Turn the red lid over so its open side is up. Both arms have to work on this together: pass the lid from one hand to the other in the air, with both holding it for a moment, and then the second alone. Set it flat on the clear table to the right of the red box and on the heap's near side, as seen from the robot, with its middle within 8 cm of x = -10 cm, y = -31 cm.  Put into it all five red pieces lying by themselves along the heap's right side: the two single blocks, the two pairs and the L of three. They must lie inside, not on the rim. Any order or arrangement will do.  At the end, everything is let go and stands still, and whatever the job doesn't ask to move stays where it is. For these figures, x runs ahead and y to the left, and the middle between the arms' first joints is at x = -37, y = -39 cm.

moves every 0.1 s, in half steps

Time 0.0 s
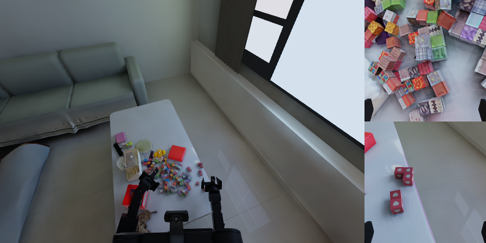C547 R545792374497539592600501502100e558787255 L433789373501582558578535449099e400777280

R482478514496498500500 L511480519499496493495
R464458529491496500500 L522460533500492487495
R444418551496494500500 L537436558503488479490
R433404556496494503500 L541434562503486475493
R434420553496494503493 L538450559502486477489e533490565
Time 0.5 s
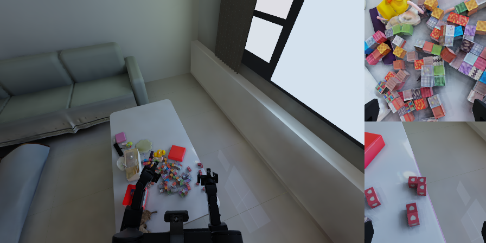C547 R536781382496550587600501504098e555787269 L439777383507580559587524457086e407777291

R440440546495494502493 L533466551499488479492e524486556
R448458539495494502500 L529482541498492486500
R445472545493494501500e485486573 L536492544498490481492
R439490548487494500500e485482577 L543498545499490479492
R441494549487492498500 L536500544498490481500e525490536
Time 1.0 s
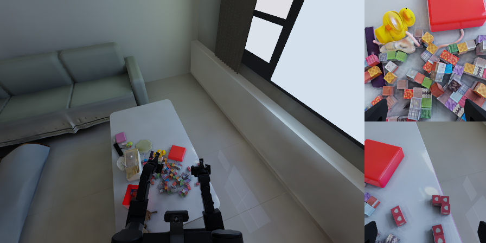C547 R524772392492556582600503508093e549784287 L447773395515579560594508466072e414774302

R442502547488494501493 L527502544497490483492e519488534
R437512547487494500493 L531508546499492484492
R438516546485492499500e486474565 L530512543497490483500
R440512546487492500500e494470568 L541514540495492482492
R446510543487492498500 L529508541497490483492
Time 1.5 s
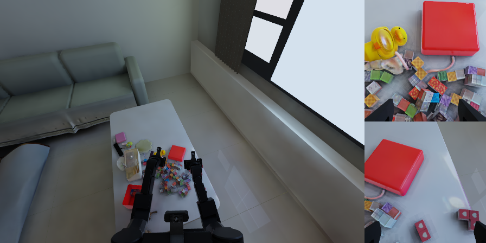C547 R510773402487564576599505512086e544779302 L453774407521576561596494474058e421772309

R458514537487496498500 L522506537498490486500
R457512528489496499500 L519508529499492488500e513490520
R466508515494496499500e505482531 L514508513499496493500e502494510
R476508513496496500494e515482529 L514506509497500496494
R485506517495496496494 L514504513498498495494
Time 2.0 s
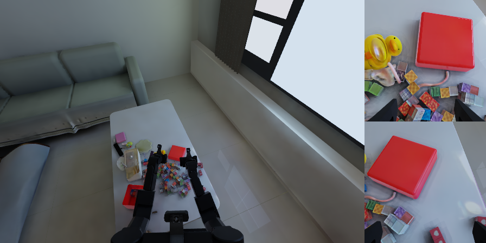C547 R503775407485569571599506514082e543775310 L456775413523574563597487480051e424770313

R489506519495498497500 L513502515499496493500
R483504516 L517500511499498493500
R483506512496498498500e510482525 L518502509499500493500
R480506510496498500500e511480528 L512502512499498493500
R486500515498496495500 L512500512498496495500
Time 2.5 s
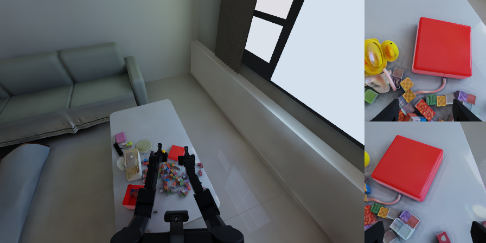C547 R499775409484571569599507515080e543772315 L458775416525574563597483481050e425769315

R497504514 L515500510500498496500
R496506509 L513500504e500496504
R496504505 L506502501e496498503
R496500505
R496500503
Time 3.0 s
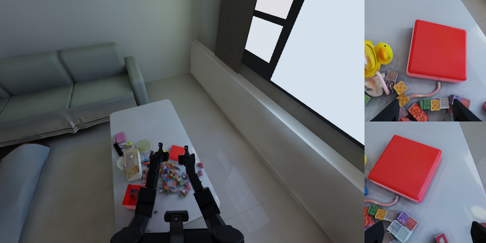C547 R499776411486572568599506515080e543770316 L460775417527573563596480482050e427769316

R496500503
R498500504e507494508
Re507494508
R504498502
R506502501
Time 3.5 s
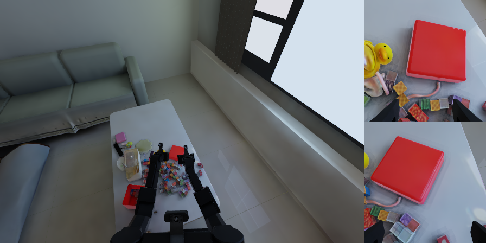C547 R498775411485572568599506515080e543770317 L460775417527573563596480482050e427769316

R504504500
R503504499
hold
hold
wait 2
R493512505495496506500 L497508510496488489500
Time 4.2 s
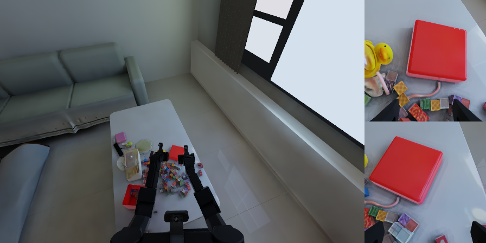C547 R498776411484572568598507516080e544769318 L460776417526573564597480484050e427768316

R485520513492494512500 L499516520494476481500
R488522521491496514500 L504524524489470477493
R485516526491496518500 L520524523489472472493
R483516525491496518500e504480524 L519524525491472473492
R477518524491494518500e503478526 L512526526490472475500
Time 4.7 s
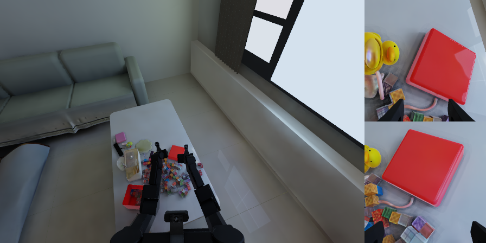C547 R494782415471574561596522519080e544768320 L458779423522572565593463509041e434768318

R480518524492492512500 L513528524488472474494e525484521
R486524524491496514500 L515528523489472472500e523482522
R486528524490496515500 L511528523491474478494
R483528525489494517500 L523530522488474474500
R483528525491496514500 L525532521487474472494
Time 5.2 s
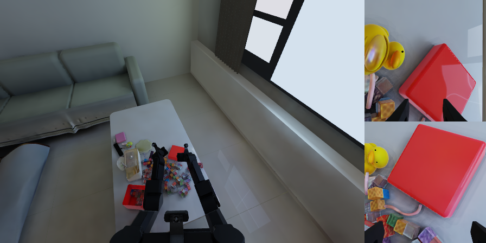C547 R490790421458573554591534524080e544763325 L456785431519573566575446538031e440763324

R483532521492498512500e499474526 L523530522489474472500
R485530513494498508500e501478521 L519538520489476477495e515474525
R497528507 L523544518490480480500e507474523
R501520507 L512544512490486488500
R499508506 L515530501492494489500
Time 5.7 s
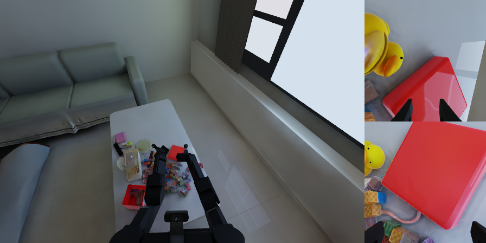C547 R488797423454573551589539524080e543760328 L457792437517573566557438554025e442756330

R497500505 L514526498495498493500
R495496506 L515526501
R495498506 L515526501
R495498506 L513522500
R494498504e508488511 L513520500
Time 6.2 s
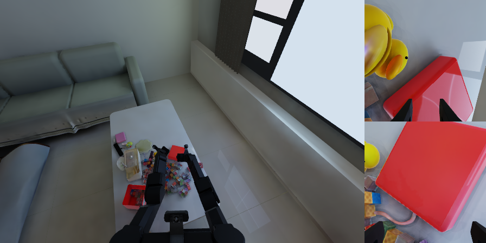C547 R488798424454573551589540523080e543759329 L458796438518574565556438555025e442755331

R491496505e508488511 L513520500e490492506
R501498507 L512520499e488490507
R504496506 L496516500
R500496504 L496510500
R500494504 L503504499
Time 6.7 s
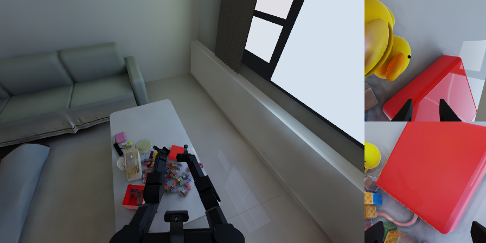C547 R488799424454573551589540524080e544758330 L459799438519574565555438555025e441753333

R498494504 L505502498
R498492504 L505502498
R498492504 L505502498
R498492504 L505502498
R498494504 L505502498
L505502498
L505502498
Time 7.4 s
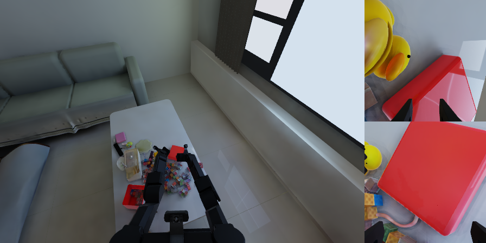C547 R488798425454573551589540524080e544757330 L459799438519574565555437555025e441753333

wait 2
R500504500 L503506499
R500508500 L503510499
R501518498 L504522497
R501524498 L504530495
R499528497 L504530495
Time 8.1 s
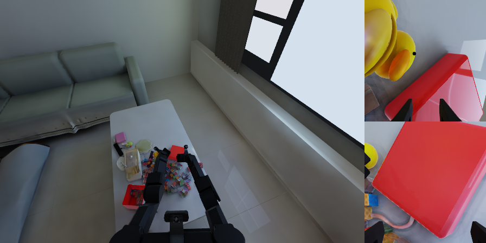C547 R489801425454572552589539524080e544757330 L460803438519574565556437555025e441753333

R499528497 L500524500
R494520499 L502514501
R491514500 L501512498
R484504501 L504508497
R478500500 L506506496
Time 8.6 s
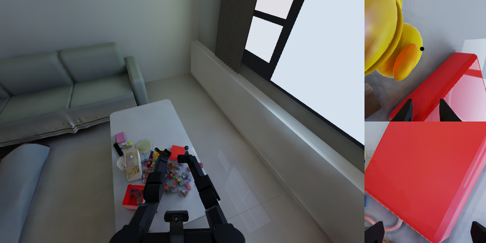C547 R489805426455573552589539523080e544756331 L461806438519574565556438555025e441752334

R473498500e492486512 L510502498
R475498501e491484514 L508500497
R481500502 L513500495
R486502502 L520500496e500498500
R481504498 L519500498e499498502
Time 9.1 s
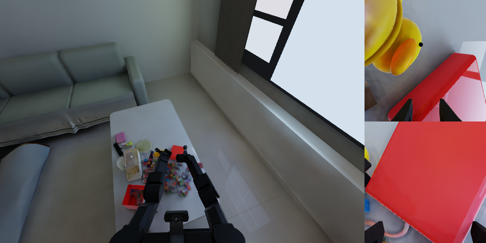C547 R487805427455573552589538523080e543753334 L462806438519574565553437556025e441752334

R482500496 L504506495499504506500
R487498494499494502500 L510506494497502501500
R498500495502492501500 L521502494496504498500
R511498496504488497500 L535500492496508498509
R519500498503488495500 L544496492496510498509
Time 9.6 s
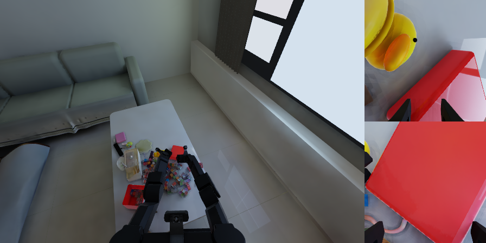C547 R488806426453573550588537529080e544753334 L464805437521574564555437555030e441751334

R526498501503488495500 L555496491495512496513
R533498505505488494500 L562494490495512496508
R536498504505488494500 L563498488495512496511
R535502501505488494500 L563496488496512494508
R532502502504488495500 L556498489496512494511
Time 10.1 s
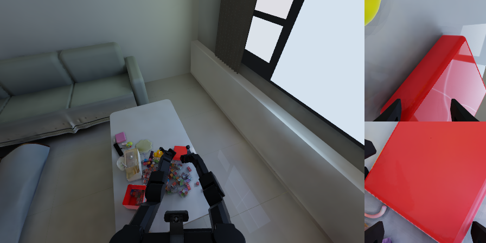C547 R497806426451573547586531541080e551751335 L473804436528575560556437553048e444750335

R530502503503490495500 L554496490498512495508e509492504
R527502504503492495500 L549496490500510496508
R517502502504492497500 L536494495502508501505
R517502502 L517496497
R516502499 L505498498
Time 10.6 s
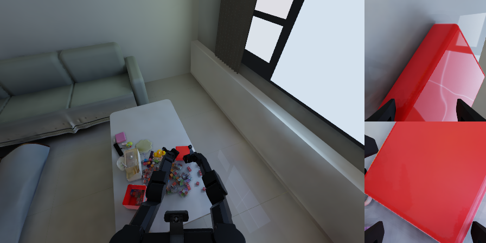C547 R502806427451574546584527547080e554748336 L479804434534575558556435551057e445749335

R518502500 L496500498
R515502501 L491498500
R509500500 L488498501
R503504499500500500505 L490506502509510504500e479506497
R502508501502498501505 L489510504518516509500e471508495
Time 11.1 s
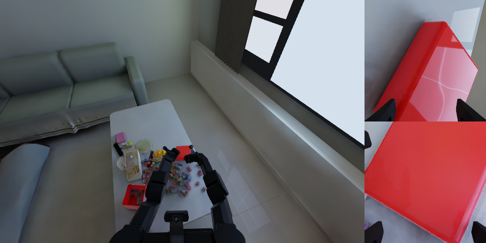C547 R504806427450573546584526548083e555748336 L481802435538571559559432544057e444750335

R502512501504498502500 L484518501519518511500
R504514500 L491520500519518511500
R499508497 L494514499510508507500
R498504499 L491512496
R496500500 L489514495
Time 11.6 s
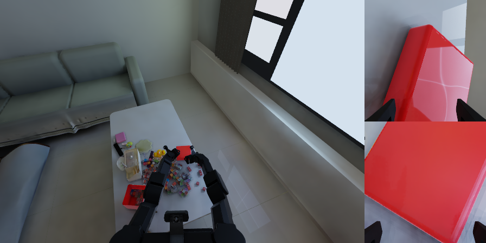C547 R505808428450573547584526548084e555747337 L482802436541565564565430530057e440751334

L490512497
R496500498 L490510497
R496500498 L490510497
R496500498 L492504498
R496500498 L492506498
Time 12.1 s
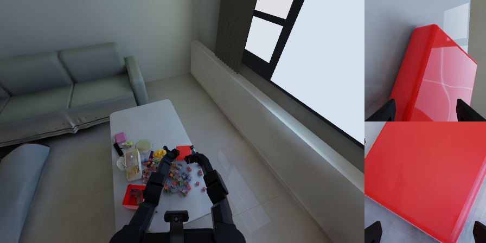C547 R506808428450573547584526548084e555747337 L481803436540566563565431531057e440751334

L494504499
hold
hold
hold
R493498501504500502500 L506500501501496498500
R489496504506502505500 L511500501500492496500
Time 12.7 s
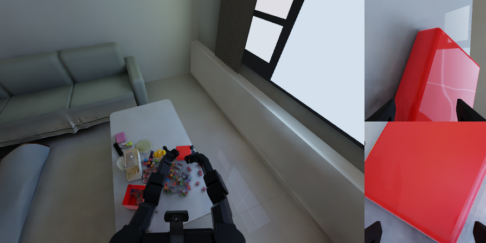C547 R505807428450572549584526548084e555747337 L479804436538566565566431532057e440751334

R487496505508502506505 L523500498498492490505
R488502501505502507505 L528498498497492488505
R485506495 L537496498498496490500
R484510492 L542496496499500493500
R482510491 L538496496
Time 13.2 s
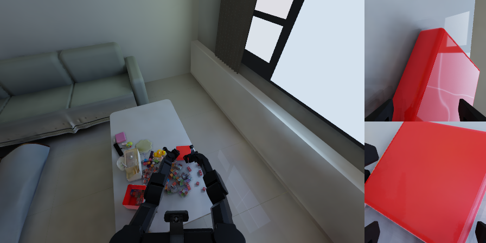C547 R503806430448568552583526549088e555747337 L481804436537565566562430535061e442752334

R484510492 L534494499
R487510494 L531494500
R488510492 L531494500
R490508493 L528488502
R490508493 L528486502
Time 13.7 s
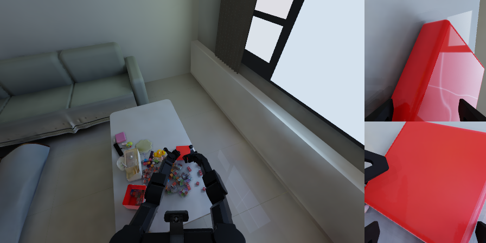C547 R502805430448568552584526548088e554747337 L481806436536566565562430536061e442751334

R491510491 L528486502
R490508493 L528486502
R490510493 L528484502
R491510491 L526486501
R490508493 L523486502
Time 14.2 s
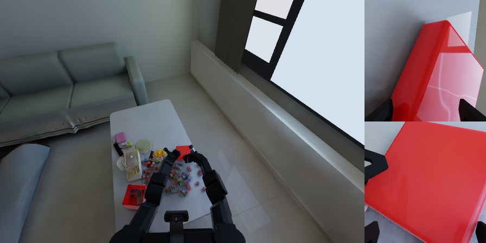C547 R503806430449568553584526548089e554748337 L482806436536566566561430537062e443751334

R490506493 L521490502e502492505
R488506492 L521492499
R486504493 L514496498503506504500
R486506491 L512494499
R484504492 L512496499
R484502492 L512494499
R484504492 L512496499
R485504490 L512496499
R484504492 L512494499
R486506491 L512496499
R485506490 L512494499
R485504490 L512496499
R486506491 L512496499
R488498492 L512488499
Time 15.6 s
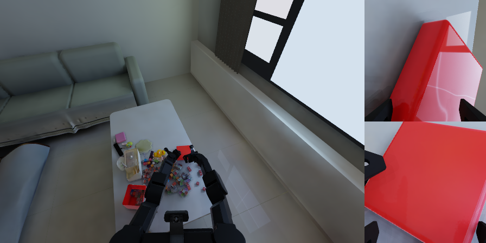C547 R503806430449568553584526547090e554748336 L483806436537566565560430538062e443750335

R491488491 L512478499
R493478492502496501500 L513470500
R493468497505494504500 L513466502504504500500
R492456498508490506500 L512466499503508504493
R494444499512486508500 L509466495505510504493
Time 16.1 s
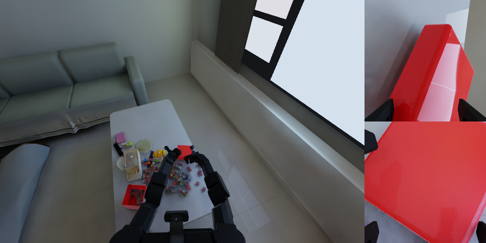C547 R506805427448569550583526550090e558750334 L484799436538567564562431536058e442751334

R489436495518484509504 L506468492502510505490
R484434492522482509500 L500472487495510506493
R481434489529480509500 L496478485490512506490e474490507
R483430489536480508500 L494474486492512507493e471486510
R480428486539480506504 L491468487491512509490
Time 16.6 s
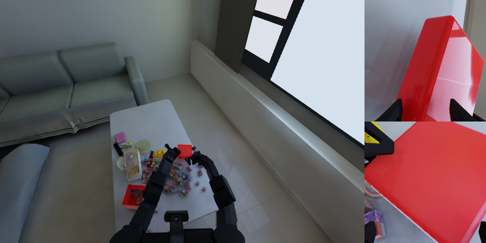C547 R507796424439557555575519563096e567754328 L485794431540574553568437537043e439750335

R482434482540480504500 L495454491491512505493
R485444477539482501500 L495448496492510503493
R484452474538486500500 L493446497491508505500
R482452473538490500500 L492446494488506503500
R480452473538492500500 L494446495488504501500
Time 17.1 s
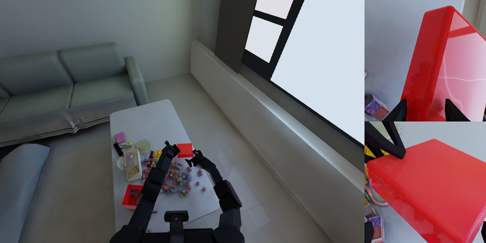C547 R507787420435537566570498571099e574758321 L485784428543582539572443541036e438744339

R479446474538492500500 L493446497488502501500
R479448474538492500500 L492448494486500502500
R476448475539492501500 L492448494486500502500
R477452473539492501500 L493452492486502502500
R476456473538492499500 L491460491484502501500e487450523
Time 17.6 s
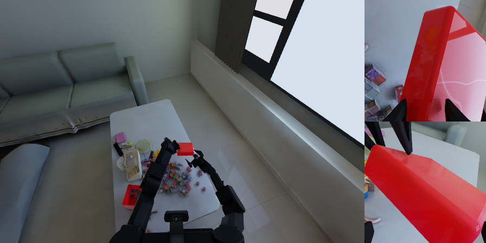C547 R508778417435514575571474566099e578761315 L486772424544586525572450548036e437734344

R476456473538492499500 L489462490483500503500e488446521
R472454471539492501500 L487460489483500503500
R475456474539492501500e497512488 L490462488484500501500
R475460474538492500500 L490466488484500501500
R476456480537494502500 L494466488484500501500
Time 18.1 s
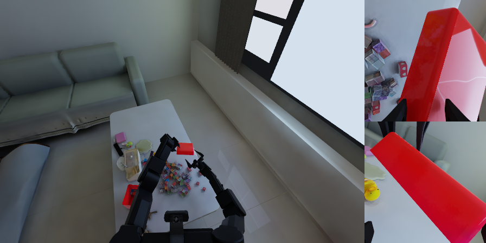C547 R508771413434489575570453554099e578764312 L485762421544589511572458555035e437722348

R477452484538494500500 L494466488486498502500
R479454488536494500500 L497470488487498500500e492448512
R481464489533494500500 L500476487488500501500e491452509
R472470484531492500500 L489474490492500507500
R474472490530494499500 L494474490
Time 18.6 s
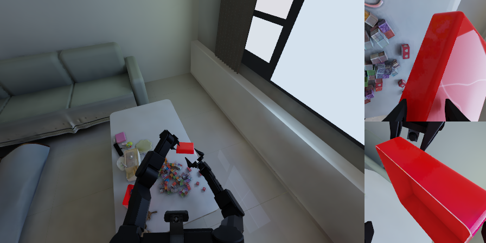C547 R508762411435467568570440538100e576765312 L485753418543590502572464560035e436712350

R477474493528494498500 L495478491
R476476495526494497500 L495478491e475478501
R474476494525494499500 L495476493e472470502
R471478499523492498500 L490480497
R477478507521496497500 L497490496
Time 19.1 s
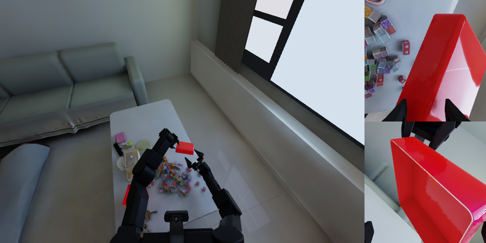C547 R507761410434454560570433526100e573766313 L484748417542591503572465560035e434707351

R480482508515496496500 L499504493
R479482503507494499500 L498506495
R479478503505494498500 L498506495e489496499
R479474501505494498500 L498506495
R478472500507494499500 L495504496
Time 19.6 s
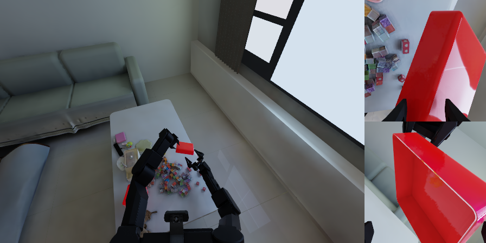C547 R507762411434454559569432524100e572765314 L484749417543590502572464560035e433706351

R479470498507494499500 L497502496
R482474500507496499500 L500502496
R481480498505496498500 L500502496
R481480498505496498500 L500502496
R481480498504494500500 L500502496
R482478496504494500500 L500504496
R482478496504494500500 L500502496
R482478496504496500500 L500504496
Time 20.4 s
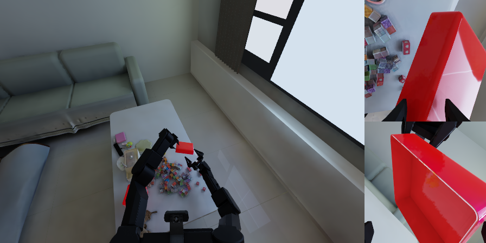C547 R507762411434454559569432524100e572765315 L484749417543590502572465560035e433706351

R482478496504496500500 L502502496
R482478496506494501500 L502502496
R482478496507494499500 L502502496
R482480496504494500500 L502502496
R483480498504496500500 L502502496
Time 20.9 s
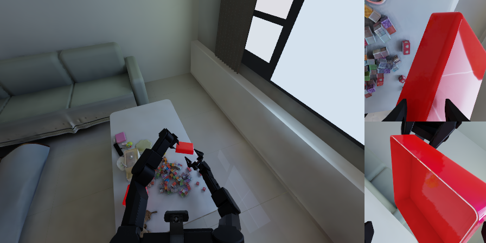C547 R507761411434453559569432524100e571765315 L484749417543590502572465560035e433706351

R483480498504496500500 L502504496
R487478500508496502492 L500502496
R490474502513498504492 L500504496
R488472507513502511487 L500502496
R487470509510504516491 L500502496e488484501
R489468508509504522486 L501502494e488480501
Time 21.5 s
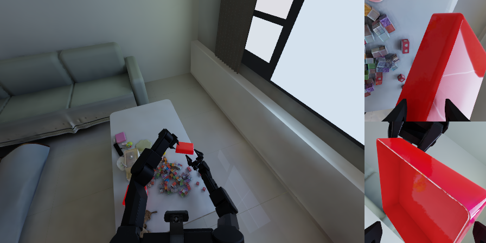C547 R508759412440444557576437517081e567766316 L484749417543590502571464560035e432705351

R486470506511504523490 L497500496
R489474508508508524487 L503500495
R492478507507506528491 L504502495
R493478505506504529486 L504502495
R494482508504506529491 L505502494
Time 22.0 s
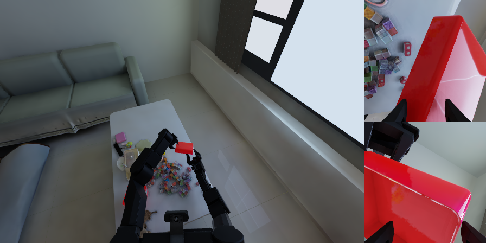C547 R508755413460428557590456508060e557769316 L483749417542591503572465560035e432703351

R496482505502506528486 L505502494e493482501
R497482505499504529491 L505502494e493480501
R491482500499502529486
R495486502499502530491
R497488501499502526486 L504502497
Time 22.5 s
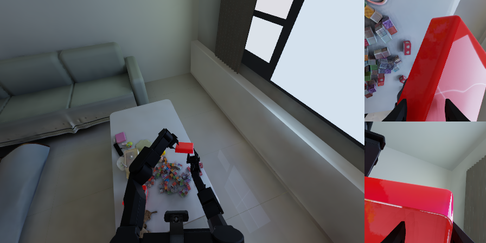C547 R510750414484421559598482503038e548770316 L483749417542591502572465560035e431701351

R497492501498502523490 L504502495
R498496499498502521486 L504502495
R498498499499502520491 L504502495
R499502497500500513486 L504502495e496486500
R499502497500498509490 L503502495e496484500
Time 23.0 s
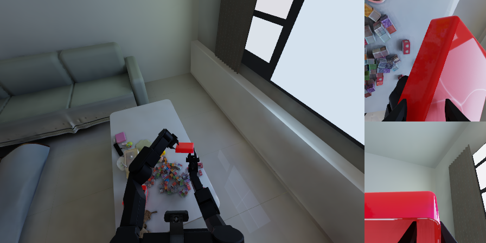C547 R513749414499419559600498499017e543771316 L483749417543590502571465560035e431700351

R496502498498496504488e509496504 L499498497
R501502498499498502494e515496505 L502500496
R499500497503496495491 L500502496
R499494497502496496495 L500502496
R498494499 L500502496
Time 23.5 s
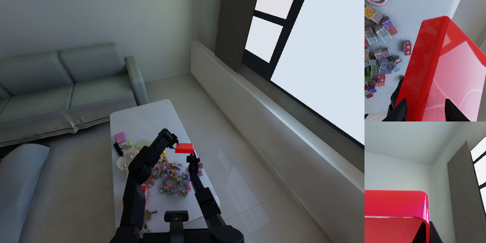C547 R514750414501421561600501500002e544771316 L483749417542591502572465560035e431699351

R497494496 L499502497
R497494496 L499502497
R497494496 L497504496
R495494496 L496502498
R495494496 L496502498
R495494497 L496502498
R495494496 L496502498
R495494496 L496502498
R495494497 L496502498
R495494496 L497502496
R495494496 L496502498
R495494497 L496502498
R495496497 L496502498
R495496497 L496502498
R495496497 L468496498
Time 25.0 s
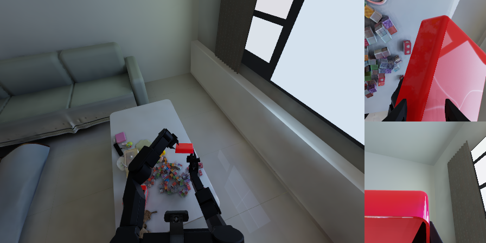C547 R514750414500420561600501500002e545771315 L483749416543590502572465559035e430699351

R495496497 L439488497
L444490502
R509506495485504499499 L438496499512500503500
R512514493469506500499 L425508490520504510500
R509516473470504503499 L424520479526506510500
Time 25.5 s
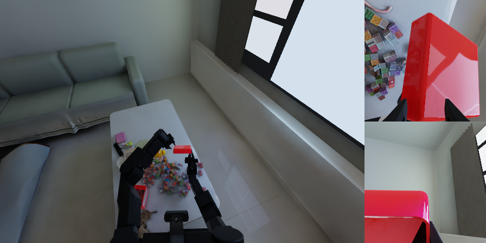C547 R510753413500431572600501502002e545774311 L475745414542590508577460550035e418700349

R512514475470504503499 L440534473528506511500
R515504478470504503499e531518464 L466534464528512511500
R512500479470504503499e532512471 L471528468528512511500
R510502478470502501499 L468524469528512511500
R510506478470504501499 L456530472530508512500
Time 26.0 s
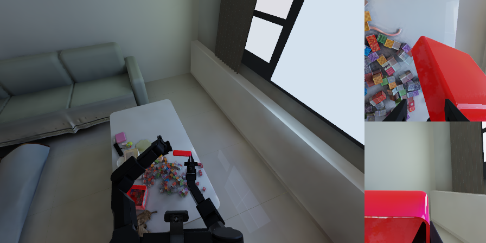C547 R510758409503459591600504498002e549779302 L471751407536589528585457529035e404711342

R510508478468504502499 L456532472530508512500
R511508481468504502498 L462532468528510511500
R512506479470504503498 L461530470529508514500
R511508481468504502498 L461532470529508514500
R510510480468504502498 L465536467527508513504
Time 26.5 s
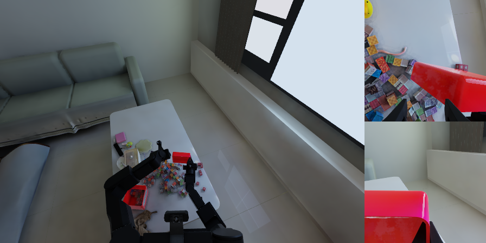C547 R508763405505493600600505495002e549780299 L468755401533580549591459506035e394720335

R511508483469504500498 L464542465526506515500
R512510484468504502498 L466542466528506516500
R512510484468504502498 L470542465528504516500
R513506486470504501499 L473544465528502516500
R511506487470504503498 L478546463525504517500
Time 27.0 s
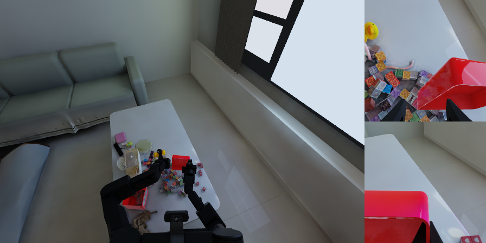C547 R507770399507528596600505492002e549780299 L467760394529566569595470489038e389728329

R512502490468504502498 L481548462525502517500
R510494494470504501498e509482536 L482546464528498516500
R509492495472504502498 L488552461526496515500
R507496495473504500498 L494554462525496517500
R514492503485504499498 L493542474513498511500
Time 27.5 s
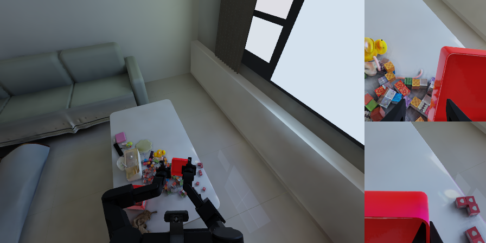C547 R507774395507556583599504489002e549777305 L467768386523548585597485483038e389737325

R511492505488504501499 L502536477510500507500e510534485
R512500499481504502498 L496524485518496509500
R513498502484504501499 L500542473511496510500
R513494506491504500498 L497538479506498510500
R510494507491504500498 L492526489507496508500
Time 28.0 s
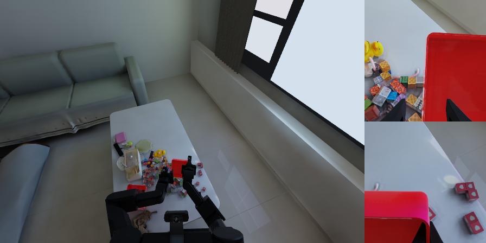C547 R506775392507567574599503488002e549776308 L471771382521538590598491481038e393743323

R509498504488504501498 L487520494512496508500
R510496507488504501499 L492528489508496506500
R513500506487506500498e507486523 L490532488507496508500
R516500508488506501499 L490528488509496509500
R515496510492504498498 L486526493505496509500
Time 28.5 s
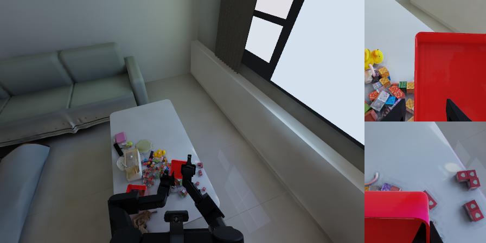C547 R506776391506575566599503487002e548774311 L473772379521530593598495480038e395746323

R514500509 L484524497501496507500e498516486
R514500511 L481518502502496505500e495514487
R515498510 L481522502498494504500
R515496510 L480516504498494504500
R515496510 L482512505
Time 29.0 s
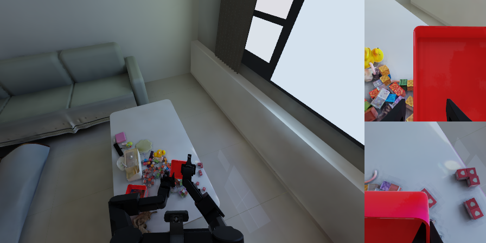C547 R506776391507576565599503487002e548773312 L473774379520530593598497480038e396748321

R510498507 L485510504
R509500504 L486508502
R508502502 L490506502
R507500503 L493504501
R505500503 L494502499
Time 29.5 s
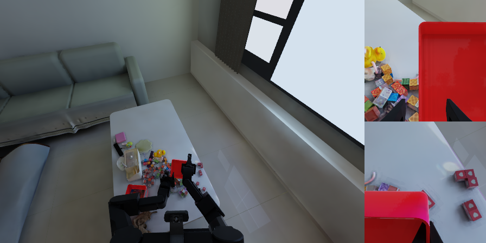C547 R506776392507576564599502486002e549773312 L472775379519530593598497481038e395748321

L496500500
hold
hold
hold
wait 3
L500504518
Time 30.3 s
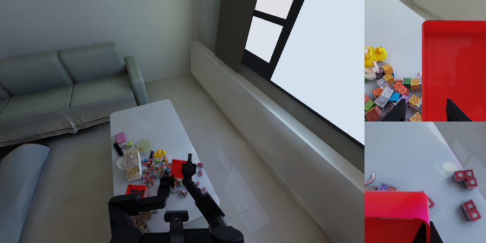C547 R507776392507576564599502486002e549773312 L472775379519530593598497481038e395748321

L501508534
L497506534501496503500
L502506528
L512502526
L516498528
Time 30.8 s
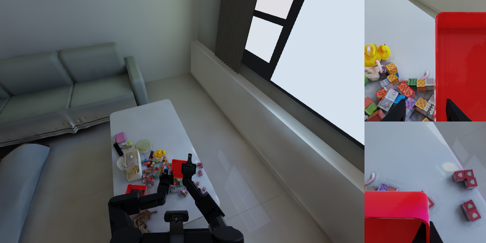C547 R507776392508576564599502486002e549773312 L469779385516532593599499483038e395748321

L516492521
L518492518501502498494
L518494518501502498494
L517494519
L517496519
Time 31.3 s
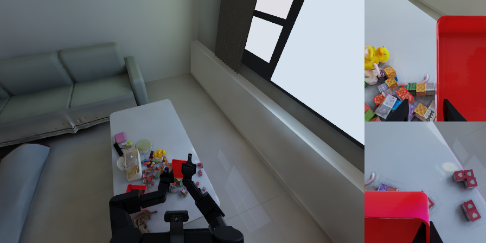C547 R507776392508576564599502486002e549773312 L470780388516532593599499483032e396748322

L517496519
L515492514
L515490510
L515490505502502496468
L515490505502502496468
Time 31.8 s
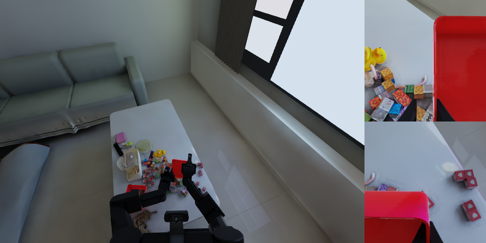C547 R507776392507576564599502486002e549773312 L472780390518532593598498481010e397748323

L512490503503500499483
L502492505
L502492505
L502494505
L502494505
L500494504
L498496504
L498496504
L498496504
L498496504
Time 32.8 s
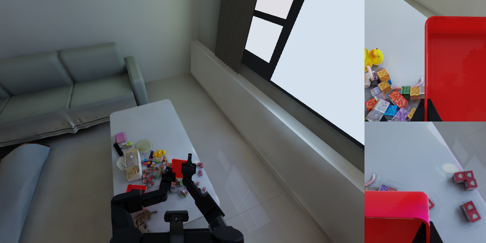C547 R507775392507576565599502486002e549773312 L473780390518532593598498482002e398748323

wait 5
R500500500500500500530
R500500500500500500530
R500500500500500500522 L504502497
L510508489
L508510488
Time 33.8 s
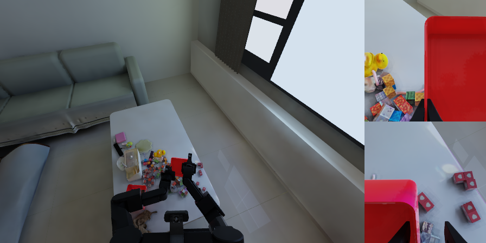C547 R507775392508576565599502486031e549773312 L471778392516531594599499484002e398748324

L507508490
L503508493
R498488490504500500500 L503508495
R496476480507500499500 L502506496
R492462465512498499500
R488454456516498499500
R486456455515496501500
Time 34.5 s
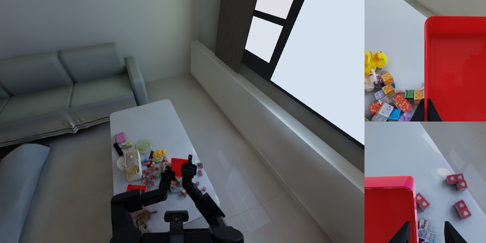C547 R507768387510570570599502484031e550774310 L472779391516531594599499483002e398748323

R485458457513496502500e479520470
R519478469509492500500e508522460 L493506477491500500499
R544502477501486507500 L489510455484498501499
R552502490502494501500 L494504457489500499499
R555506487504486497505 L490506448485498499499
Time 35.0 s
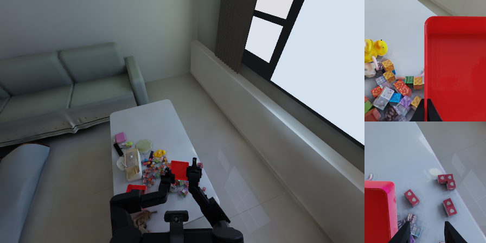C547 R515766383507568573599501490031e557776304 L471780386516537592599498484002e397748323

R534516476502468501505e574506449 L480512435478496500499
R536514475503480499500e558508453 L494504448487502500499
R542516478502482501500 L490506446484500501499
R525514476502466501500 L487512436479496501499e492506489
R537512478503482495500 L493502450487500500499e491508487
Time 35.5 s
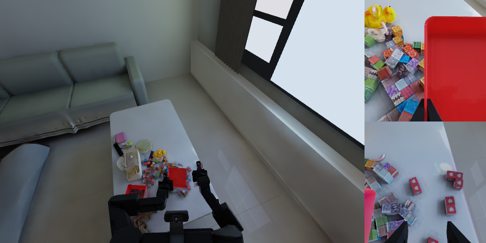C547 R522771378486568572598501518036e575775295 L467783371511553584599497489002e395748322

R542518478500482496500 L490506448485500499499
R518516476502466501500 L481510438479496501499
R534514481503482495500 L488504452487498500499
R538520481495484493505 L493502450487500500499
R514518476493468497505 L483508438479496501499
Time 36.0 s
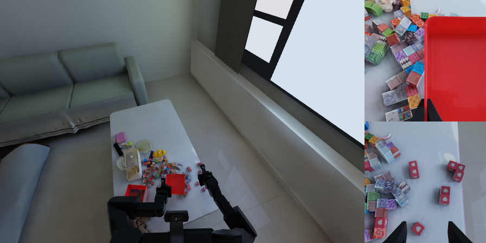C547 R527775373470569565591500541039e590769288 L464785359507564577600497494002e395749320

R526518484496480494500 L492504452485502499499
R536522486494486490500 L485522444478498500499
R515530478489472490500 L476510439481494502499
R519524485493482492500 L484520450481496502499e491530460
R528524489491484487500 L483518452484494501499
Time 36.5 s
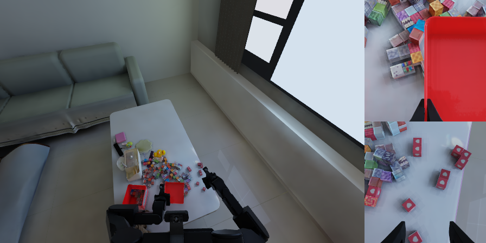C547 R533780369465575555582496557040e602761285 L462788343506576565600496495002e393757310

R510526480486472487500 L477512447479492501499
R510520489490482488500 L481512462484496501499
R520516496491486487500 L480522459486496502499e483546416
R508522484485474484500 L479526447483494503499e486580346
R515526483483472481500 L480550435479488497499
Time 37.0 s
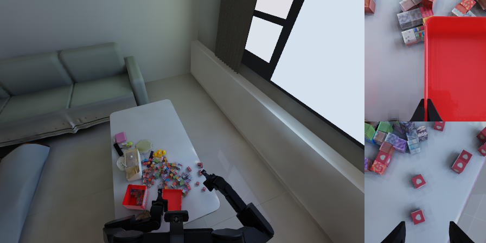C547 R535785363464585537566495575040e606755289 L456794331501585553600500498002e390766293

R520524487484474479500 L491554449485490495499e502536414
R514526485482474478500 L503544490
R510528485483474481500e511458545 L501556489
R504516495490484488500e512460535 L501544485
R513526495489484486500 L501536489e509516458
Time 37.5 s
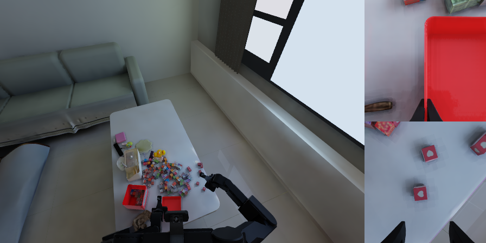C547 R539791360472594519549497587040e609746297 L456805326502586551600498500002e390771279

R504536487485478486500 L502536496e511516454
R503534490488484488500 L501538489495494497499
R494526499495494496500e497482525 L500524496
R486524502e498484523 L504510506
R493522501 L504508506
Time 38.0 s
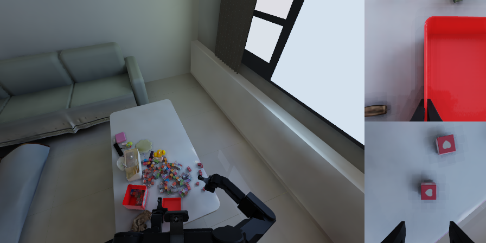C547 R538798358476597511541500591040e608744302 L456811325502586550600498501002e391773273

R501520503 L505508504
R496518503499498497500 L504508502
R494518499 L504508500
R491518500e495492515 L503510499
R487518500e494492517 L503514499e509508486
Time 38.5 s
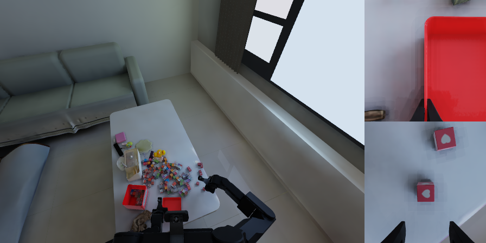C547 R539802358478597510541500591040e608743303 L456811326503586551600497500002e391773272

R494510499 L504512497e509506486
R496504503 L502512496
R496502503 L502510496
R496500503 L503510495
R496500503 L503512495
R495500502 L502510496
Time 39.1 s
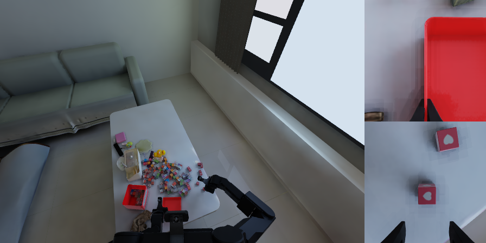C547 R539803358478597510540500592040e608743304 L456812326503586552600496501002e392774271

L502510496
L500510496
L500510496
L500510496
L500510496
L500510496
L498508495
L498508495
L498510495
L498510495
L498508495
R495506502 L500508496497500501523
R489510504 L498508495499500502523
R485516504 L499478488499500502517
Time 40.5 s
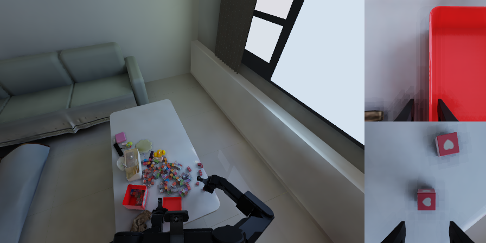C547 R537804359478597511540499592040e607744305 L455814324500587549600499502022e392774271

R487518505 L503442484
R490520502 L505424485504506495500
R493520501 L503410495510508494500
R496514498 L493436501510504498500e486494491
R497518496 L483442507511512496500e468480489
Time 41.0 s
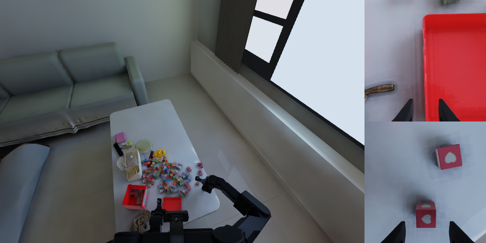C547 R535807361478597511540498592040e604746306 L457801320503587550600498497023e390772272

R497524496e495502506 L471432510515516496500
R496526494e493502505 L464430509514516498500
R499522497 L464426514517518497505
R498518504 L470418521520524496505
R497518501 L465424521519520498500
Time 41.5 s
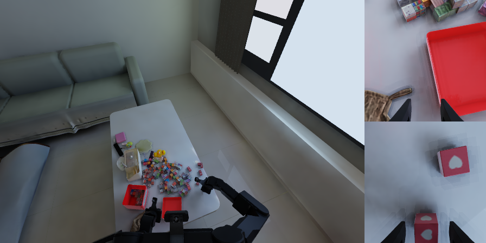C547 R534812361478597511540499591040e602747307 L450788321514582556598497480027e376761272

R498516499 L464424520519520498500
R497516496 L465422517519524498500
R498514495 L462428519520516501500
R499510493 L462434519518520500500
R502508492 L471438515516530494500
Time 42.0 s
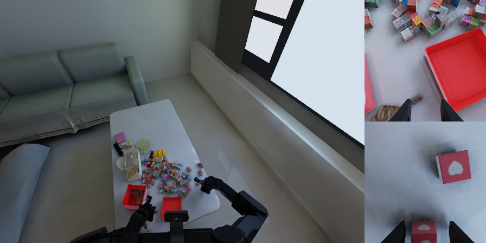C547 R533814362478597511540498591040e601747308 L446778322529577557592494462027e363743272

R502506492496498500460 L439432526521530502500e423320471
R502506492496500500460 L439442521517532502500e441314471
R500474496498502499476 L443460521514528503500
R498448495 L442482519508524506500
R500500500500500500500 L500500500500500500500
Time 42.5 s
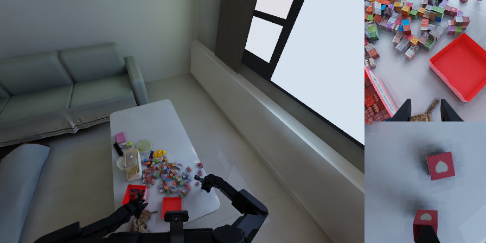C547 R533809364479597512540497591000e602746309 L433767327545570556579499438027e350703267

R500500500500500500500 L500500500500500500500
R517506493490506493500 L537486487502514483500
R504498497 L482492500502502505500
L489494504
L500492500
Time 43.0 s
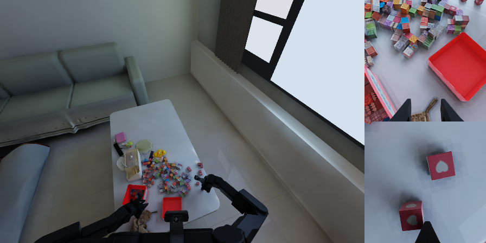C547 R534810363480597510541499591000e602746309 L436767325550568554577495436027e350702267

L500492500
L502492501
R503488499 L484486506505512503500
R502476501 L467482513508520502500
R497476496501496503514 L439488524507516508500
R495476497505492504514 L443490530509514509500
R498478499503492504512 L459490525506512505500
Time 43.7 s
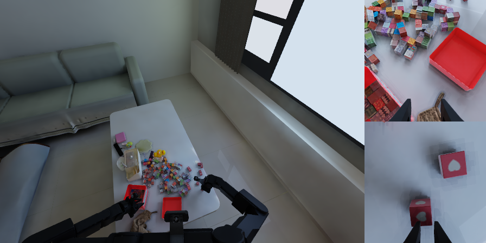C547 R533809361480598508538501592013e602746309 L430765326558566547564498423027e350689266

R502478501503494504516 L467490522505508503500
R499478502504494502515 L471488519506506501500
R502480501504494502508 L474490516505506503500
R499482502503494504500 L477492515505506504500
R501484503e507480508 L483490516505504503500
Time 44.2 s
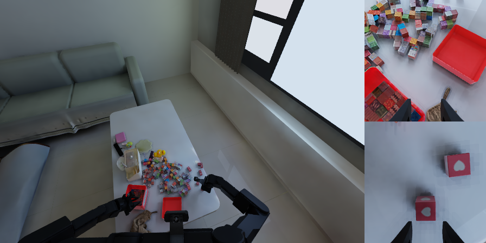C547 R533807360478597507534501594028e603744309 L425763328562565544558500419027e350684265

R498482499502494501514e509478509 L487492514
R501480494503488499514 L493494510
R497484492501490503508 L497494507
R500490496 L497494505
R502492501 L497494507
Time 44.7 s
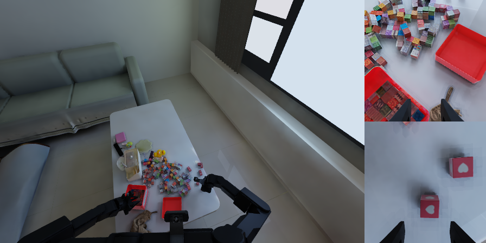C547 R532805359477597506530501595041e604742310 L424763329562565545558501419027e351684265

R501492503 L497494505
R502492501 L497496505
R500492500 L498498504
hold
hold
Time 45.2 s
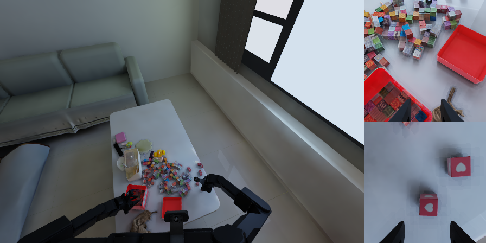C547 R532804359477597507529501596041e604742310 L424762329561565545558502419027e351683265

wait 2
R497516501500502500500
R495532502500506500500
R493544501499508497500
R490550497498506499500
R487552489
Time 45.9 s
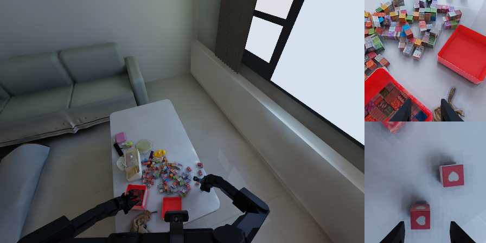C547 R531808362476597510532498595041e603743310 L424762329561565545558502419027e351683265

R494548488495502497500
R498538495
R496532494
R498526490
R499520488
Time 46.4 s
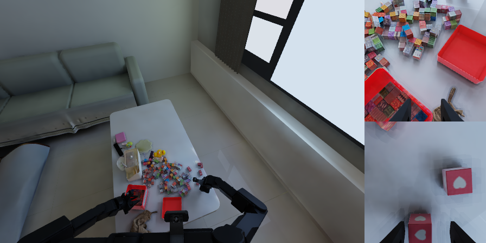C547 R530812362477597510533498595041e601745311 L424762329561565545558502419027e351683265

R498518490496500498460
R498518490496500498460
R498516490496502498474
R498516490496502500482
R498516490497500501482
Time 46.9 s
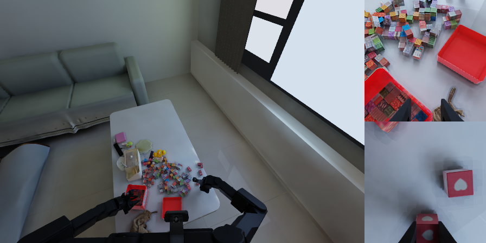C547 R530812362476597510532498595019e601745311 L424762329561565545558502419027e351683265

R501516489496500498482
R503482490
R501450489
R499426497
R497410510506500505490
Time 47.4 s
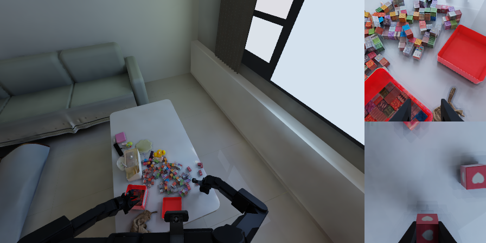C547 R530807357478597504532504595019e602744310 L424762329561565545558502419027e351683265

R502434519507502503490
R501458521510500503490
R501478512
R502480510
R504482511
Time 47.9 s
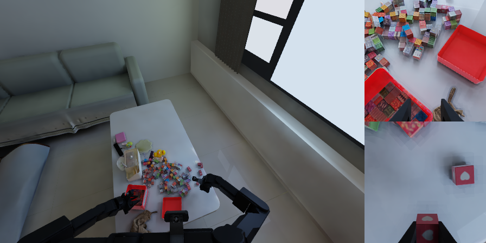C547 R529802358477597506533502595019e603743311 L424762329561565545558502419027e351683265

R504482511
R504484511
R502488510
R501492507
hold
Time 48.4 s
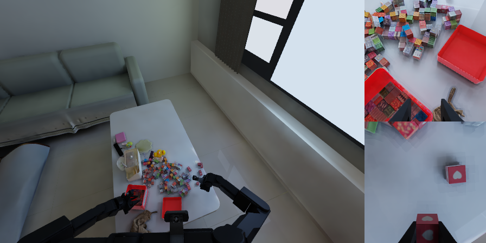C547 R530800360477597508533500594019e603742311 L424762329561565545558502419027e351683265

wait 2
R476488486500496500490
R452478470500492500490
R442476468501490503490
R434482466498488504490
R436488462496490503490e477496529
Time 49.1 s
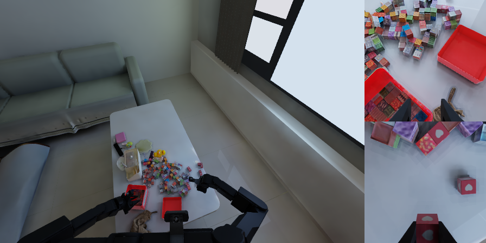C547 R522795355478597508531500595019e601743312 L424762329561565545558502419027e351683265

R433488459498488504490e476492535
R438484459500486500490
R434492457499488502490
R429500454499486502490
R435504455497488501490e461500534
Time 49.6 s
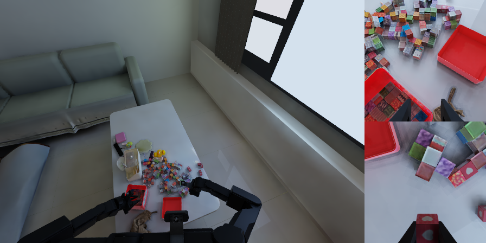C547 R510792349477597507524498597019e595744318 L424762329561565545558502419027e351683265

R434506453497488501490e461494539
R440500458498486499490
R434500457499486502490
R435506455498488499490
R438508454497488501490e449498537
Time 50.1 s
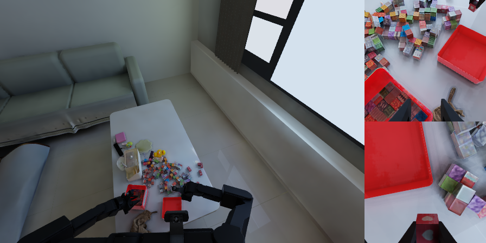C547 R494792340476597505517499598019e584745326 L424762329561565545558502419027e351683265

R436508453497488501490e447488541
R445502458499486497490
R436500458499488502490
R439506452498488499490e437500529
R440506453498488499490e434490535
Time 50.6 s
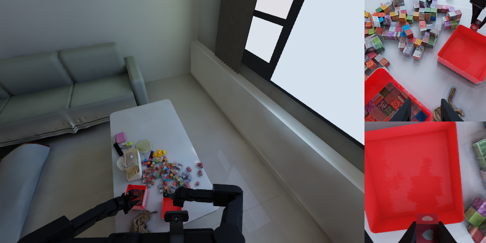C547 R481793332476597503511500599019e571745333 L424762329561565545558502419028e351683265

R441502456498486499490
R440500460500488500490
R441508456498490499490e428494525
R443528457498490499490e427494522
R449544464500488496490
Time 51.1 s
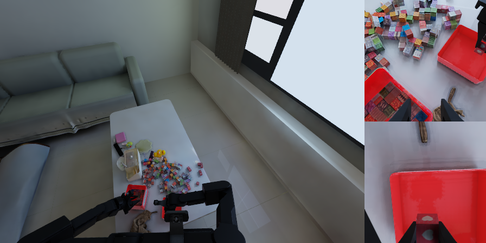C547 R467793322474597501501499600019e557743339 L424762329561565545558502419028e351683265

R456550472500494496490
R476564482
R493584483e478520491
R504578487496500494490e486514493
R508566493497500492490
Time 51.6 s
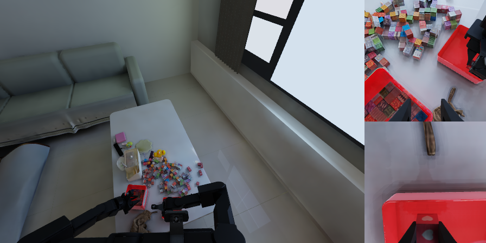C547 R462805321474597502500498600019e550746338 L424762329561565545558502419028e351683265

R499558493
R500548487
R501530485
R495514487498498499514
R495514487498498499513
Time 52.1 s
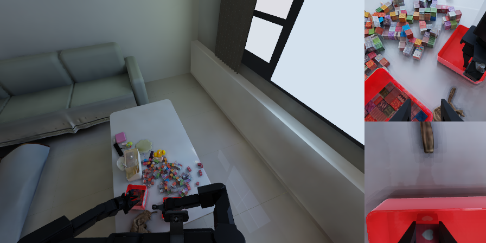C547 R463811322475597501500499600024e550747337 L424762329561565545558502419028e351683265

R495514487498498499511
R497510488
R499496493
R501482498
R499460497
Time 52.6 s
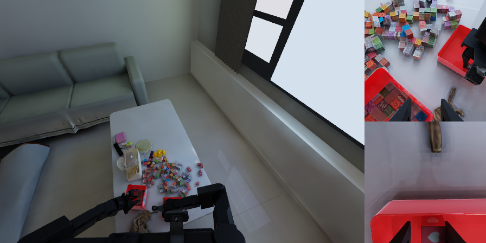C547 R463811320477597500500500600030e549748337 L424762329561565545558502419028e351683265

R496442498
R495414502
R495396511
R514412527504502506500e522436533
R535438537502502505500e543434530
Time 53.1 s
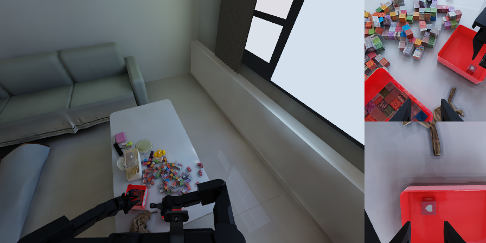C547 R463795320475597499500501600030e551741341 L424762329561565545558502419028e351683265

R559454553504504500500
R566476552503508499500
R559484548501506503500
R560488551501506503500e566454501
R546488547504508502500e547458503
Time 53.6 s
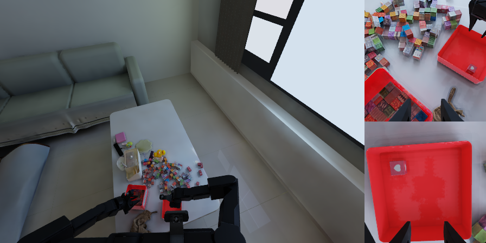C547 R478792331475597500505501600030e566732342 L424762329561565545558502419028e351683265

R550490549505506498506
R554498540500504500506
R568498553501508498500
R555496551502510496500
R548494552503510499500
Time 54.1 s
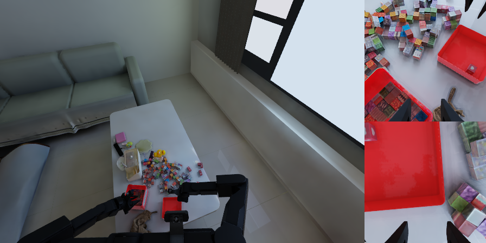C547 R490793339476597501508501600035e578725340 L424762329561565545558502419028e351683265

R552492554502508501500
R567492564503512499500
R555492560504512500500
R548490552503510499500
R552490554502508501500
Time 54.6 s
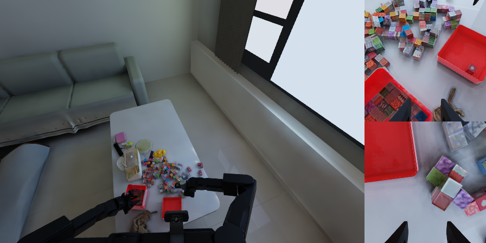C547 R501794348476597501511502599035e586721337 L424762329561565545558502419028e351683265

R562488565504510502500e544482477
R558490559504512500500e539486479
R550492553504512500505
R553494550502508501505
R564494560502510501500
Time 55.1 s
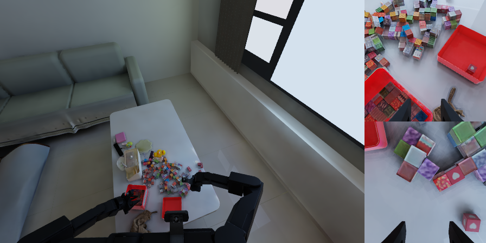C547 R513794357475597502514502599039e593718333 L424762329561565545558502419028e351683265

R559490557504512497500
R549496555504512500500
R539502548504508502500
R544504550503510499500
R544502546503510499500
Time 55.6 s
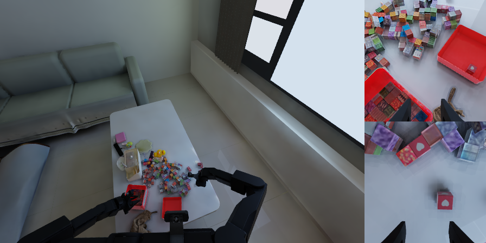C547 R523797366476597503520502598040e596716332 L424762329561565545558502419028e351683265

R530496535503506499500
R515502525
R504506520e500512496
R502510514e499516497
R494510508
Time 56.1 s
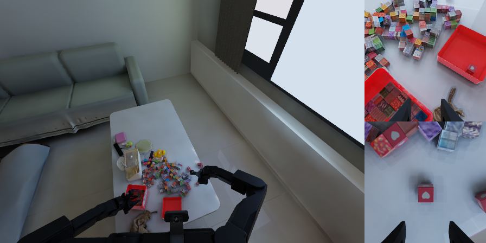C547 R526799371477597505522500597040e596717331 L424762329561565545558502419028e351683265

R493514501
R494512504
R496512505
R496512503
R497506501
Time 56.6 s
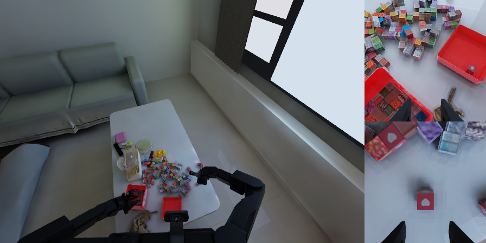C547 R525802371477597505522500597040e594719332 L424762329561565545558502419028e351683265

R499502502
hold
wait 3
R492518498
R487534496
R483542494
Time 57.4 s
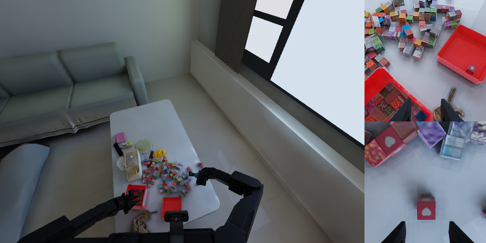C547 R523806371476597506522500598040e593722332 L424762329561565545558502419028e351683265

R488542497
R496538500
R498534499
R500524500
R500518500
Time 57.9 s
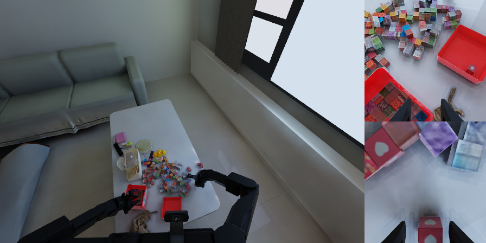C547 R521813371476597506522500598040e589726333 L424762329561565545558502419028e351683265

R502510501
R501506498
R501502498500502500460
R501502498500502500460
R500502496500500500476
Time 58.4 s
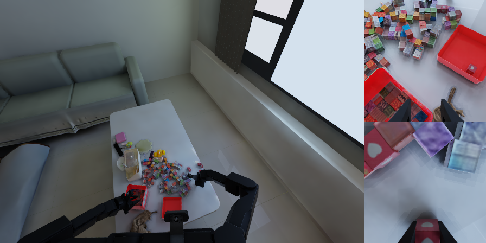C547 R521814372476597506523499597019e589726333 L424762329561565545558502419028e351683265

R501502494500500500482
R502502496500500500482
R504502497500500500482
R502470496
R502436496
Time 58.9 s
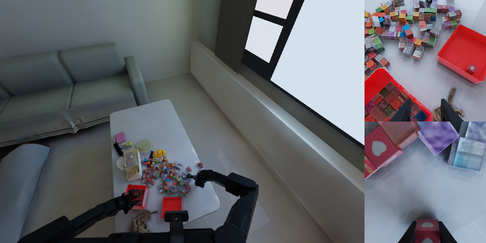C547 R521813369477597504523501597019e589726333 L424762329561565545558502419028e351683265

R496414503
R498404519505500503490
R493430523507500503490e518480495
R492462516506498505490e510496494
R497482512
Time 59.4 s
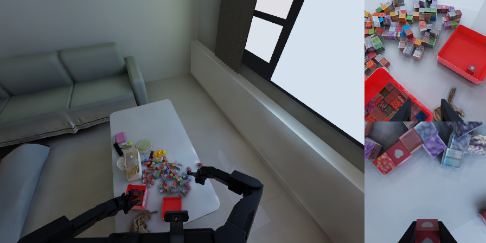C547 R521800371477597506522500598019e593721332 L424762329561565545558502419028e351683265

R501492503
R503492504
R502490505
R501492503
R497494501
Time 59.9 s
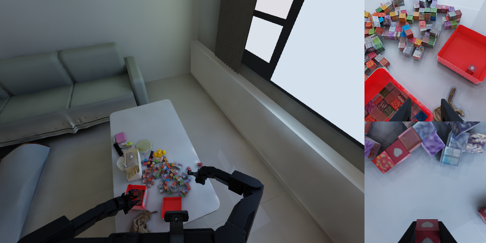C547 R521800371476597506522500597019e594721332 L424762329561565545558502419028e351683265

R497496501
hold
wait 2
R480486481
R460474463500496500490
R456476459499490502490
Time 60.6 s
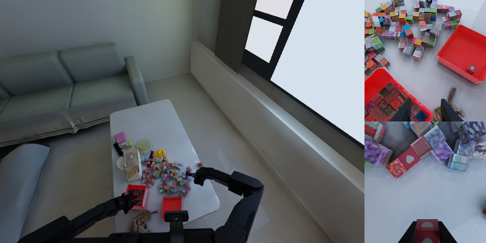C547 R518797367477597506522499598019e594721332 L424762329561565545558502419028e351683265

R454482458499490502490
R449482453499494502490
R433480441498490504490
R446488451498488504490
R449494453498490504490
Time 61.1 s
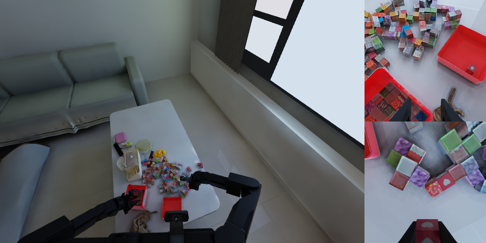C547 R508793358476597505518499598019e591723333 L424762329561565545558502419028e351683265

R450498451500494500490
R436500436497488501490
R447500448496488503490e472530507
R455502451499490502490e473530505
R451504450500494500490
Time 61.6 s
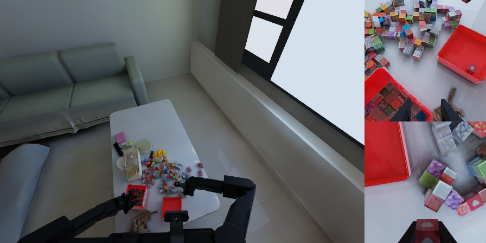C547 R499792348477597504514499599019e585728335 L424762329561565545558502419028e351683265

R438500441499490502490
R448500452499488502490
R457504450498490499490
R454506449501492498490
R441506434497488501490
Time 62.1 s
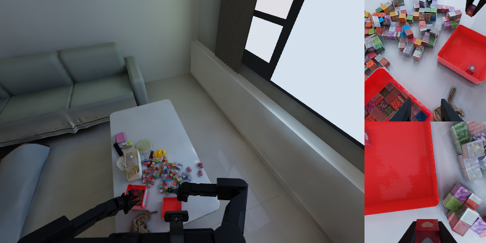C547 R487792338476597504510498600019e577733337 L424762329561565545558502419028e351683265

R452504443496488503490e451506519
R458506453500490500490e453500519
R457506450500490496490
R439496446502488501490
R455496456501490503490
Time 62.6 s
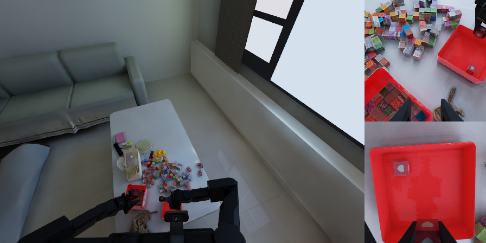C547 R475792327475597502503499600019e564737340 L424762329561565545558502419028e351683265

R472526462498492499490e458506509
R474554463e454516504
R474552467500494496490
R482558482
R497576496
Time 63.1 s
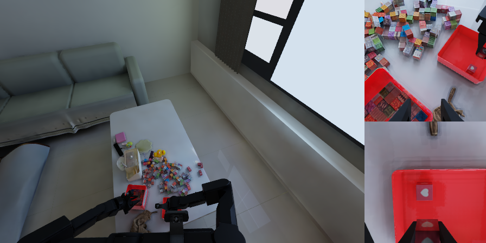C547 R469801320473596500499500600019e556741340 L424762329561565545558502419028e351683265

R504566500
R506554501
R499548502
R501538498
R502524496
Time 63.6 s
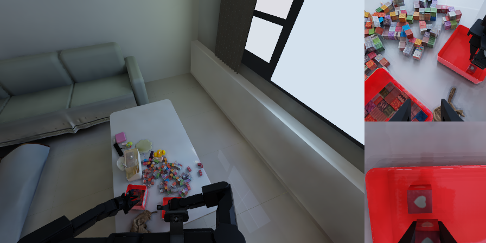C547 R470811321475597500500500600019e556745338 L424762329561565545558502419028e351683265

R497510496501498498514
R496508498501498498513
R496508498501498498511
R497508496
R498494499
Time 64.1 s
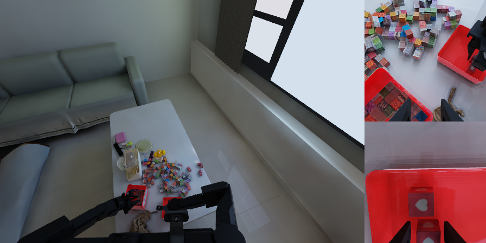C547 R470812321476597500500500600030e555745338 L424762329561565545558502419028e351683265

R500482500
R498460499
R496442498
R494414504
R495400511
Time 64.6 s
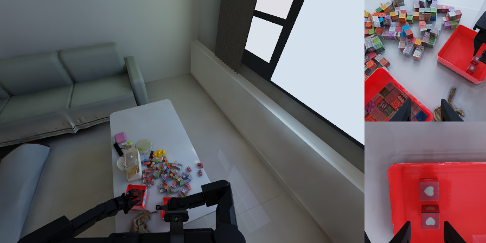C547 R471802319478598499500501600030e556742340 L424762329561565545558502419028e351683265

R505414531504508506500
R519436552502516505500
R534454563502520501500
R536470573504524500500e544454510
R533482569504524502500e539458508
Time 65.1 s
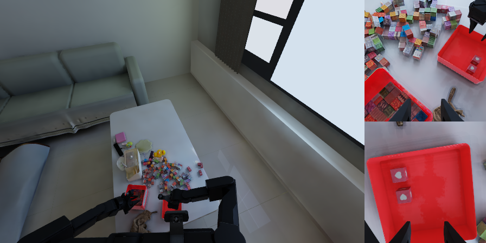C547 R475791330476597503514501599030e563734342 L424762329561565545558502419028e351683265

R539492576504524500500
R531498551501518498500
R529496559501520498505
R529492568502522501505
R540492586504528502500
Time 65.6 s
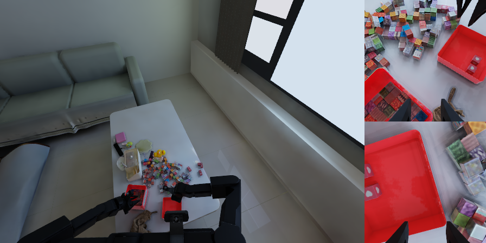C547 R482792342476597506530501596034e569731341 L424762329561565545558502419028e351683265

R533494565503520499500
R530492561503520499500
R529490568502524501500
R538490583502528501500e522476500
R534492563503520499500
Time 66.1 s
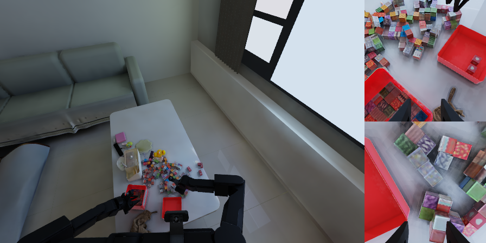C547 R488793355478597509546502589034e574729340 L424762329561565545558502419028e351683265

R533490565505520498500
R531492568502524501500
R542492583502528501500
R536490564503520499500
R535488561503520499505
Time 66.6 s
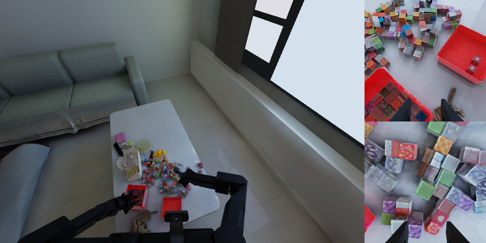C547 R495794367480597513558501581034e577727340 L424762329561565545558502419028e351683265

R531488568502524501505
R541490584503530499500
R532488562504520500500
R528486560504518502500
R532488567502524501500
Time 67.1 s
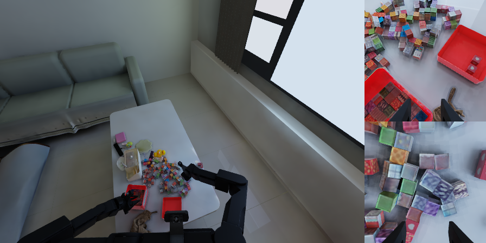C547 R502794380483597516572501570039e577727340 L424762329561565545558502419028e351683265

R543488585503530499500
R528484560502520501500e500500500
R518492555504516502500e493506501
R512504553503516504500
R517516548500516500500
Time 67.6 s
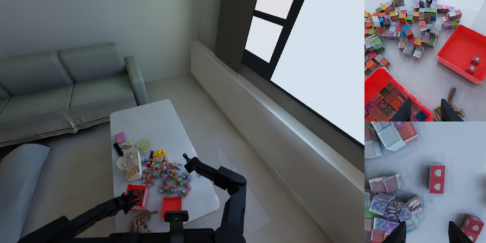C547 R508794395487597521582499557039e576727341 L424762329561565545558502419028e351683265

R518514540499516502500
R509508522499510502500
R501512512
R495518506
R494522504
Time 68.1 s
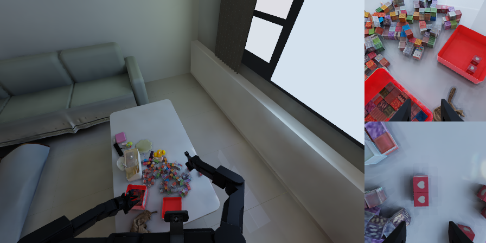C547 R510797399488597522585499553039e573728341 L424762329561565545558502419028e351683265

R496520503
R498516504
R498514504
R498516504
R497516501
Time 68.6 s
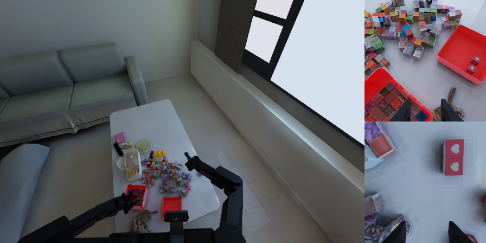C547 R510801401487597522585500552039e571729341 L424762329561565545558502419028e351683265

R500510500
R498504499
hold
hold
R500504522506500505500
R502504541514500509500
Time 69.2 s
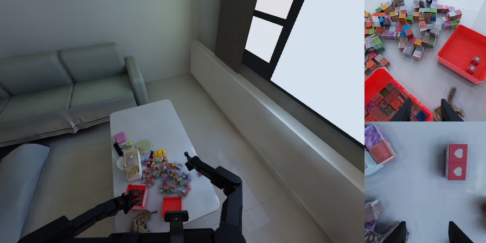C547 R509802403484596525584500554039e571730341 L424762329561565545558502419028e351683265

R510506543512502508500
R510502529508502506500
R506500525506502505500
R500500522508500506500
R502500523506502505500
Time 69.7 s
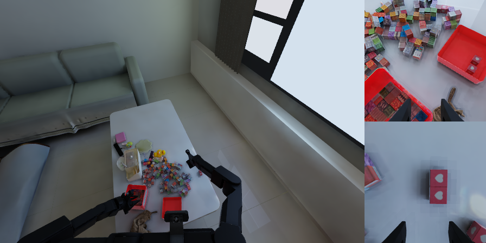C547 R510802410480592533584500554039e570730342 L424762329561565545558502419028e351683265

R505500518505502504500
R502500519505502504500
R501500516505502504500
R500500518505502503500
R500498513
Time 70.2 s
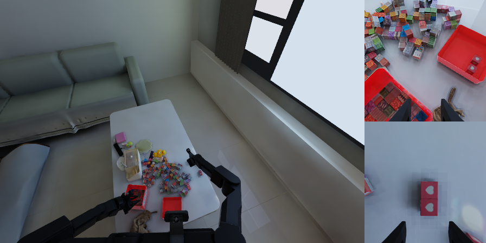C547 R511803414478590537584499554039e569730342 L424762329561565545558502419028e351683265

R500498509
R499496506
R500494504
R498494504
R498494504
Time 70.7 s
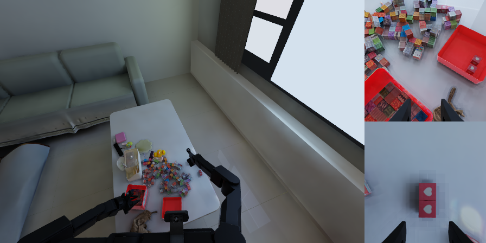C547 R511803415478590537585499553039e568730342 L424762329561565545558502419028e351683265

R498496504
R499496502
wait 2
R494514508
R490530515501502503500
R492542516
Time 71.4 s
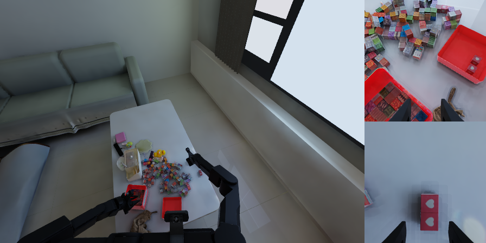C547 R508805417475589538584500554039e565731343 L424762329561565545558502419028e351683265

R498548513
R506546512
R506540510
R507532503
R509526500
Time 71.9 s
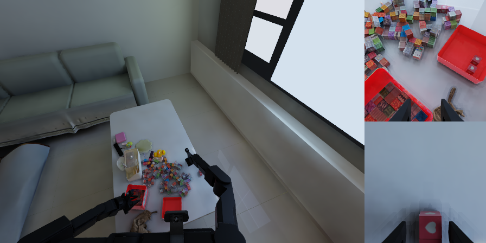C547 R507811421475589538585501553039e557733344 L424762329561565545558502419028e351683265

R508518497
R506514496
R504512495499500497461
R503510495499498497461
R503510493499498497477
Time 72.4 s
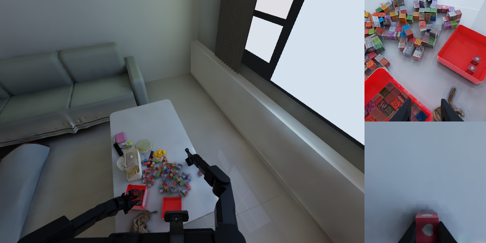C547 R507812421476589538585501552019e556733344 L424762329561565545558502419028e351683265

R505510494499500497482
R503510493499500497482
R503510493499500497482
R503476495
R503444493
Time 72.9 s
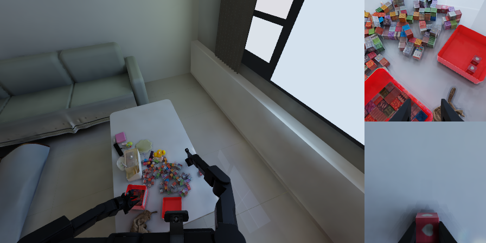C547 R507812420478590538586500551019e556733344 L424762329561565545558502419028e351683265

R498420499
R500410509503496504490
R492426516505498504490
R489452517506498505490e512492499
R495478506e506504496
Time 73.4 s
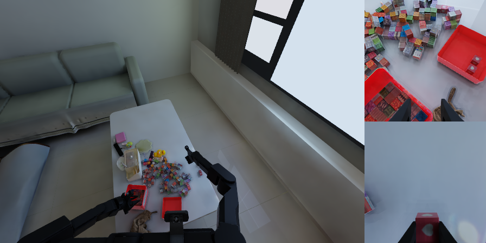C547 R508800420478590538585498553019e563729344 L424762329561565545558502419028e351683265

R496484505
R496494498
R496494500
R499494502
R500496500
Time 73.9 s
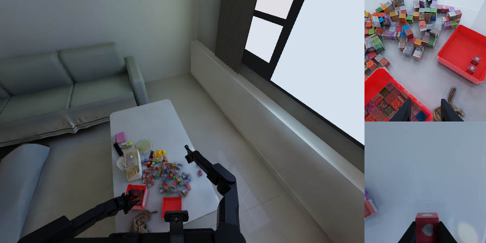C547 R507799420477590538585499553019e563729344 L424762329561565545558502419028e351683265

hold
hold
R504500502
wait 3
R493490474500492500490
R481480447500482500490
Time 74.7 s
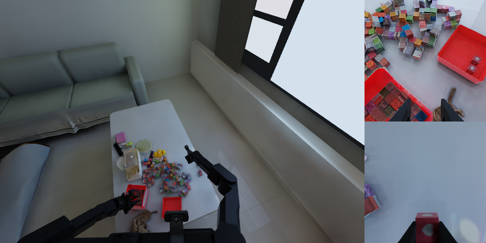C547 R507797417476590536583500555019e565729343 L424762329561565545558502419028e351683265

R478480445502480501490
R469482440502478501490
R466484432503474499490
R469484423501472498490
R479490443501480498490
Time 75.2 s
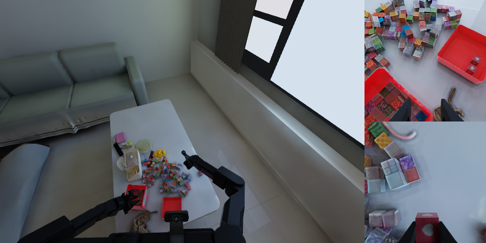C547 R501793403469590532573501569019e575730340 L424762329561565545558502419028e351683265

R474494443503480499490e518512486
R472498433501476498490e519516485
R466498419499472502490
R478492449502480501490
R478492449503480499490
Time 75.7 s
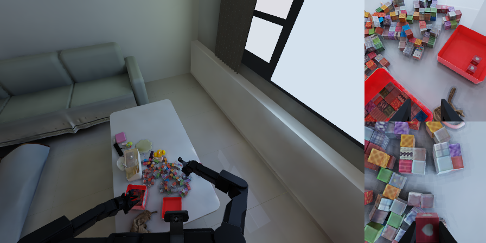C547 R496791389464589526560501580019e579732337 L424762329561565545558502419028e351683265

R478500436503478499490
R472504420501474498490
R479506439501480498490
R477504442500480500490
R478502436501476498490
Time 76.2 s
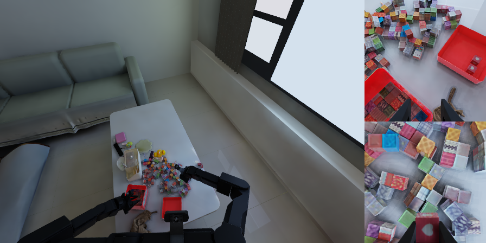C547 R491791375460589520545500589019e581733335 L424762329561565545558502419028e351683265

R476506422501474498490
R480504439500480500490e503518490
R480504439500480500490e501520489
R479502439502480501490
R473496427502474501490
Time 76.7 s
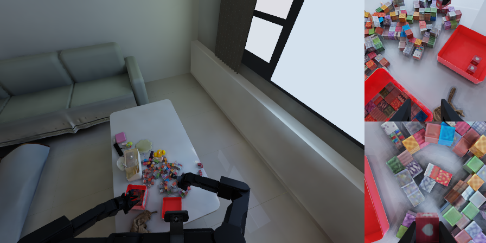C547 R486792360457589513529500596019e581736334 L424762329561565545558502419028e351683265

R481498444500480500490
R480504441501480498490
R477504433501476498490
R469504416500472500490
R474502439500480500490e487520496
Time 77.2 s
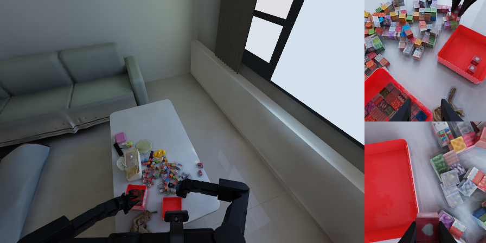C547 R482792346457590506512500599019e580738333 L424762329561565545558502419028e351683265

R472518442499480502490e480528495
R472534444501480503490
R475536446500482500490
R483554463500488500490
R490568484
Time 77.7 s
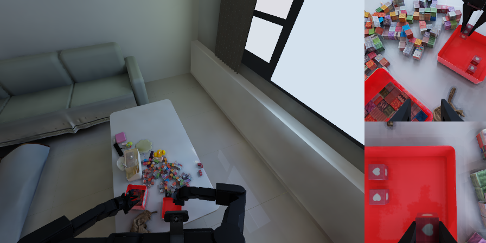C547 R477800336454589501499499600019e577743332 L424762329561565545558502419028e351683265

R501566494
R501558498
R494552499
R495538497
R498522495
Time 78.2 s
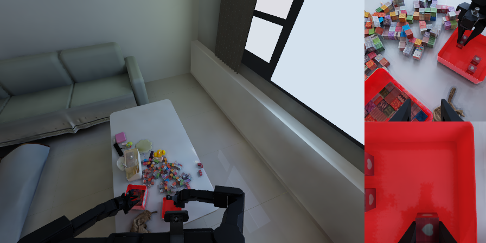C547 R478811335455589500500500600019e575747330 L424762329561565545558502419028e351683265

R496508498501498498514
R496506498501498498513
R498506499501500498511
Re500506496
R498490499
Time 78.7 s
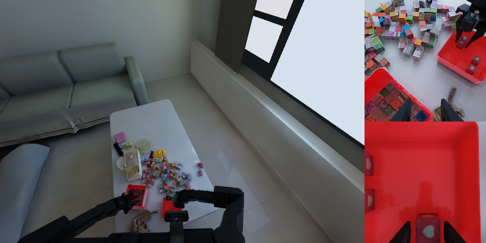C547 R478812335457590500499499600030e574748330 L424762329561565545558502419028e351683265

R498478499
R495454502
R495436502
R496414505
R497396514505500504500
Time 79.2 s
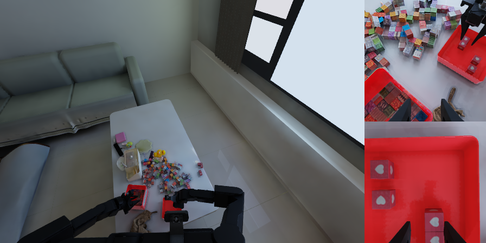C547 R477802333458591498500502600030e575746330 L424762329561565545558502419028e351683265

R520404536505514503500
R539424548502528501500e545480489
R556458554499534497500e551492478
R553478555498536499500
R556496545495536497500
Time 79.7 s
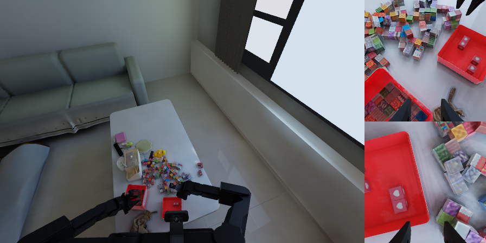C547 R487791346460591509525502597030e583742329 L424762329561565545558502419028e351683265

R556500545495538496500
R558498550495538496505
R556498549495536496505
R561500552495538496500
R562504555495540496500
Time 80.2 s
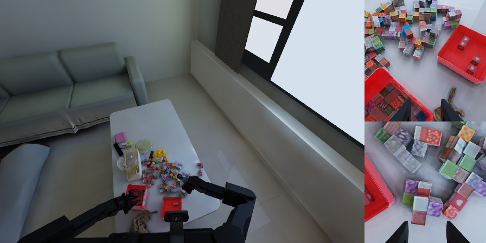C547 R499791357468593517555503583035e589741325 L424762329561565545558502419028e351683265

R562504555495540496500
R562502555495540496500
R565502554495540493500
R563504553495540493500
R562502555495540496505
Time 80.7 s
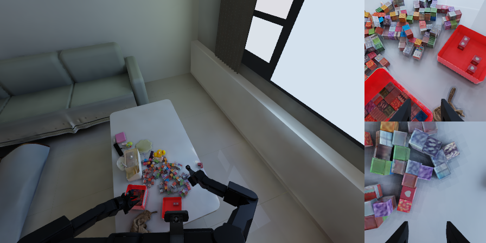C547 R513792370479595523580503560036e591741324 L424762329561565545558502419028e351683265

R562500555495538496505e510478507
R564498556495540496500e508476511
R569494564500538491500
R557500561499534493500
R544508550499528497500
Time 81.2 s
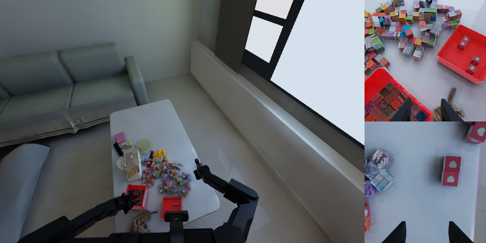C547 R527796381492597523595501532039e591739325 L424762329561565545558502419028e351683265

R533506543498522499500
R518500531500516500500e493486514
R507504523502510501500e494488513
R504504520
R501512512
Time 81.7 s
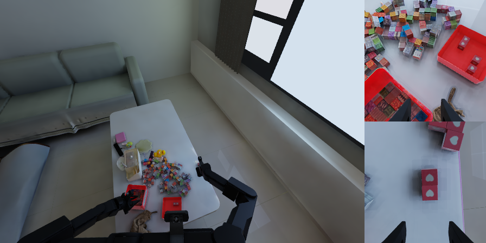C547 R530799387494597524597500523039e590738327 L424762329561565545558502419028e351683265

R499512506
R500512504
R497512505
R498514504
R497514501
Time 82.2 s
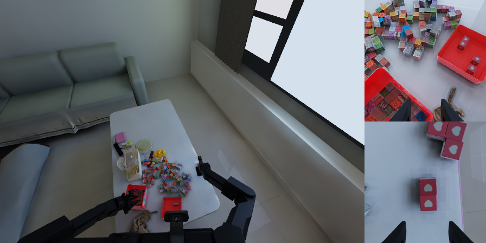C547 R530800389494597525597500523039e589739327 L424762329561565545558502419028e351683265

R499512497
R500508496
R498506495
R498504495
R500502496
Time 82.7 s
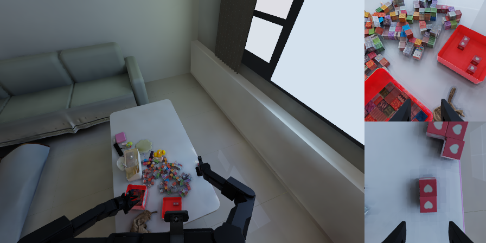C547 R530802389494597525597500522039e588739327 L424762329561565545558502419028e351683265

hold
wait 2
R500518504500498500500
R499534511500494500500
R501546512
R504546511
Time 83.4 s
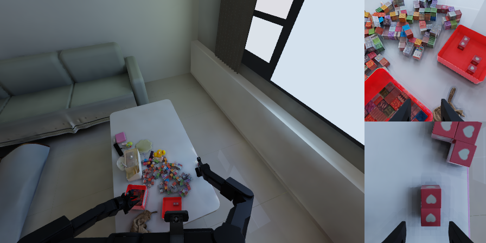C547 R529808391493597525597501526039e586741327 L424762329561565545558502419028e351683265

R504538511
R503532508
R503524508
R502518505
R501510503
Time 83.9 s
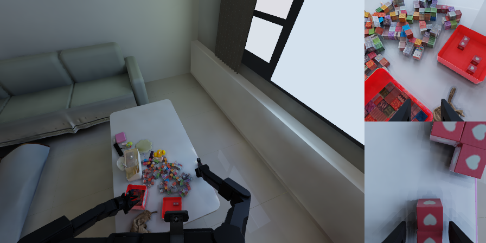C547 R530814392493597524597500525039e583743328 L424762329561565545558502419028e351683265

R502504501
R500500500500498500461
R499500502500498500461
R501500503500500500476
R503500504500500500481
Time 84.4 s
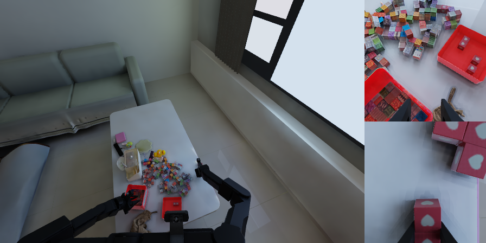C547 R529814392493597524597501526020e583743328 L424762329561565545558502419028e351683265

R503500504500500500481
R503500504501500498481
R504466502
R504434502
R496416505
R498402517508498502490
R497432514505498503490e514482503
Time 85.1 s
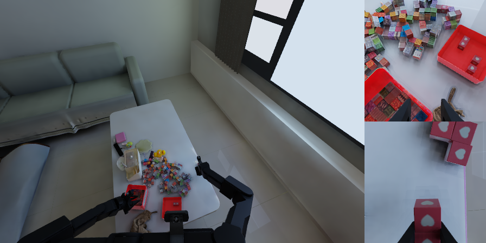C547 R530803391494598521597500525020e586739329 L424762329561565545558502419028e351683265

R497464510505498503490
R500482509
R497488505
R498488504
R498488504
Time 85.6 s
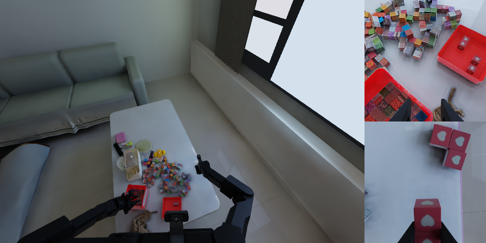C547 R529800392494597523597500526020e586739329 L424762329561565545558502419028e351683265

R498490504
R501494503
R502496501
hold
hold
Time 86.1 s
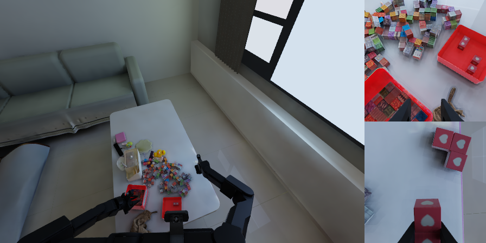C547 R529799392493597524597501526020e587738329 L424762329561565545558502419028e351683265

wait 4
R485490477500488500490
R469480454500474500490
R467482457500476500490
R465488452500476500490
R461486443500470500490
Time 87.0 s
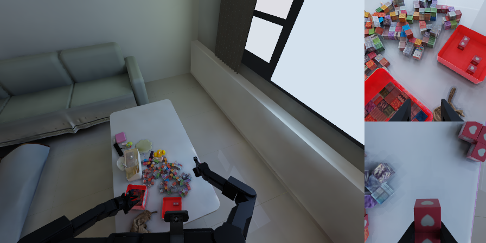C547 R523795384489597523591501541020e589737328 L424762329561565545558502419028e351683265

R466488446498474499490
R463492444498472499490
R458494440500468500490e503484508
R466496446500474500490e502482510
R466496446499472497490
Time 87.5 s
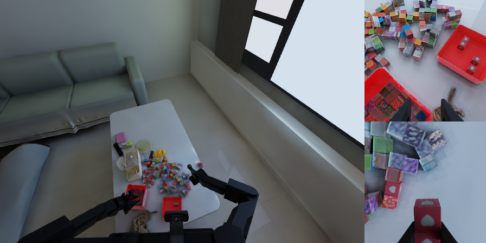C547 R515794370485597518579501561020e591736327 L424762329561565545558502419028e351683265

R461490448501468498490
R465494454500474500490
R464498451500474500490
R458498444502468501490
R461500448500474500490e485488517
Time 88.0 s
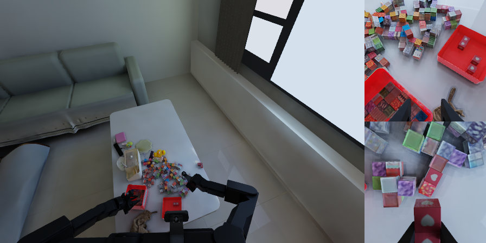C547 R508793358481597515564500577020e590735328 L424762329561565545558502419028e351683265

R461500448500474500490e481488520
R454496444500466500490
R456494450499472502490
R456496448500472500490
R455498442503468499490
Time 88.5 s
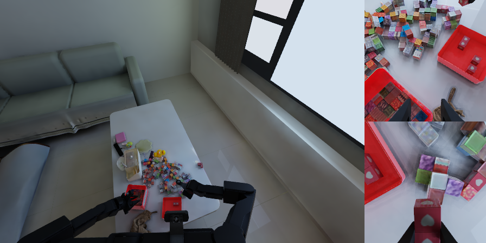C547 R500793346478597511545500589020e586735331 L424762329561565545558502419028e351683265

R458498449500472500490
R457496446499472502490e465490525
R459498442500470500490e462486528
R463496449500472500490
R457496446500470500490
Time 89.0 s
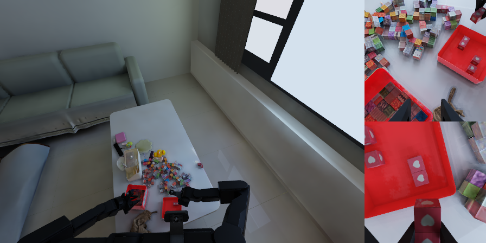C547 R491793333476597506524500597020e579735335 L424762329561565545558502419028e351683265

R459500442501468498490
R460498450500472500490
R466518455500476500490
R471540459501476498490e455508514
R474544458498480499490e456508512
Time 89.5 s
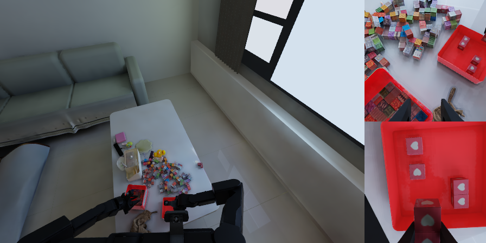C547 R482796321474597501502500600020e571737338 L424762329561565545558502419028e351683265

R486556482499490497490
R498572499
R505568503499502493490
R506562492496500494490
R496554494
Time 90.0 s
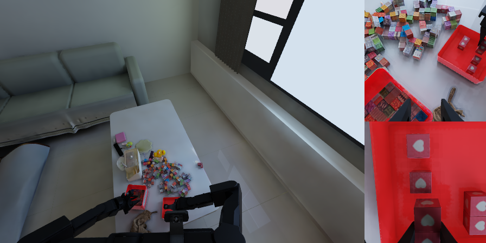C547 R482808322474597501500499600020e568740337 L424762329561565545558502419028e351683265

R500542496
R501526494e493518492
R496512494499498497514
R496510494498500499513
R496506500500500500511
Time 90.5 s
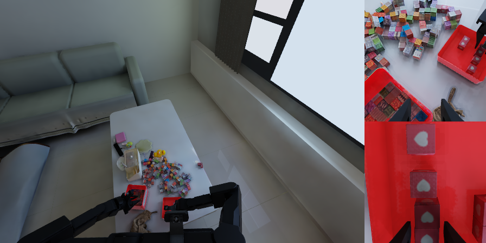C547 R482812321475597500499500600030e567743336 L424762329561565545558502419028e351683265

R496504500
R496492498
R497482496
R496460498
R496442498
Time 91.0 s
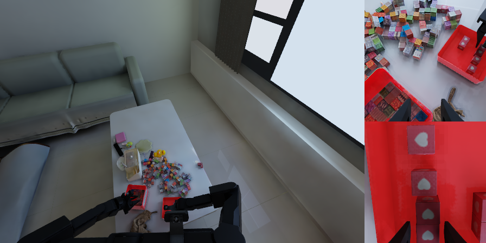C547 R482809320477597499500501600031e567742337 L424762329561565545558502419028e351683265

R496416500
R498398508
R515408534503514504500
R534432559503528504500
R550466571502534501500
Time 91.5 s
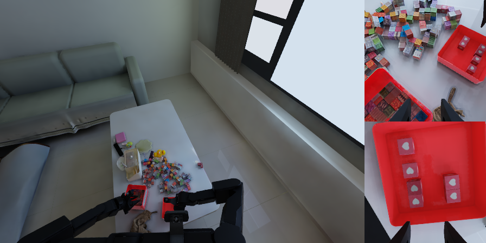C547 R485792327476597502513501599031e572735338 L424762329561565545558502419028e351683265

R548484570502534501500
R534494550502524501500
R533498551503524499500e528476498
R539500561501532498500e529476496
R540498559504526497500
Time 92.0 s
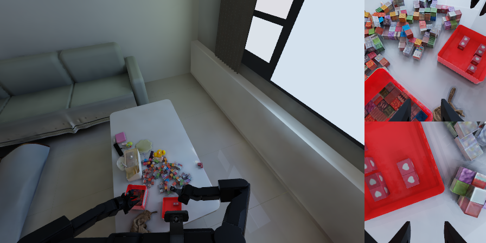C547 R493791339477597508536501593031e581732336 L424762329561565545558502419028e351683265

R542500560501526498500
R542498565500532500500
R537496560503528499500
R540500555501528498505
R540500559500532500505
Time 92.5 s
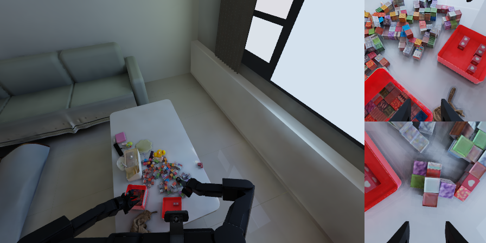C547 R501791351479597513557501582034e586730334 L424762329561565545558502419028e351683265

R538500554501526498500
R544500557501528498500
R544500561500532500500
R540500555501526498500
R543502554499528497500
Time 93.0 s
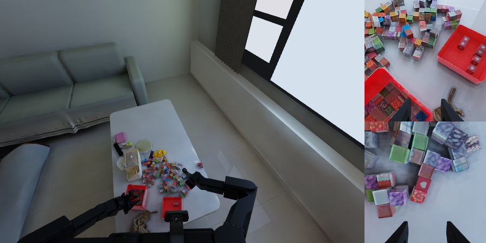C547 R508791364483597518572500569035e588729333 L424762329561565545558502419028e351683265

R545502559500532500500
R538500554500526500500
R542502551498528499500
R546502560501534498500
R537502551501526498500
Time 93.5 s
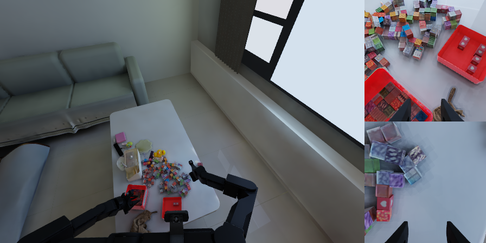C547 R518792377489597522588500547035e589729332 L424762329561565545558502419028e351683265

R536502551500526500505
R540500559500532500505
R532498553500526500500
R530498552500526500500
R533496560501530503500
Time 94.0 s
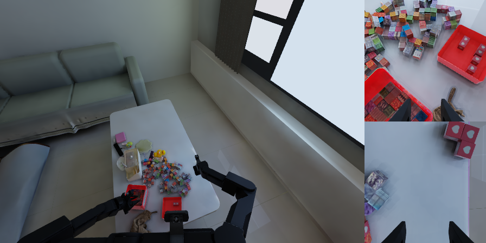C547 R526794389494597522597500525039e587730333 L424762329561565545558502419028e351683265

R530496552502526501500
R531504551500524500500
R524506552502522501500
R524506552502522501500
R521504539500516500500
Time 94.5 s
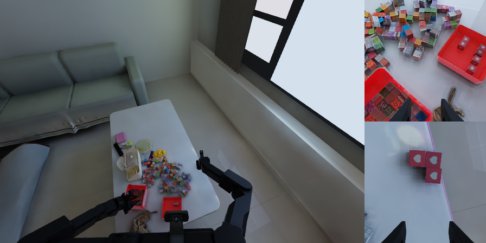C547 R532796398498597523600500508039e584731335 L424762329561565545558502419028e351683265

R513508528500510500500
R506510521
R499510515
R500512509
R500510509
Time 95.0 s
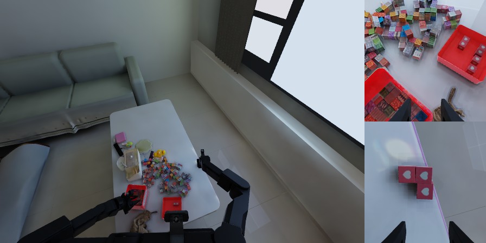C547 R534799403499597524600500504039e581732336 L424762329561565545558502419028e351683265

R499512506
R497514505
R499516502
R500512500e495514496
R498506499e497512496
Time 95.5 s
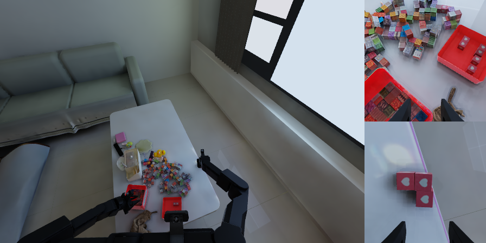C547 R534802405499597525600500503039e579733336 L424762329561565545558502419028e351683265

R498504499
hold
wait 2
R496518503500502500500
R495536506
R495548506
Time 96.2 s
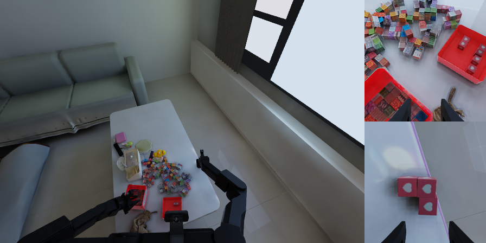C547 R533806406499597525600500504039e577735336 L424762329561565545558502419028e351683265

R499546506
R505536507
R505530507
R505524504
R504518502
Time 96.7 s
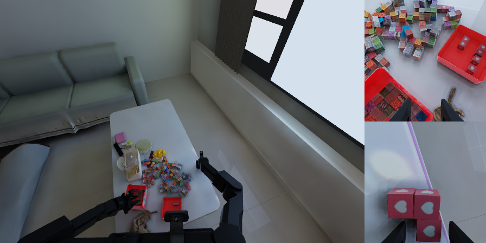C547 R533813407500597524600500503039e573738337 L424762329561565545558502419028e351683265

R502510501
R500504500
R498502499500502500461
R498500499500500500461
R498500499500500500476
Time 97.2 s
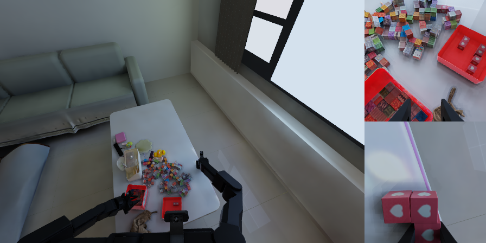C547 R533814407500597524600500502019e572738337 L424762329561565545558502419028e351683265

R498502499500500500482
R498502499500500500482
R498500499500500500482
R500468500
R500436500
R495414506
R505404518508498502490
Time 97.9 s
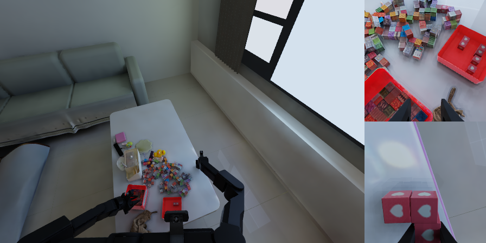C547 R532806405499598521600500501019e575736337 L424762329561565545558502419028e351683265

R503432517506498501490e521478502
R502466510504496500490e510494498
R499484506
R500490504
R500490504
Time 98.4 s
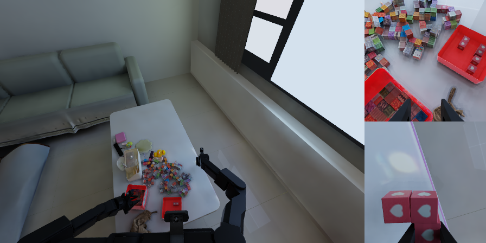C547 R533800407499597523600500502019e577734337 L424762329561565545558502419028e351683265

R503492504
R500492504
R503492504
R504496502
R504498502
R504498502
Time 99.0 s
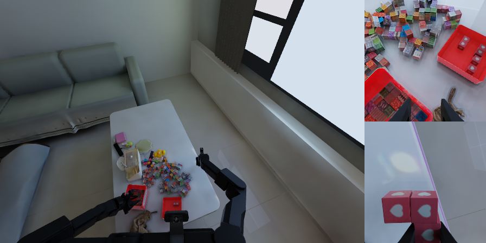C547 R533800407499597524600500503019e577734337 L424762329561565545558502419028e351683265

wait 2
R483490481500488500490
R463480458500474500490
R464484465502478501490
R459488460500476500490
R453486451501470498490
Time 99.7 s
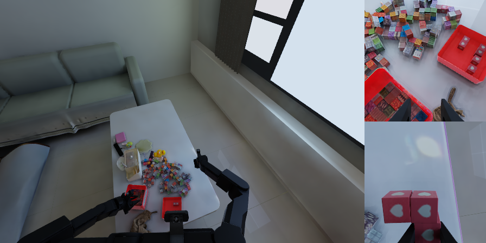C547 R526795400495597524598501518019e581733336 L424762329561565545558502419028e351683265

R459488456501474498490
R456490452500472500490
R453492446498468499490
R464496456498476499490
R461498457500474500490
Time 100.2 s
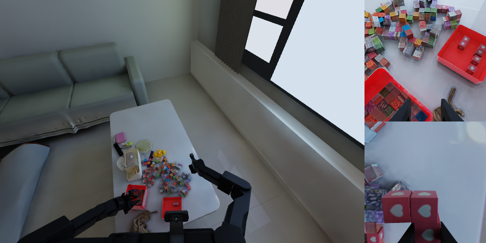C547 R516792390489597523592501540019e583732335 L424762329561565545558502419028e351683265

R455500447500468500490
R463502453498476499490
R463502453498476499490
R455504447501468498490
R460504454500474500490
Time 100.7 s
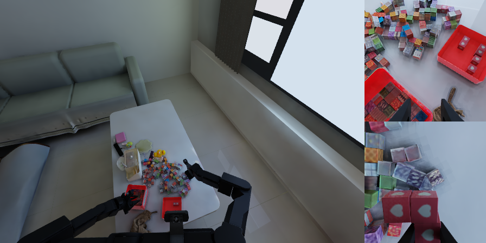C547 R507792379485597520580500560019e582732335 L424762329561565545558502419028e351683265

R456504452498474499490
R451506445498470499490e482492514
R458506453498474499490
R452498452500472500490
R446492451502468501490
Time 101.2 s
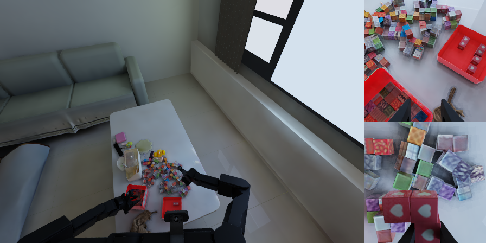C547 R500793369482597516566500576019e580732336 L424762329561565545558502419028e351683265

R452496457500474500490
R450498456500474500490
R450498451502468501490
R458496458500474500490
R455496456500474500490
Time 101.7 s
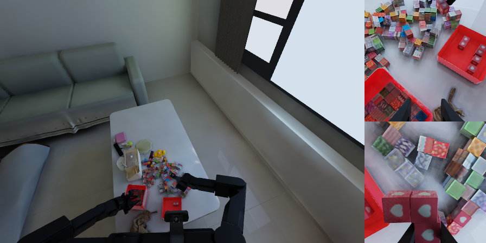C547 R490793358478597511547501588019e575732339 L424762329561565545558502419028e351683265

R448496451500468500490
R457498457500474500490e465488521
R455496456502474501490e461486521
R453496451501468498490
R457498457500474500490
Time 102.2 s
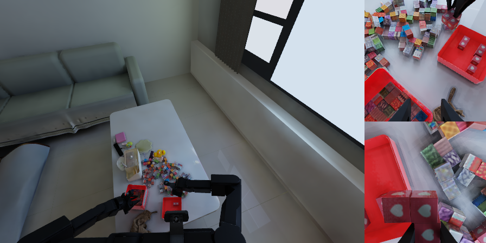C547 R480793348476597506526500597019e568731342 L424762329561565545558502419028e351683265

R452498452500474500490
R454502449501468498490
R463502458500474500490
R462520464502478501490
R467544466503478499490
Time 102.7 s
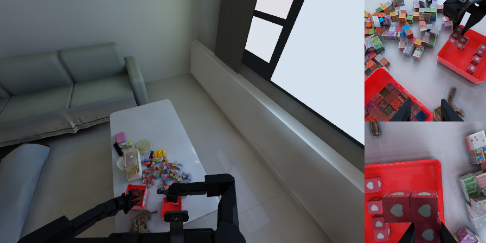C547 R471795338474597502504499600019e560732344 L424762329561565545558502419028e351683265

R475546468497484496490
R485558481497494496490
R497576492
R506570492
R502558492
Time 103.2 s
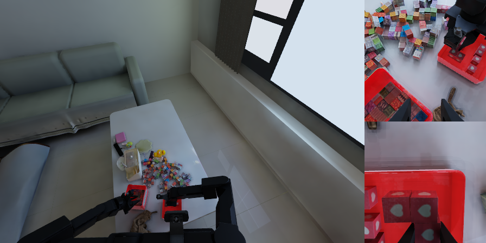C547 R469806336475597501500499600019e555736343 L424762329561565545558502419028e351683265

R494550495
R497540492
R501526489
R497512492498498499514
R496510494498498499513
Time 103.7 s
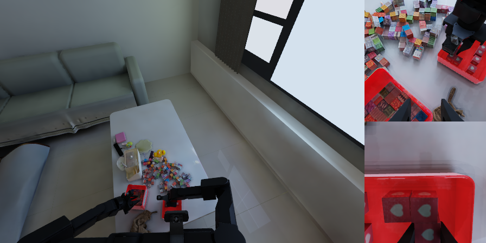C547 R469811336475597501499499600025e554738342 L424762329561565545558502419028e351683265

R497510492498500499511
R496508494
R497496492
R499484493
R500462496
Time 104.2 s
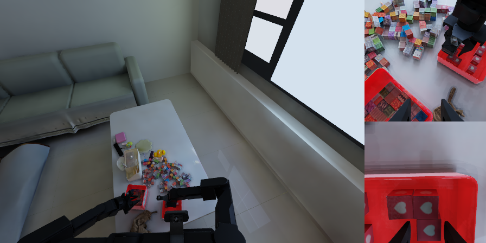C547 R469811335477597500500500600031e554738342 L424762329561565545558502419028e351683265

R496442498
R494414504
R496392513e520462514
R506384512505498504500e529454514
R511386505
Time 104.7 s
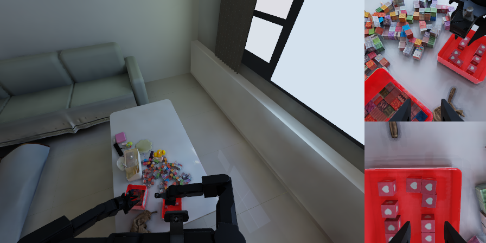C547 R469792334477597498499502600031e557732344 L424762329561565545558502419028e351683265

R521390508505498504500
R523392507505500504500
R518434504e523446511
R505468504505498504500e509464509
R505490503
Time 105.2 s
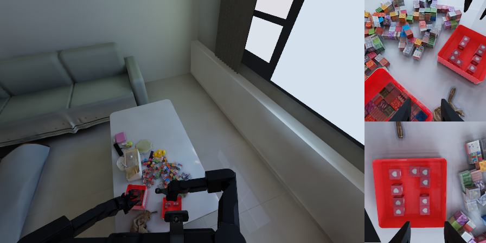C547 R472777335476597500500500600031e561722347 L424762329561565545558502419028e351683265

R505496498
R505494498
R504494500
R504496502
R505496504
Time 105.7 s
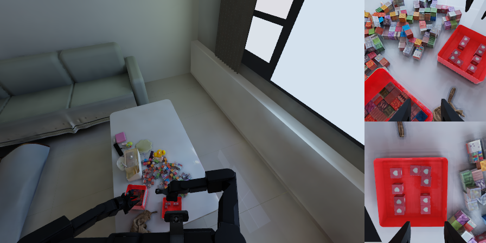C547 R472777335476597500499500600031e561722347 L424762329561565545558502419028e351683265

hold
hold
hold
hold
hold
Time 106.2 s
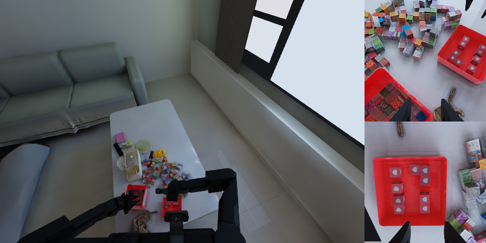C547 R472776335476597500499500600031e562721347 L424762329561565545558502419028e351683265

hold
hold
hold
hold
hold
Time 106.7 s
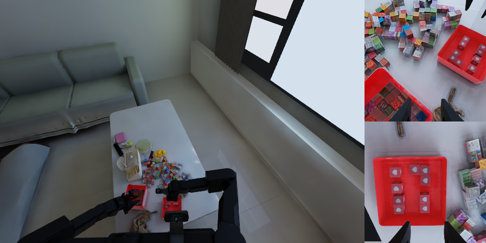C547 R472776335476597500499500600031e562721347 L424762329561565545558502419028e351683265

hold
hold
hold
hold
hold
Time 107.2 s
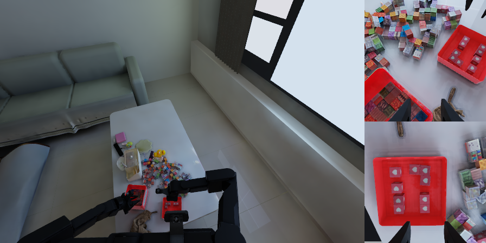C547 R472776335476597500499500600031e562721347 L424762329561565545558502419028e351683265

done
